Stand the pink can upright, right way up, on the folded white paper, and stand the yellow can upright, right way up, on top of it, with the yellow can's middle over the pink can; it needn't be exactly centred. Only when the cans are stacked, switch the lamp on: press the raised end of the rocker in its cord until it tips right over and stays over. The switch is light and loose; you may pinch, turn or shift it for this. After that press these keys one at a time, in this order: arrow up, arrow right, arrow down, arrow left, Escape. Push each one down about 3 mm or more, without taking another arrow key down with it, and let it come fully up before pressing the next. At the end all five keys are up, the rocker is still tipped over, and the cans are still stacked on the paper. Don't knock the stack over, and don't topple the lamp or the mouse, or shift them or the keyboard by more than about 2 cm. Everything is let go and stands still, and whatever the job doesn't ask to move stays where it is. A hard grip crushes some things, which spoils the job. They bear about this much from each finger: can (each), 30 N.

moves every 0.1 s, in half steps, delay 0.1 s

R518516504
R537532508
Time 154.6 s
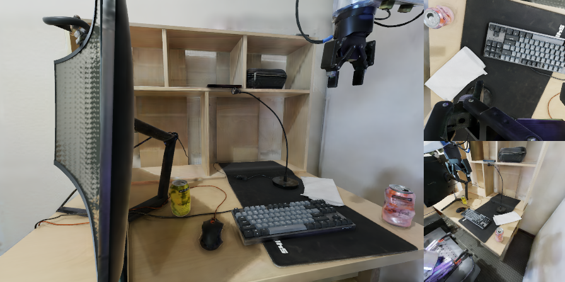C510 R587487362508599512406511469089e602419236

R574560516500506500500
R605584524500510500500
R632604527499522501500
R642614529496530504500
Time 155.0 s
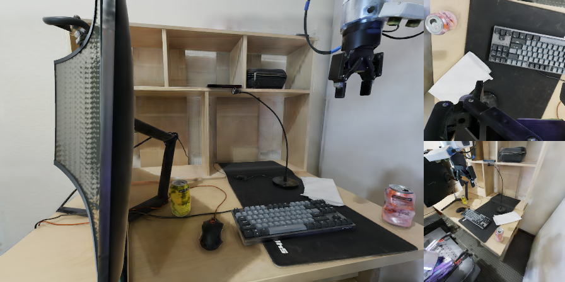C510 R596495364507599511404510473089e602418238

R646618530494540506500
R646620533494546506500
R645620534494552506500
R643620536494556506500
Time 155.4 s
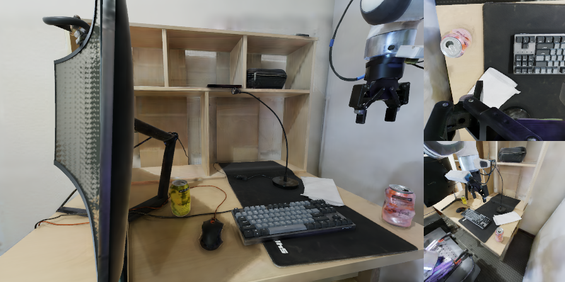C510 R617512367504600507400505493089e602416247

R638624536493556507500
R634626537493556507500
R622626540494550509500
R611628543494544506500
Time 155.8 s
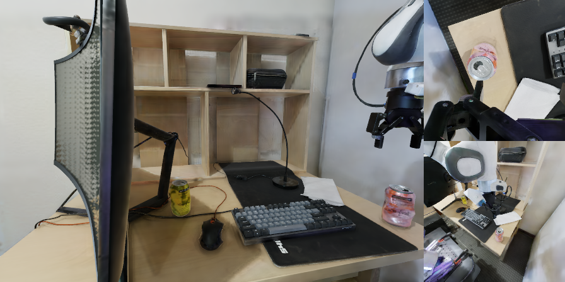C510 R638531369502600503402502519089e604415264

R586622538496532504500
R563614536497522503500
R539592529499512501500
R523572525
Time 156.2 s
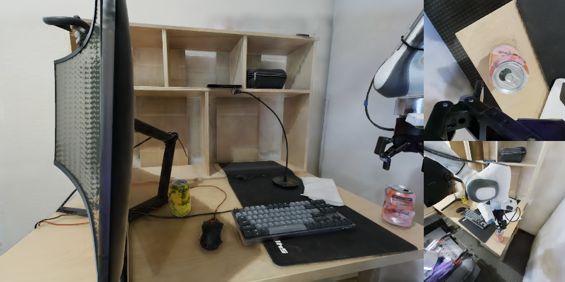C510 R649550372500600500406501535089e607418282

R514540520
R512516517
R507500515
R507494515
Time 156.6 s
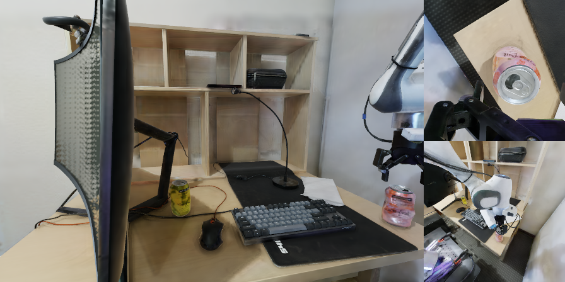C510 R651558373501600498407502536089e608421290

R506494514
R504494513
R504496510
R506498506
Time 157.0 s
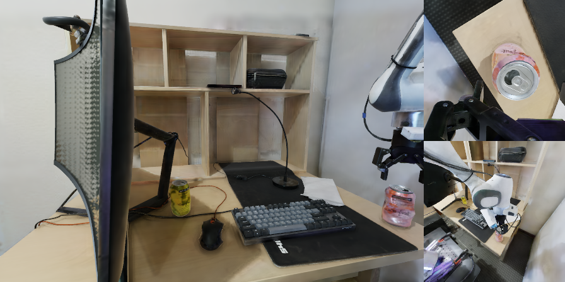C510 R651557374500600500407501536089e608421290

R503502503
hold
hold
hold
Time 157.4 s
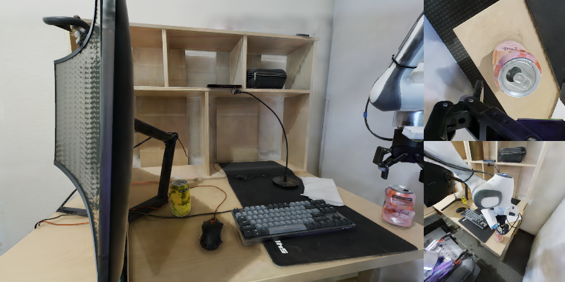C510 R652557375500600500407500536089e608421290

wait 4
R501514499
R500530497
R500546497
R499558496
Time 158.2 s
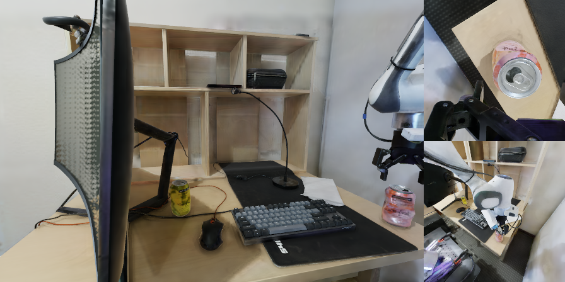C510 R652559375500600500407500536089e608422292

R498554493
R498546493
R498528493
R497512494
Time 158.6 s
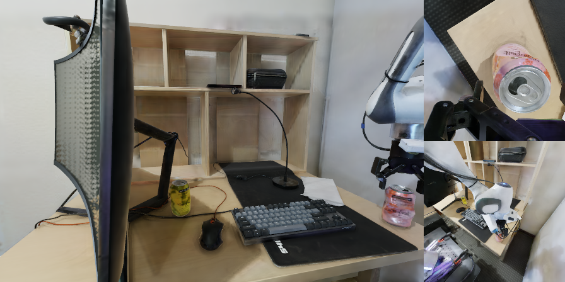C510 R652566375500600500407500536089e609424297

R497502494501498501476
R497498494501498501476
R497498494503498500479
R497498494501500499488
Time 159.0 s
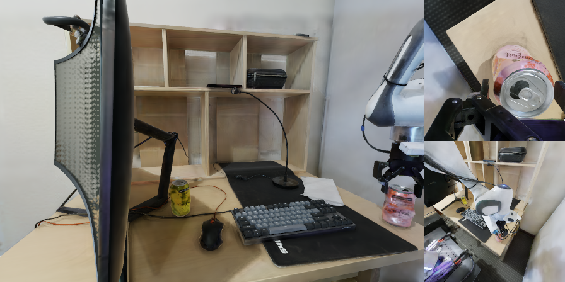C510 R652567375500600500407500536072e609425298

R496498496
R496498493
R496498493
R496498493
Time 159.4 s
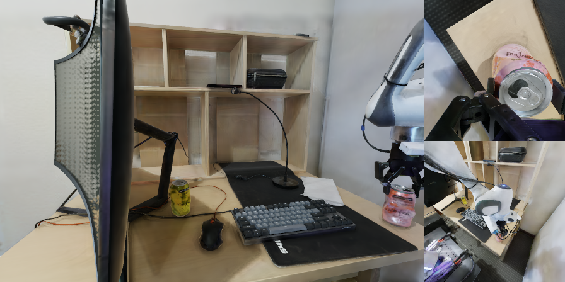C510 R652567375500600500407500536065e609425298

R496498493
R496498493
R496498496
hold
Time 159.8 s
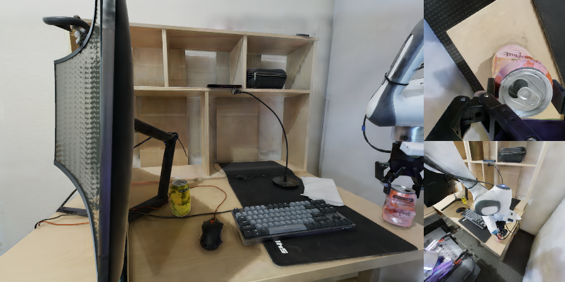C510 R652567375500600501407500536065e609424297

hold
hold
hold
hold
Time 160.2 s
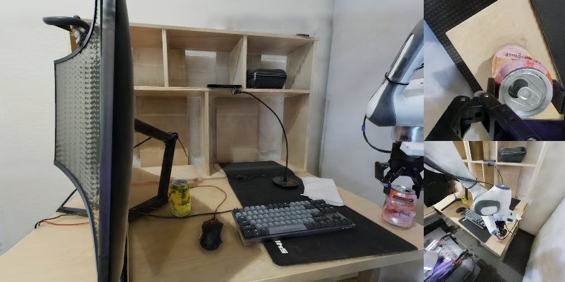C510 R651567374500600500407500536065e609424297

hold
R504498501
R506498500
R506498500
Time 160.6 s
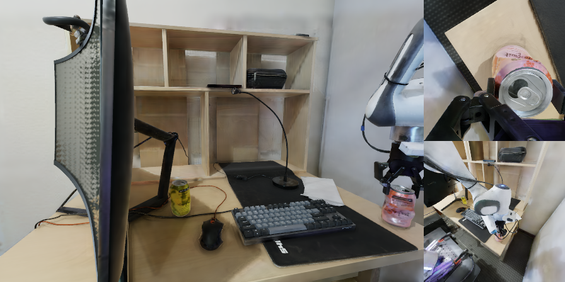C510 R651567374500600500407500536065e609424297

R504498501
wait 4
R500478503
R500456503
R492434517
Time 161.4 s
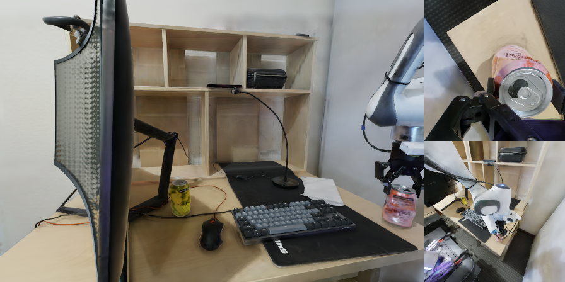C510 R652566374501600501407501536065e608424296

R484420531
R471428564
R461442590
R448470623
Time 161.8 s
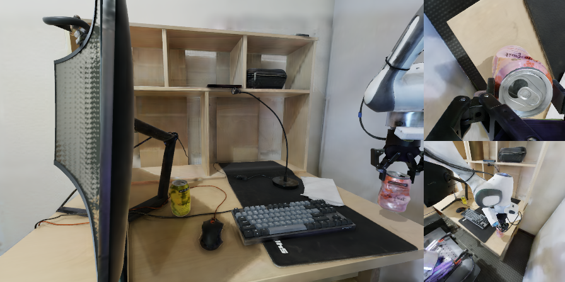C510 R650555380501600502407500536065e607422292

R440494645
R439516664
R440532675494500503500
R441540674493500504500
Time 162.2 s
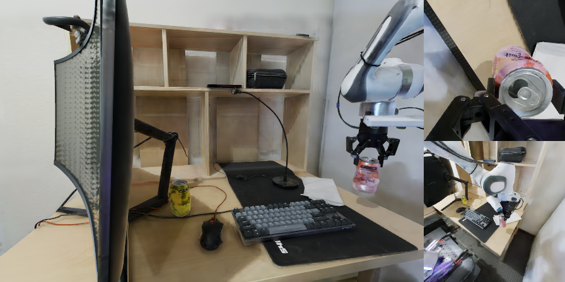C510 R641549398502600503407501536065e605425299

R442542672494502506500
R446544659496502507500
R449546648496502507500
R456554624496502507500
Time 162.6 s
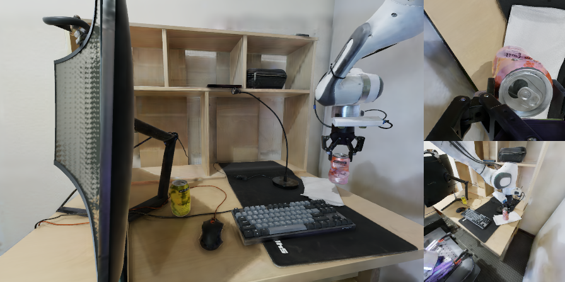C510 R633551420503600501406502535065e603435314

R461560607497502509500
R470568577497502509500
R478572551497502509500
R484566531497500509500
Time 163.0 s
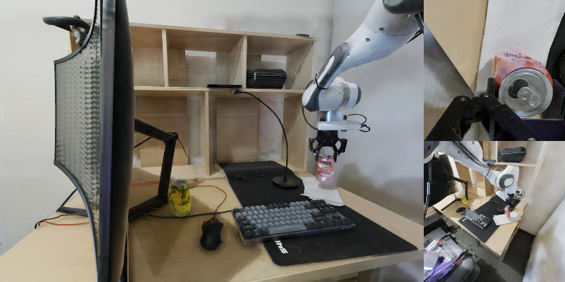C510 R629556433504600501407503535065e602445323

R485558521497500509500
R483546517499502510500
R485540516502502510500
R485536516502502510500
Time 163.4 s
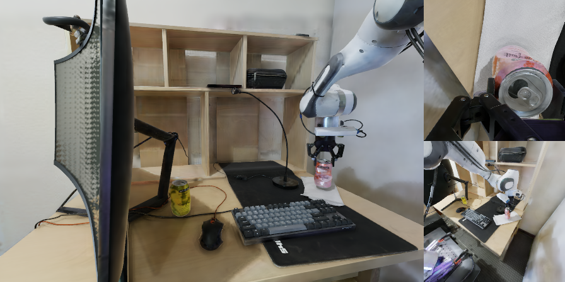C510 R629562434504600499406504535065e602449327

R485534516502502510500
R485532516502502510500
R485530516502502510500
R485528516503502508500
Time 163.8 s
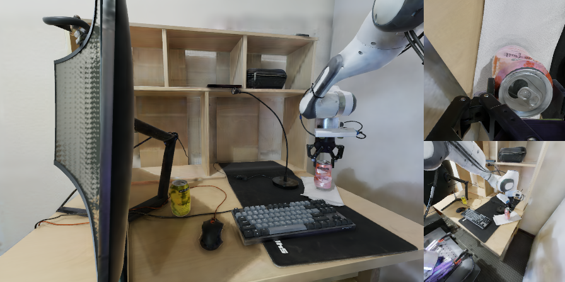C510 R629563434504600499407504535065e602449327

R485526516503500508500
R485526516503500508500
R486526514502500510500
R489524514502500507500
R496518510
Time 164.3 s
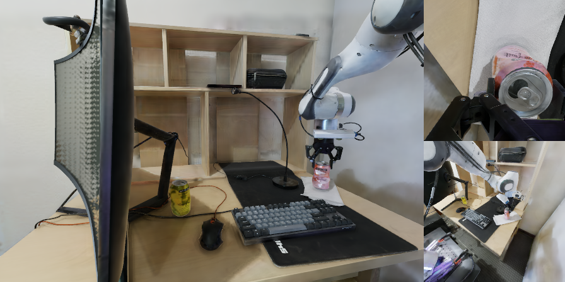C510 R627565435502600500407502536065e602450328

R502508507
hold
hold
hold
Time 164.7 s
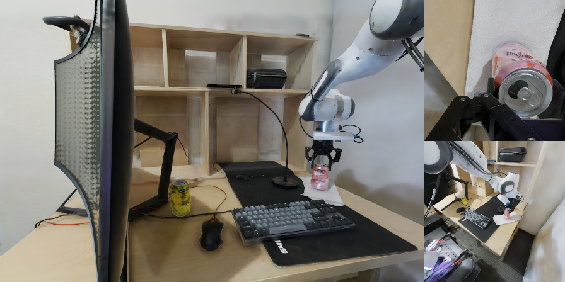C510 R628566436500600500407500536065e603452329

R497500497
R497500497
hold
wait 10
R497500497500500500524
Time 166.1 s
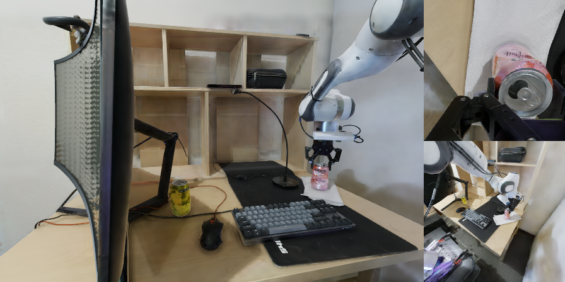C510 R627566436500600500407500536065e603452329

R497498497500500500524
R500474497500500500521
R504448496500502500512
R498418493
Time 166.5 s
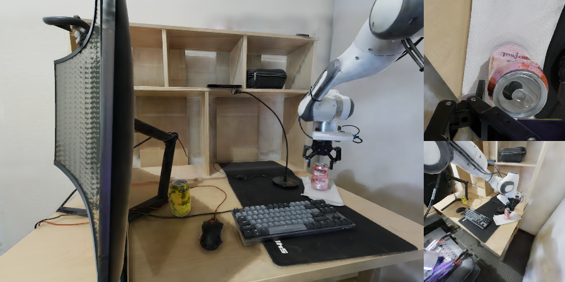C510 R626566437500600500406500535087e603452329

R493392490
R456394471
R421408452
R381440427
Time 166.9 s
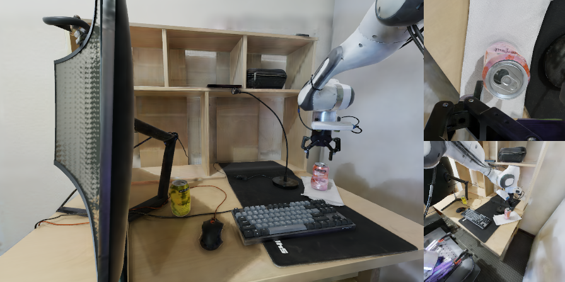C510 R622554436498600501406498535088e601447325

R357466406499504496500
R348482398498504493500
R350488399501504493500
R351490406504504493500
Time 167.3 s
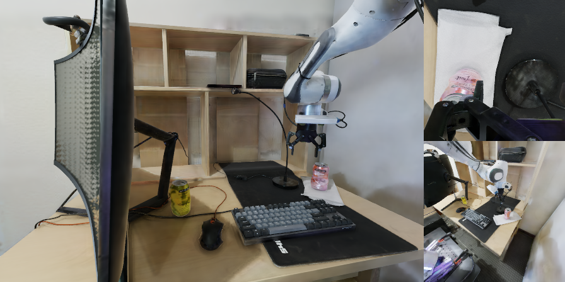C510 R599550427497600498406498535088e594438317

R354490412504504493500
R353490422506504494500
R352490429506504494500
R349490440506504494500
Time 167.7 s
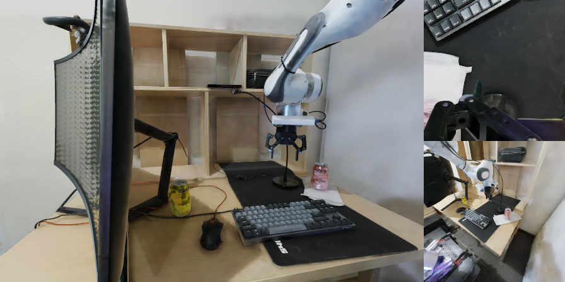C510 R572550416498600497406499535088e587433310

R349490446506504494500
R349490455506504494500
R348492459508504494500
R348492465508504494500
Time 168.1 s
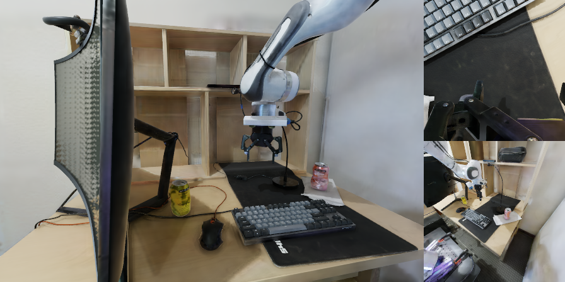C510 R545550406498600497406499535088e580431306

R345492470508504494500
R343494476507504496500
R338498483506504494500
R339502486506504494500
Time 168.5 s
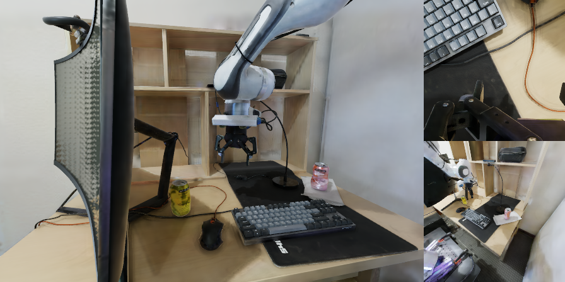C510 R519549398497600498406498534088e573432304

R337506487504504493500
R341510492504504493500
R346512493504504493500
R368522501504504493500
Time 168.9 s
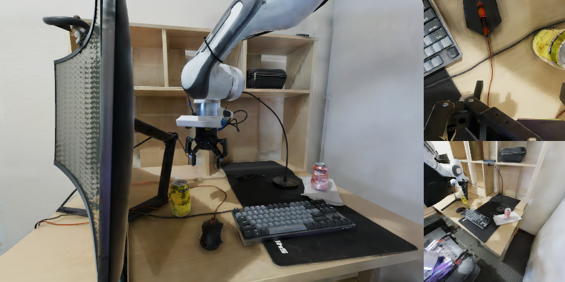C510 R493550391498600498406498534088e563438305

R387530508506504494500
R428542517506504494500
R461548523506504494500
R486534529504504496500
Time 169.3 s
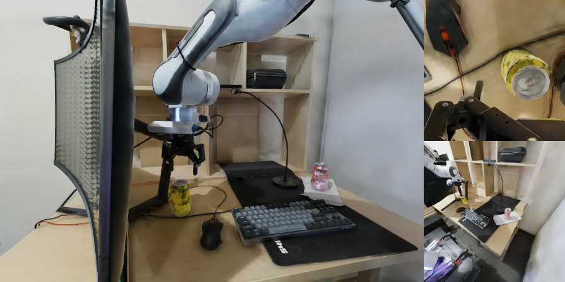C510 R476555387498600498406499534088e555445307

R498516528504504496500
R501502528506504497500
R502494527506504497500
R505492524506504497500
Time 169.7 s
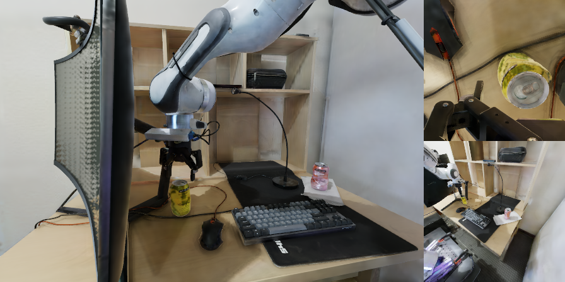C510 R474559388499600497406500534088e553449309

R506494523506504497500
R507496518506504497500
R504500513
R503502506
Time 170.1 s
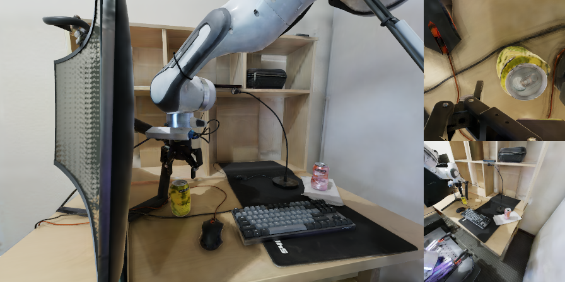C510 R475558390499600500406500535088e553449309

hold
hold
hold
hold
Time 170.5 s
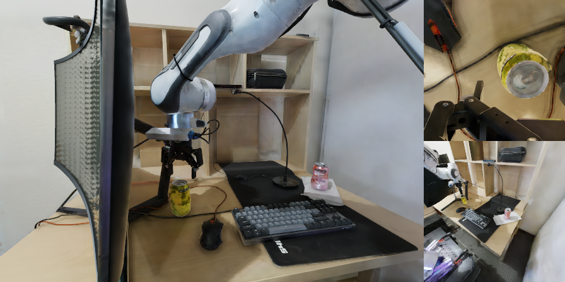C510 R475558391500600500407500536088e553450310

hold
R490506504
R483514509
R483536509
R486558506
R489562503
R489558503
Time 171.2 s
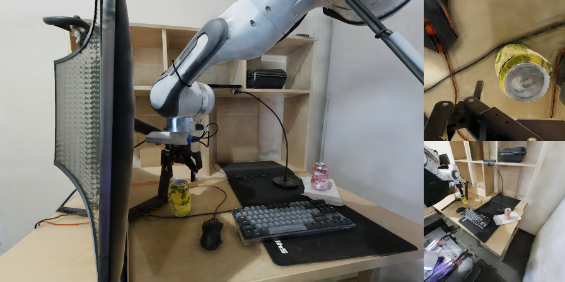C510 R474563392501600500407501536088e551452311

R487538504
R487518504
R489504503
R489498503
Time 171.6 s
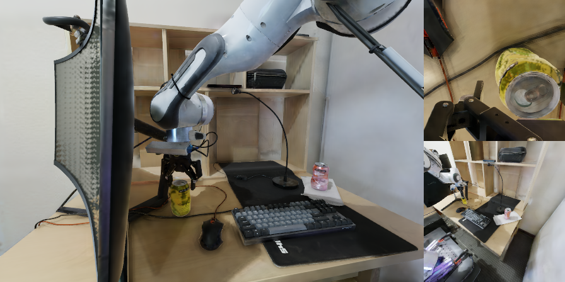C510 R474569392501600499407501536088e550456313

R490498502501500501475
R492500500501500501475
R496500499501500501478
R497502500500500500487
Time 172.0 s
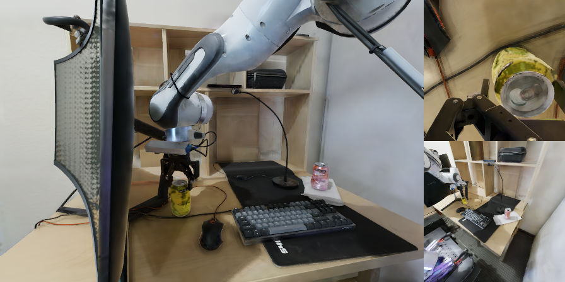C510 R473568392500600500407500536072e550456313

hold
R503504500
R503504500
R503504500
R503504500
R503504500
R503504500
R503504500
R503478500
R506454500
R531422508
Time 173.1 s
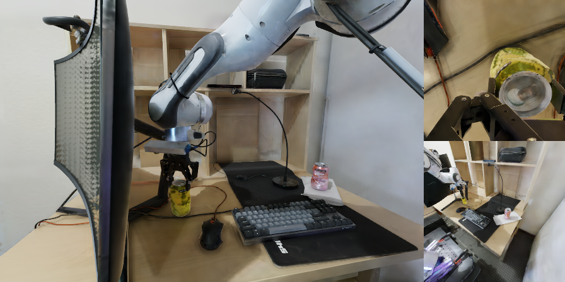C510 R472568392500600500407500536064e550455312

R561392514
R611386523
R650390528
R681412525
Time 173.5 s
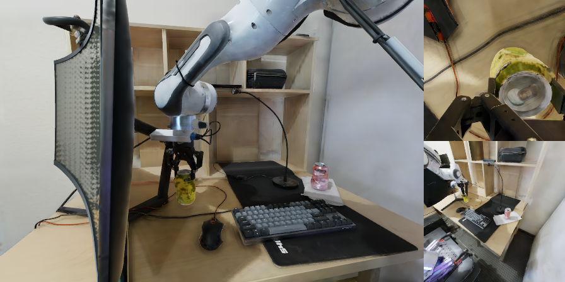C510 R479558398500600501407500538064e554451312

R696430519496494501500
R695442511496494501500
R688448507497494503500
R681448505497494506500
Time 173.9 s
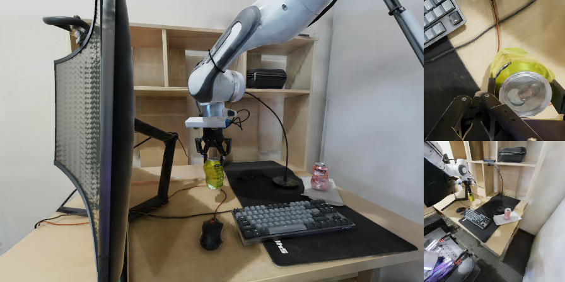C510 R507550407503600501408502538064e565442311

R676448508499494507500
R674448510500496508500
R670448511499496510500
R669450513499496510500
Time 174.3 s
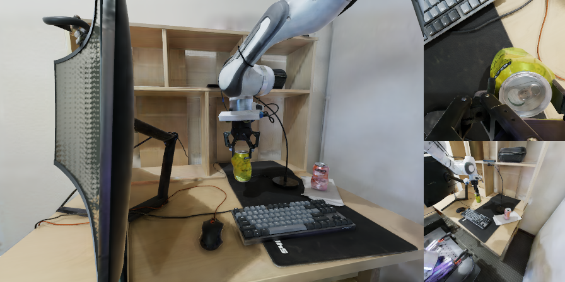C510 R535545414504600500408504538064e575436310

R664450514499494510500
R664452514499494510500
R661452514499494510500
R660450513497496509500
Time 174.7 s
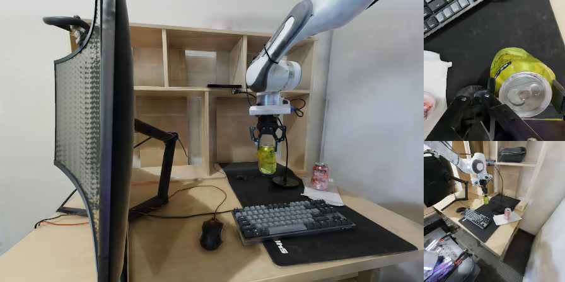C510 R562540421504600501407503538064e584433310

R657448516497496509500
R655446521497496509500
R653446528499494510500
R649450533499494510500
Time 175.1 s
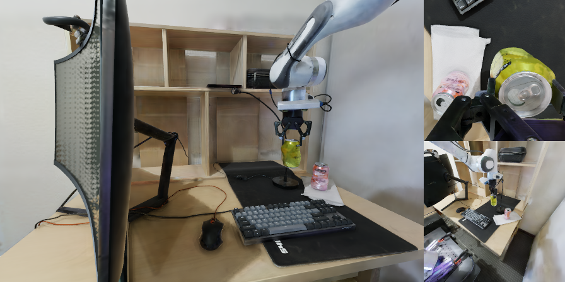C510 R589535426504600501408504538064e591432311

R645456540499494510500
R631466540499494510500
R618476542500494508500
R595490539500494508500
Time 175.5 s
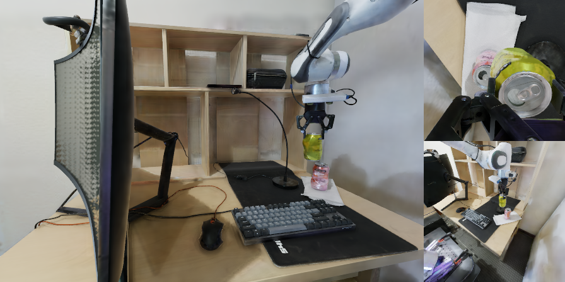C510 R614529430504600500408503538064e598435314

R580502535500494508500
R549516527500494508500
R524526521500496508500
R504526513500496508500
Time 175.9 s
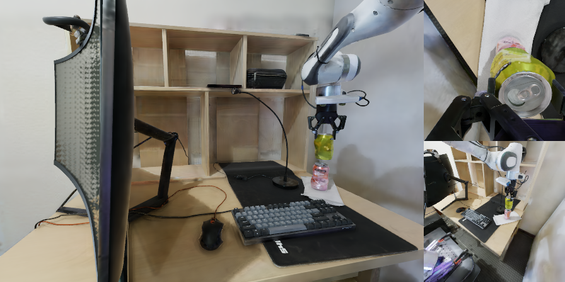C510 R628531434504600500407503538064e602439319

R493520510502496507500
R492510509503494508500
R492502509504494507500
R492498509506496508500
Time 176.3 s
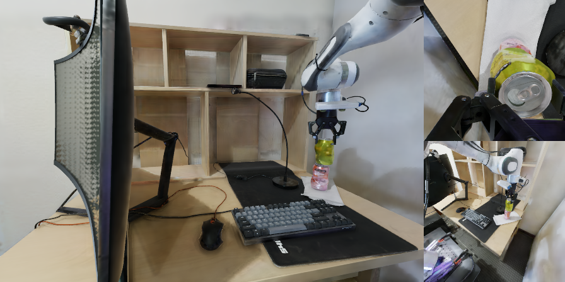C510 R629536434504600498407504538064e602442321

R492500509506496508500
R492500509506496508500
R493498507504496507500
R492498506504496507500
R492498506504496507500
R494500506504496507500
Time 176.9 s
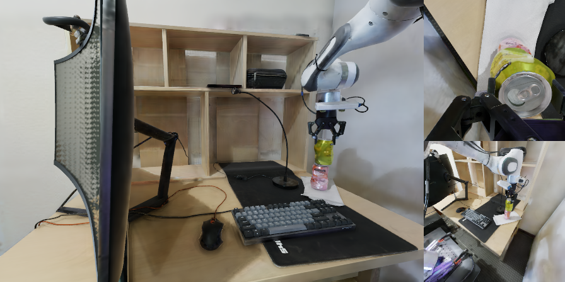C510 R628537435503600499407503537064e602442321

R497500503503498506500
hold
hold
hold
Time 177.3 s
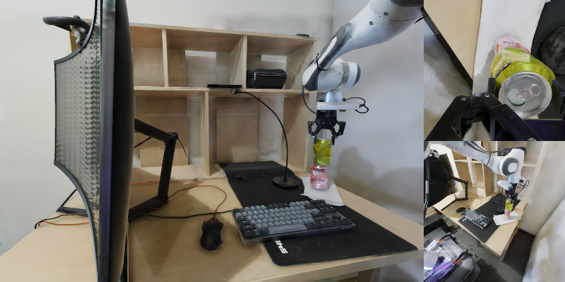C510 R628537436500600500407500536064e603442321

R497500497
R497500497
R496496496
R494494497
R493494496
R491494494
R493494493
R493494493
R493494493
R493494493
R494494492
R494494492
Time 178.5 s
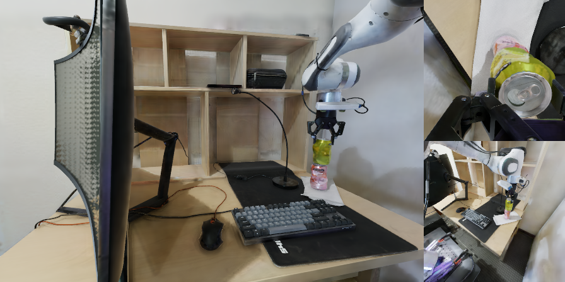C510 R627537436500600500407500536064e603442321

R497494492
R498494493
R500496494
R501496496
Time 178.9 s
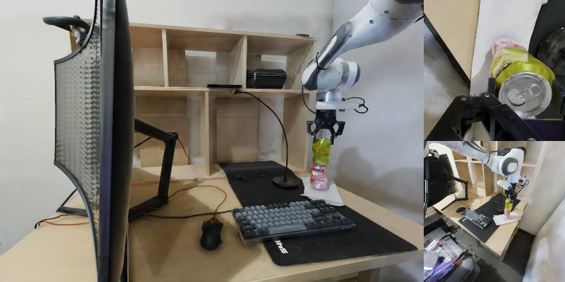C510 R626536436499600500406499535064e603441321

hold
hold
hold
hold
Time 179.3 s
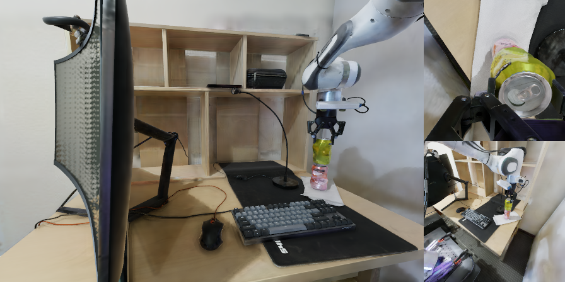C510 R626536435499600500407499536064e603441320

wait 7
R503502503
R504502504
R503502503
R503504503
R501502504499498499525
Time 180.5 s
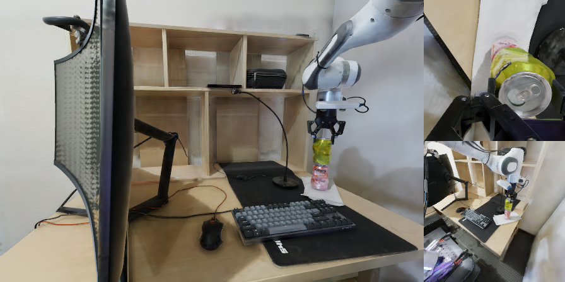C510 R627536435499600500407499536064e603441320

R501502504499498499525
R503476503499498499523
R503450503499500499514
R496420501499502499505
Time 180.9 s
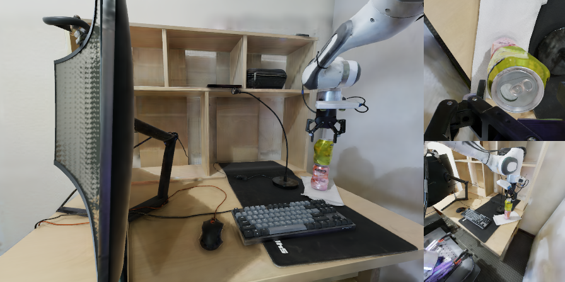C510 R626535435499600501407499536086e603441320

R484398496
R439408486500516503500
R396426475501530504500
R352462466503548508500
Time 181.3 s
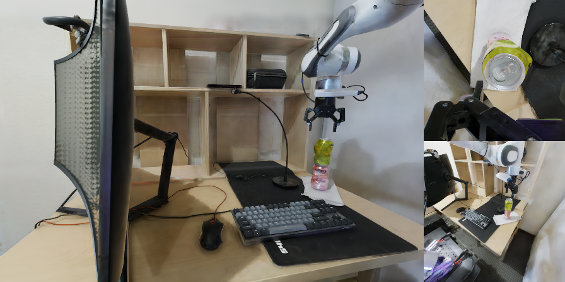C510 R623522436499600503408498540089e601438317

R325492454503562511500
R314522460506576514460
R316542467509584517460
R329568490512590520460
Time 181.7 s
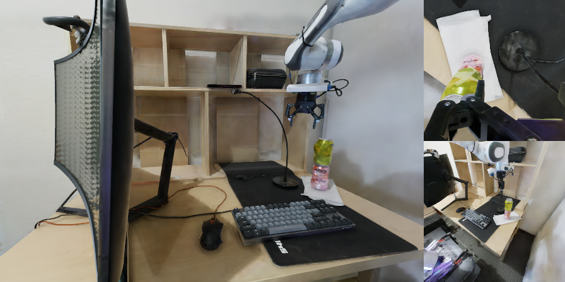C510 R597520434497600507425494566081e594433312

R340588510513594521468
R362608536512596522477
R378624560512596522486
R394638581512592520495
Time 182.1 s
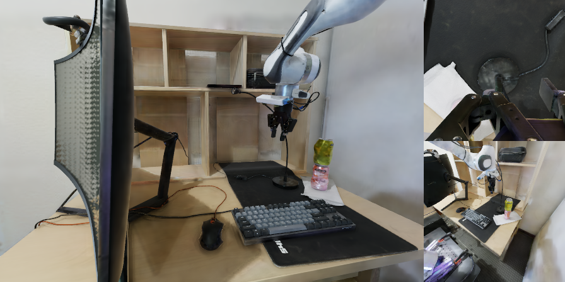C510 R572531436495599516464483592046e586433311

R400646595510588518500
R407648602509576517500
R409644606509568514500
R427634599506548511500
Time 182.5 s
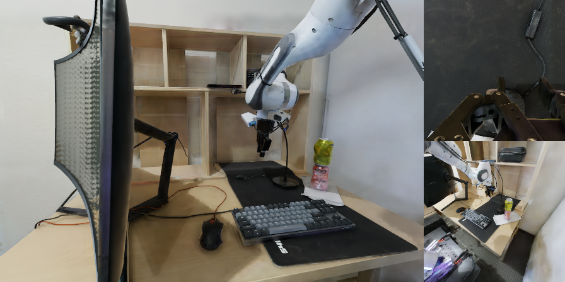C510 R557552445496597524506476597044e577445320

R441624590504532507500
R462602574503518506500
R477582561503510506500
R487552546502506507500
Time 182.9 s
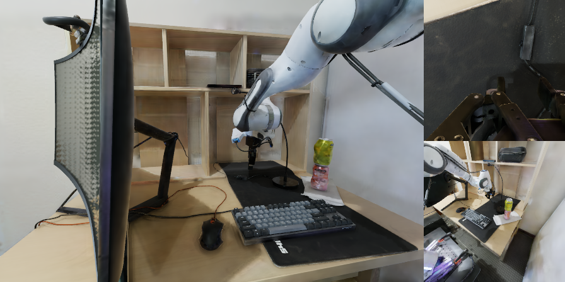C510 R549569454498596526521475594044e570460328

R491528533502504507500
R493512524502504507500
R496506518499504507500
R496508516499504507500
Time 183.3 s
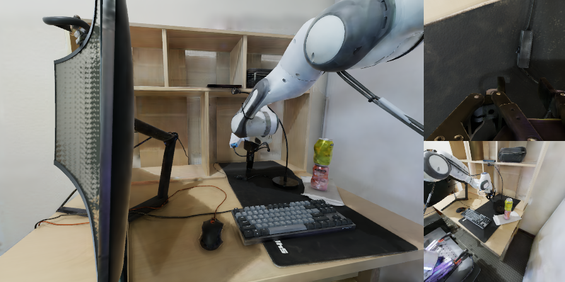C510 R549573457499596528522473594044e569466331

R496510513499502507500
R497514509497502506500
R499512504
R497508500
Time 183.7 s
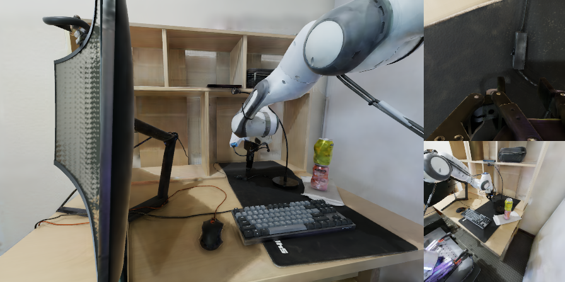C510 R549573459497596528525473593044e570468332

R496502499
R494498497
R497496497
R500496497
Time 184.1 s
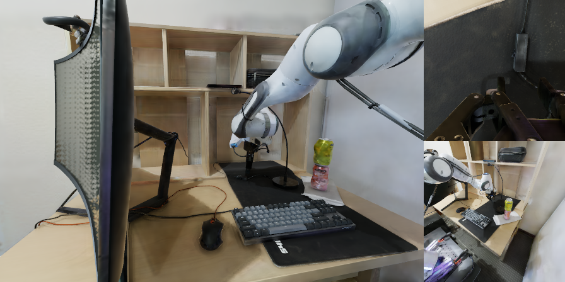C510 R548574459496596527525475593044e570469332

R501498496
R501498496
R501498496
R501498496
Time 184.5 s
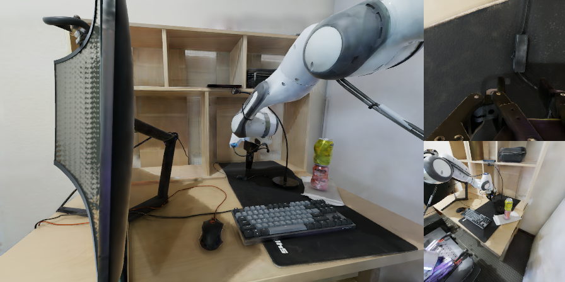C510 R548574459496596527524475594044e570470333

R501498496
R501498496
R501498496
R501498496
R501498496
R501498496
R501498496
R501498496
R494514509
R486530520
R484552531500502500500
R481570546
R484578548
R487578548504506501500
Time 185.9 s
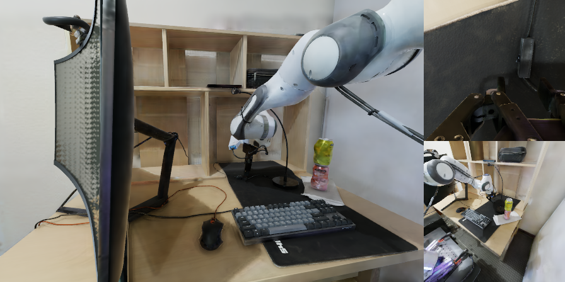C510 R547578460496597525523477594044e570474334

R489558540504506501500
R489536534504506501500
R489518528504504501500
R489508523
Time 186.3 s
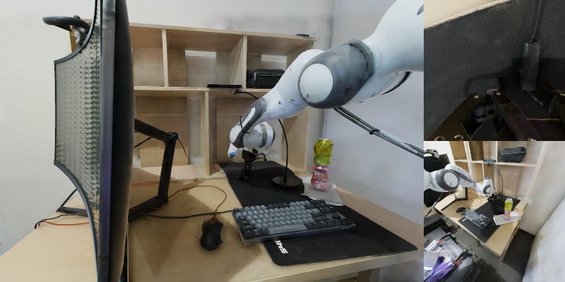C510 R547586462496597525524476594044e571482336

R489506520
R492508517
R492508517
R493502519
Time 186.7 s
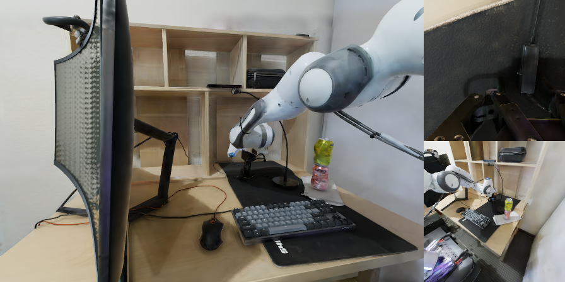C510 R546587463496597525525477594044e571484337

R493494516
R496492510
R500492506
R501494501
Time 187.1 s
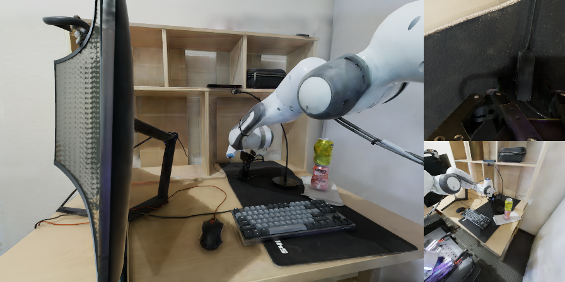C510 R545588465495596527526475593044e571487337

R503496500
R504498499
R503498497
R503498497
R503498497
R503498497
R503498497
R503498497
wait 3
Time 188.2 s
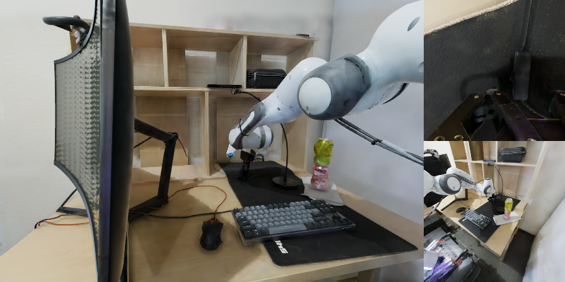C510 R545587466495596527526475593044e571487337

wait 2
R500500497500500497470
R500500497500500497470
R500498497499500499473
R500500497500502500483
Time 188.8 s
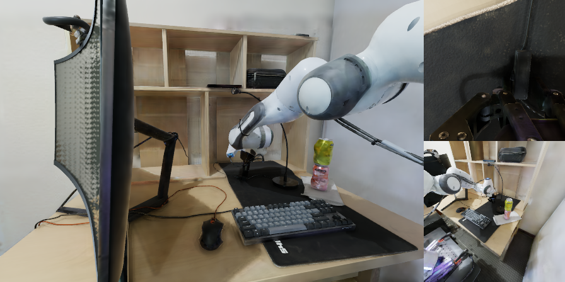C510 R545587466496596527525475593027e571487337

R501498499500502500492
hold
hold
hold
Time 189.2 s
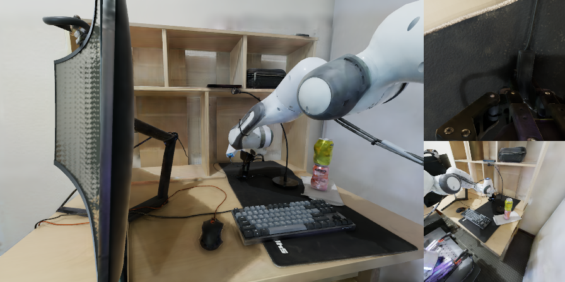C510 R545587465496596527526475593018e571487337

hold
hold
hold
hold
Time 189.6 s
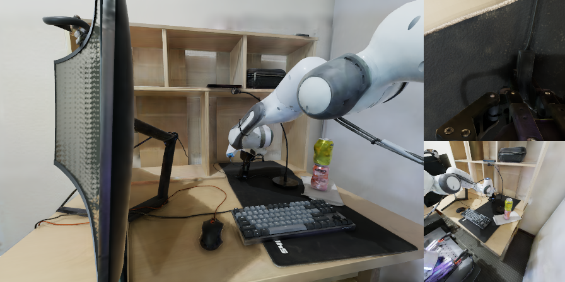C510 R545587465496596527526475593018e571487337

hold
hold
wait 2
R499502501500500500526
R499502501500500500526
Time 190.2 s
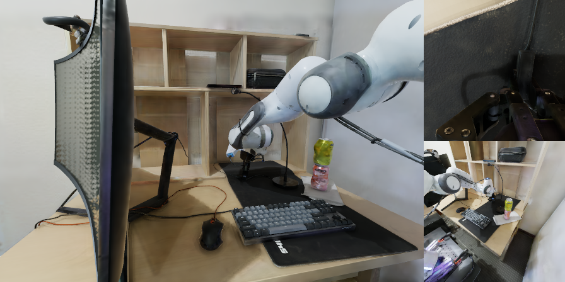C510 R545587465496596527526475593019e571487337

R499502501500500500525
R499502501500500500516
R499502501500500500507
hold
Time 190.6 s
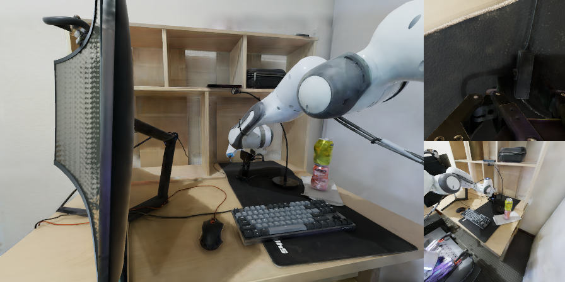C510 R545587465496596527526475593045e571486337

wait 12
R501476496
R503452489
R506414465
R510380440
R521386398497498500460
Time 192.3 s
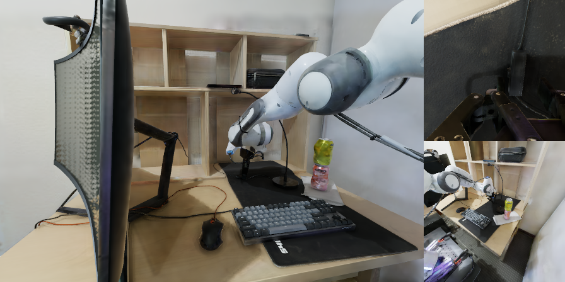C510 R545582465497596528526474593044e570482336

R527404362497496500460
R552438325494470497460
R577464299491444492468
R594482293490420487477
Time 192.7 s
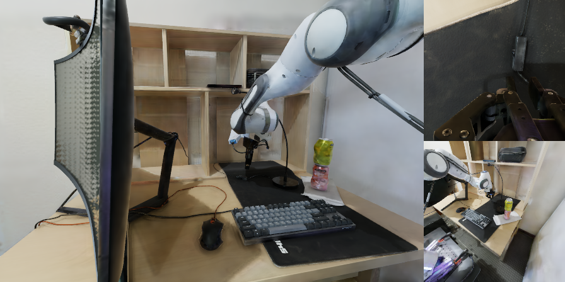C510 R548569455497596528521473594018e570462329

R597486299490408487486
R589482316491400489500
R580476330493396490500
R574474346493396490500
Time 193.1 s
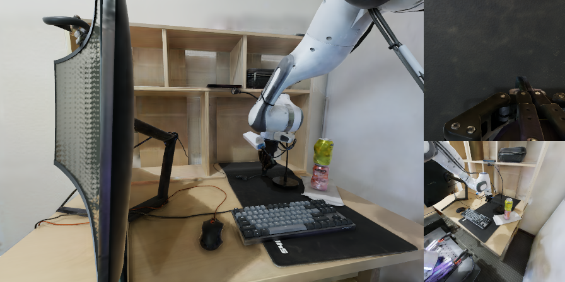C510 R563569433494598520479479595000e579445321

R568474355494396489500
R567476362494396489500
R567480362494394489500
R568480360494394489500
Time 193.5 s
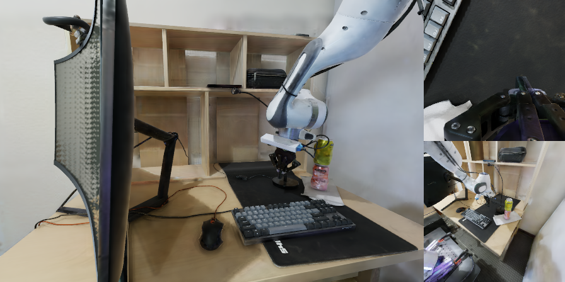C510 R574568417492599512434486574000e588435314

R571480360494396489500
R575478353493396487500
R579478349493396487500
R582484343494400489500
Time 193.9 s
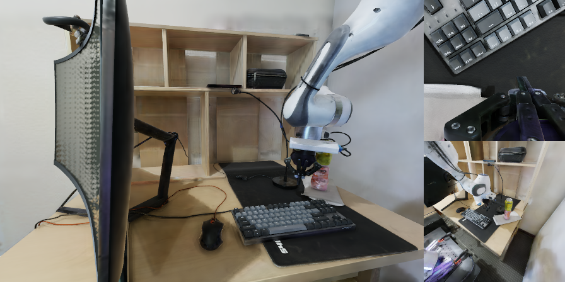C510 R586568401495600505406494534000e594429306

R586490339494406489500
R572514359497430492500
R556534382501452496500
R530544420504472499500
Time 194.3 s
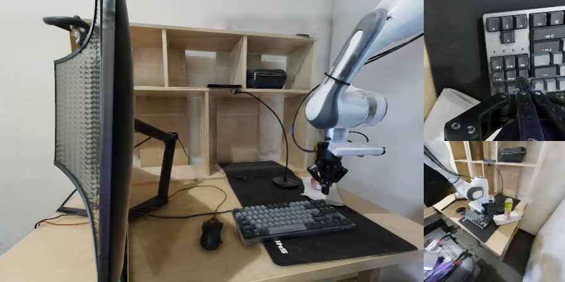C510 R599570383500600499400500495000e598424298

R513548449504482501500
R505532472504488501500
R501518484504490501500
R501508490504492501500
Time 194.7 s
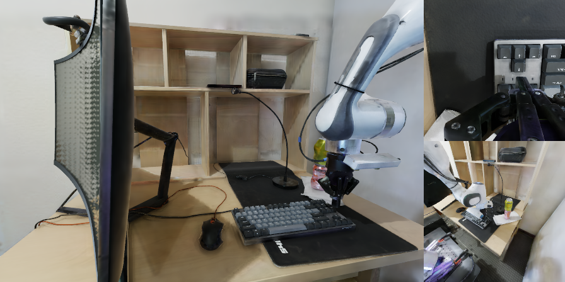C510 R601576375500600498401500488000e599424298

R503502491504492501500
R503500491504492501500
R503500491504492501500
R501500490503494500500
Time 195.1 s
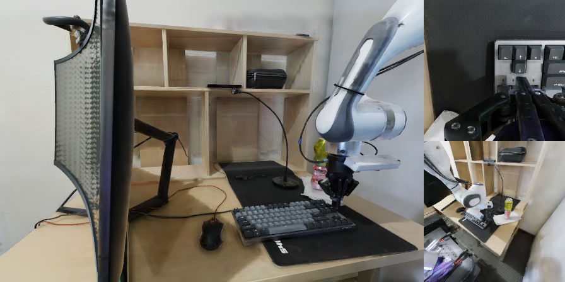C510 R601577376500600499401500486000e599425299

R498498490
R496496493
R497494497
R499492499
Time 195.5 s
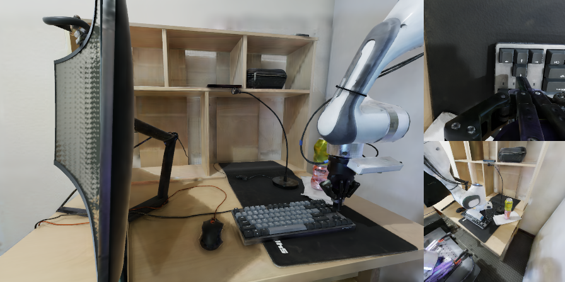C510 R601577375500600500401500484000e599425299

R500492500
R501494499
R500496497
hold
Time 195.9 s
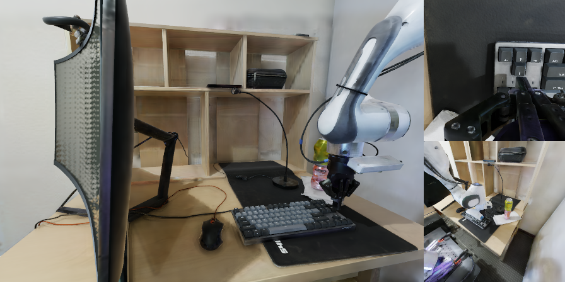C510 R601577375500600500401500484000e599424298

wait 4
R499514501
R496528504
R496534504
R494538506
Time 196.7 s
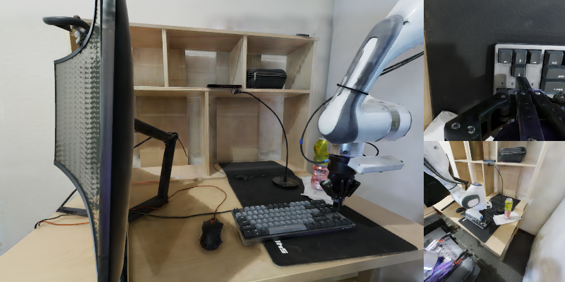C510 R601577374500600500401500484000e599424298

R497538509
R497538511
R497536514
R497534514
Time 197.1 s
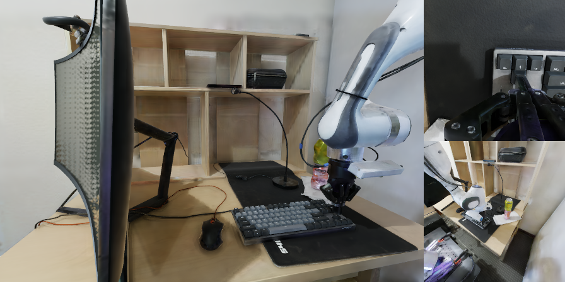C510 R601580373500600499401500484000e600425301

R499534516
R499534516
R499534516
R499536516
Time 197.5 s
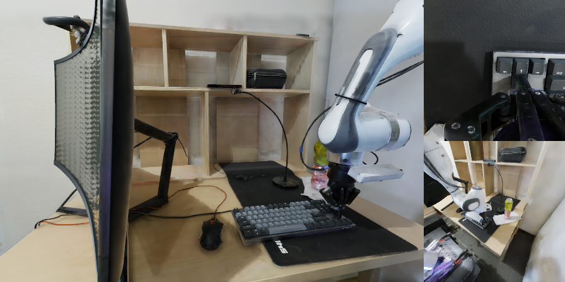C510 R601583373500600499401500483000e600426303

R499538516
R499542516
R500500514
R499460513
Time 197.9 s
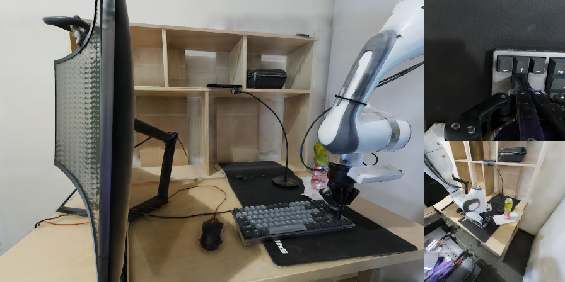C510 R601583373500600500401500483000e600427303

R518460493
R538464472
R543486464
R542508460
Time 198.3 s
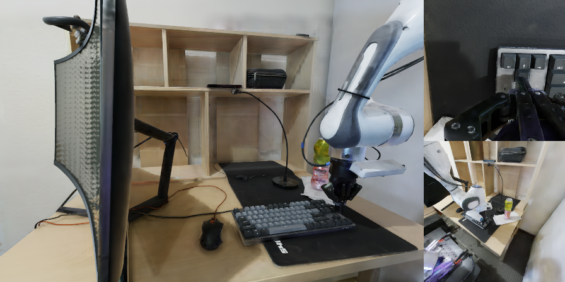C510 R603579373500600500401500484000e600425300

R526520473
R514524488
R506524500
R503526506
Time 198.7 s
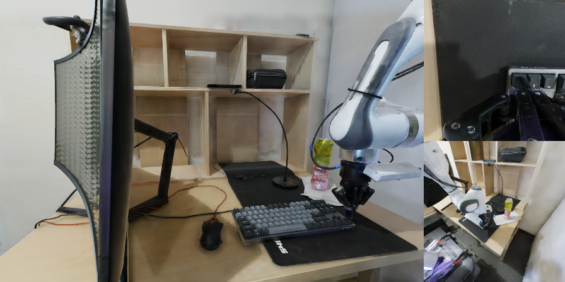C510 R607580368500600499401500485000e601424298

R504530507
R503534508
R504534510
R504534510
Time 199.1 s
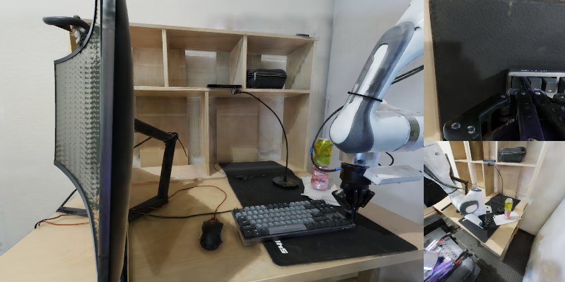C510 R607582367500600499401500485000e602425299

R504534510
R506534511
R506536511
R504540510
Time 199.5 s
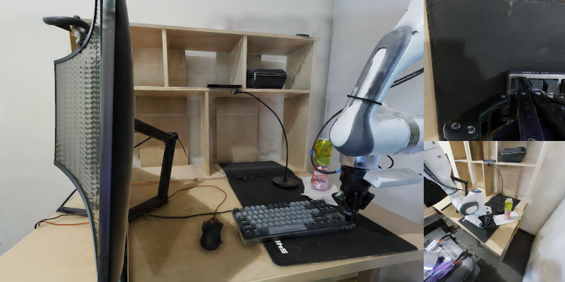C510 R607583367500600500401500485000e602425301

R504500510
R506458508
R489458503
R472460495
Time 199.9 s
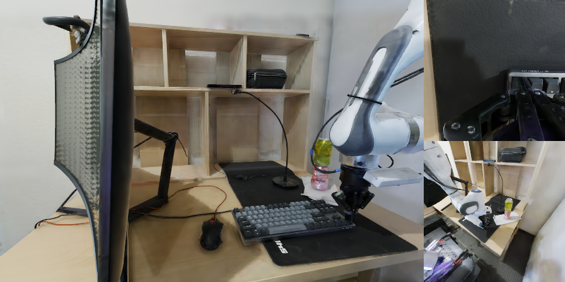C510 R607582368500600500401500485000e602425300

R464482491
R463506487
R473514488
R484512496
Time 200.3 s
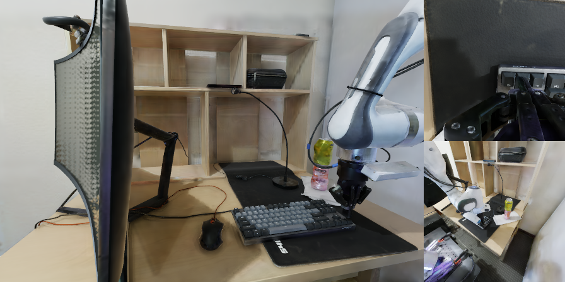C510 R603579367500600500401500483000e600423296

R492510503
R494508506
R494508506
R494508506
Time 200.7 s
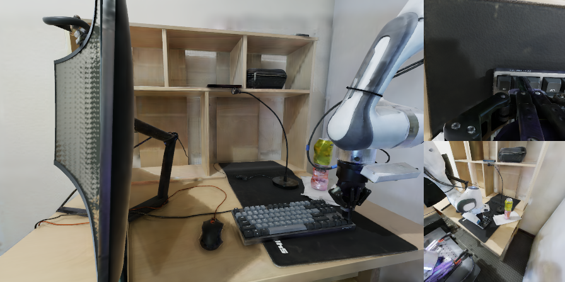C510 R603579366500600499401500483000e600423296

R494508506
R497508506
R500506503
R503504503
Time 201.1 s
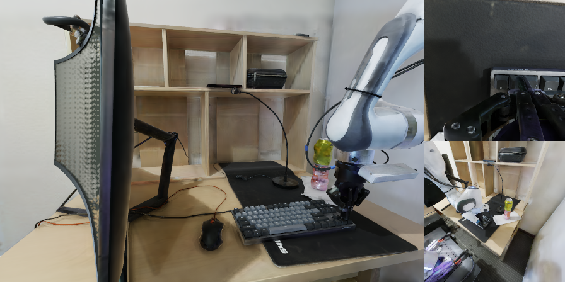C510 R601580366500600500401500484000e600423297

R503502503
hold
hold
hold
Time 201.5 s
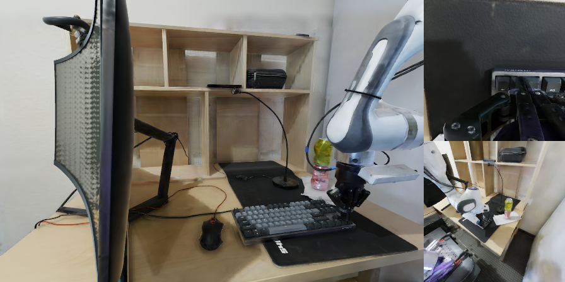C510 R602580366500600500401500485000e600424297

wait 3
R500506503
R500512503
R500518500
R500522500
R500524500
R500524503
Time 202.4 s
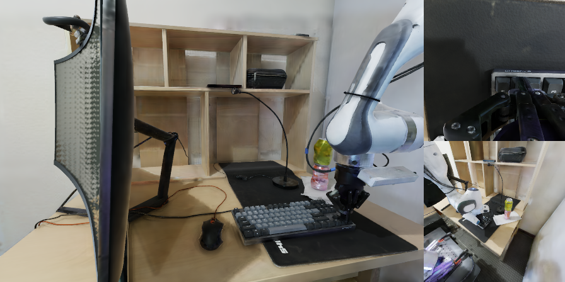C510 R602582366500600500401500485000e600424299

R500522503
R500522503
R501526501
R500532500
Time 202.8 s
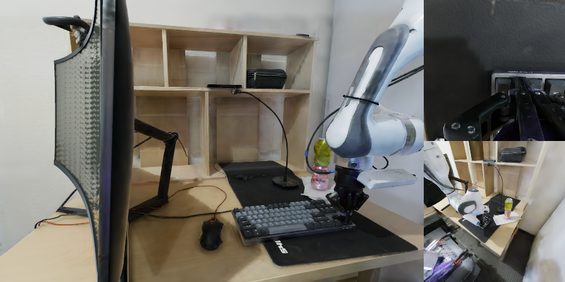C510 R602583366500600501401500484000e600425300

R501536499
R500540497
R500500497
R501458496
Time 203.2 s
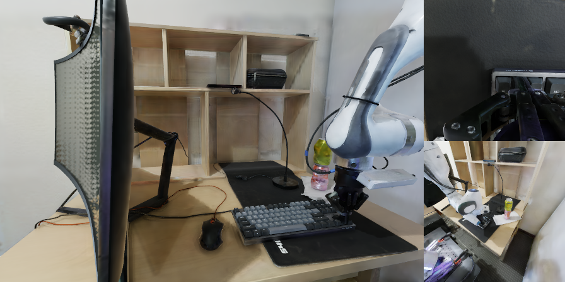C510 R602583367500600501401500484000e600425300

R484458496
R466458495
R462476494
R463496489
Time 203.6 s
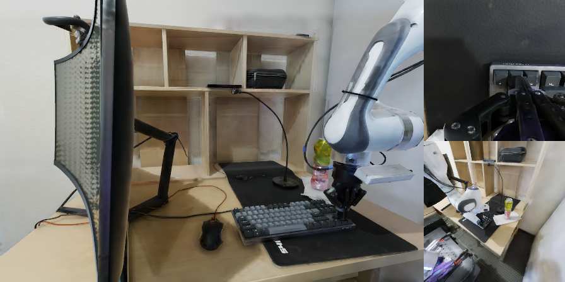C510 R600580368500600501401500484000e599424298

R477510486
R488516486
R496520487
R498522490
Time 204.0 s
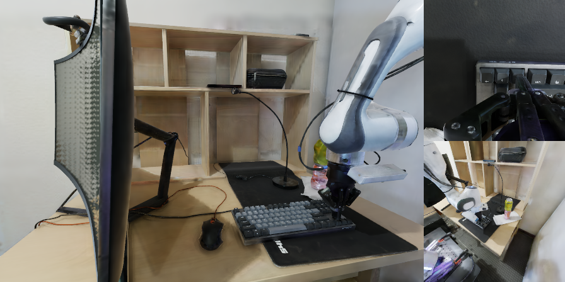C510 R596581368500600501401500484000e598424298

R497522494
R499522496
R499522499
R499522499
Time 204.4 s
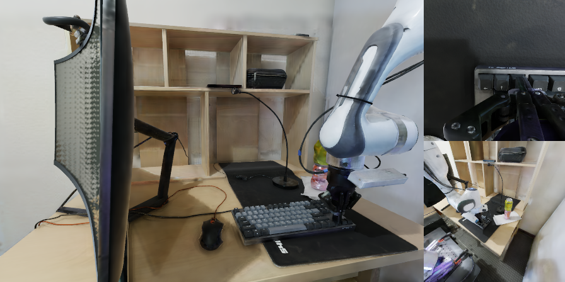C510 R596583367500600500401500484000e598425300

R499526499
R499532499
R500536497
R499540496
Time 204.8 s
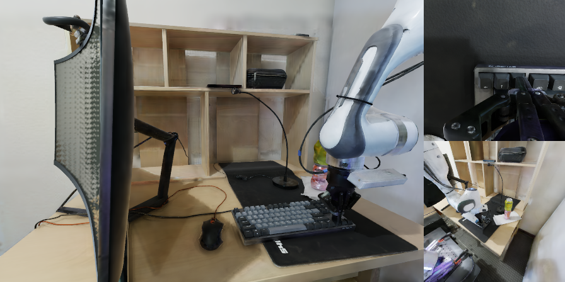C510 R596583367500600501401500484000e598425301

R498516493
R498492493
R482460496
R465430499
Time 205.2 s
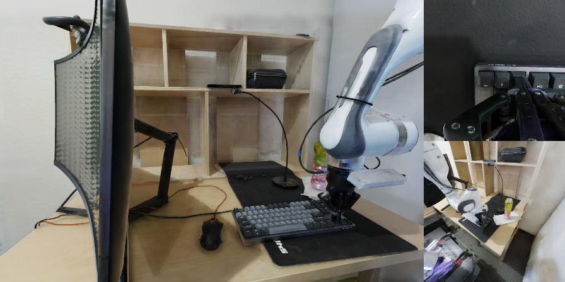C510 R596583368500600502401500484000e597425300

R424418507
R388416512
R355438515
R335460519
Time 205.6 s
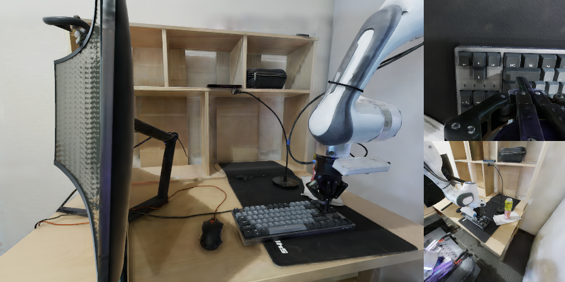C510 R585575371500600501401500484000e595423295

R331480523
R331490529
R334500534
R332504538
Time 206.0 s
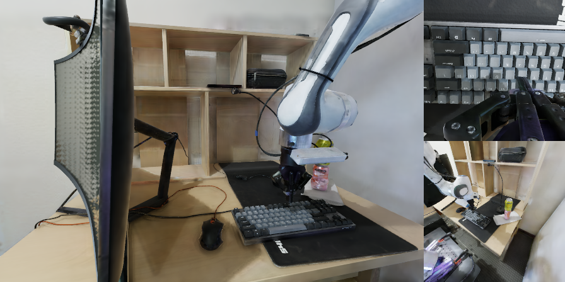C510 R558570374499600502401499484000e588423295

R338510541
R344514541
R366524538
R387536533
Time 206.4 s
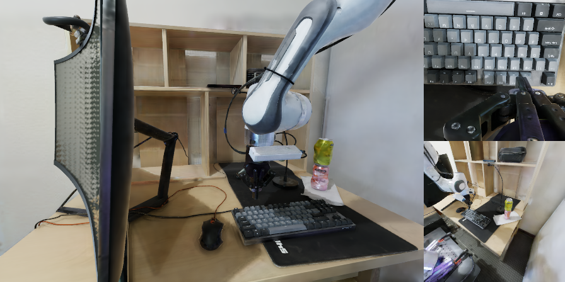C510 R533569379499600502401499484000e580428301

R427548524
R459556516
R485550510
R497540509
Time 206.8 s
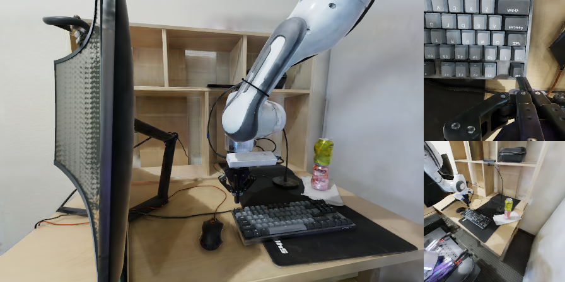C510 R521576382499600501401499484000e574434308

R500528508
R499520507
R499518507
R497518506
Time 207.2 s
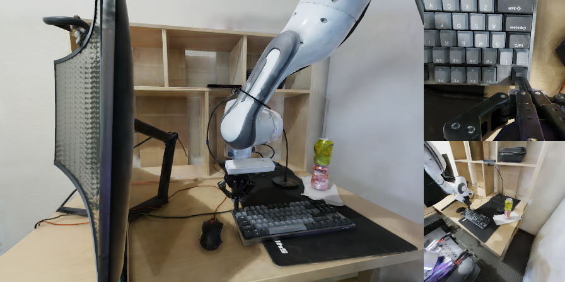C510 R521580382500600500401500484000e573437311

R499520504
R499522504
R499526504
R500532503
R500536503
R500540503
R500540503
R500540503
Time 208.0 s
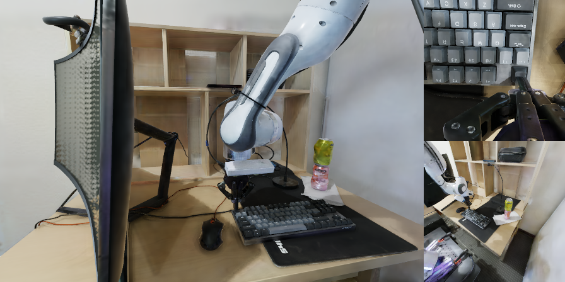C510 R521581383500600500401500484000e572438311

R501540501
R501540501
R501540501
R501540501
R501540501
R501540501
R501516501
R501490501
R503444500500500500540
R506398497500500500540
R521358484499500499540
R535332467496500499540
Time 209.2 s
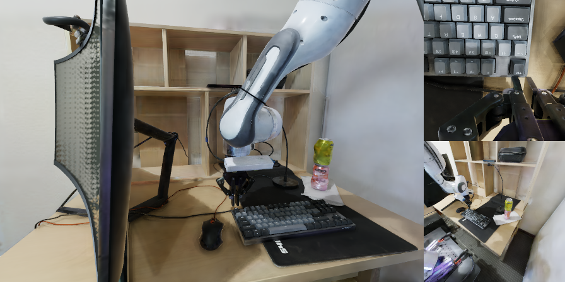C510 R521576385500600502401500484016e574435309

R546340452494500500540
R555360440494498503540
R554396438494498503540
R548424441494496503540
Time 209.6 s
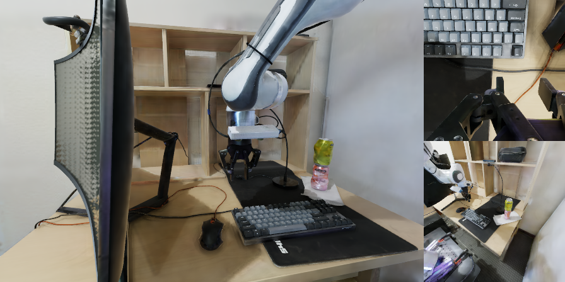C510 R524554384501600503401501486051e579426297

R534454450493496502533
R522476457493496502525
R514490466493496502516
R509496470493498502508
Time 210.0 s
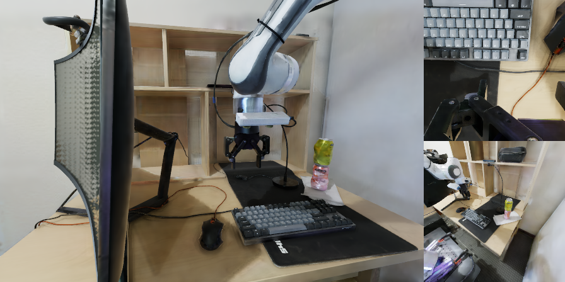C510 R528547380501600503401501486085e583422290

R509496473494498503500
R509494476494498503500
R508492480494498503500
R508492486
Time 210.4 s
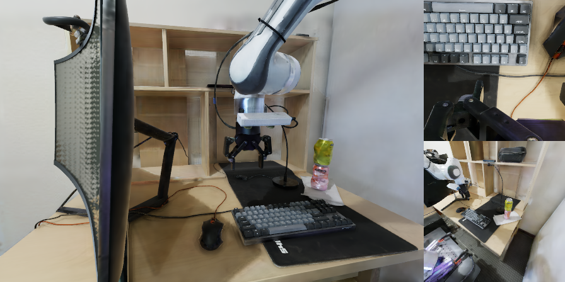C510 R529547378500600501401501485089e583422290

R504494493
R501498496
hold
hold
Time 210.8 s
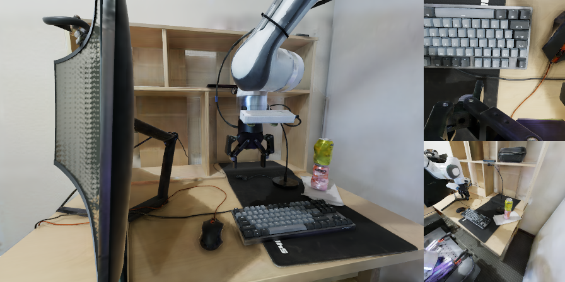C510 R530546377500600500401500485089e584421288

hold
R499502504
R499502504
R499502504
R499502504
R499502504
R499502504
R497502503
R497502503
R497502503
R497502503
R497502503
R497502503
R497500503
R497500503
R497500503
R497500503
R497500503
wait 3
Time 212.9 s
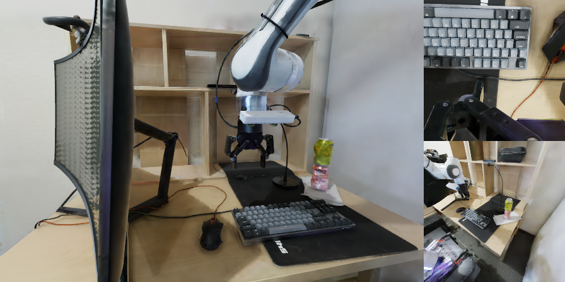C510 R530546377500600500401500485089e584421288

hold
hold
hold
hold
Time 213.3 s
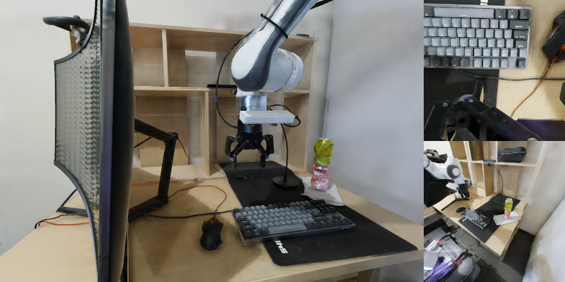C510 R530546377500600500401500485089e584421288

done
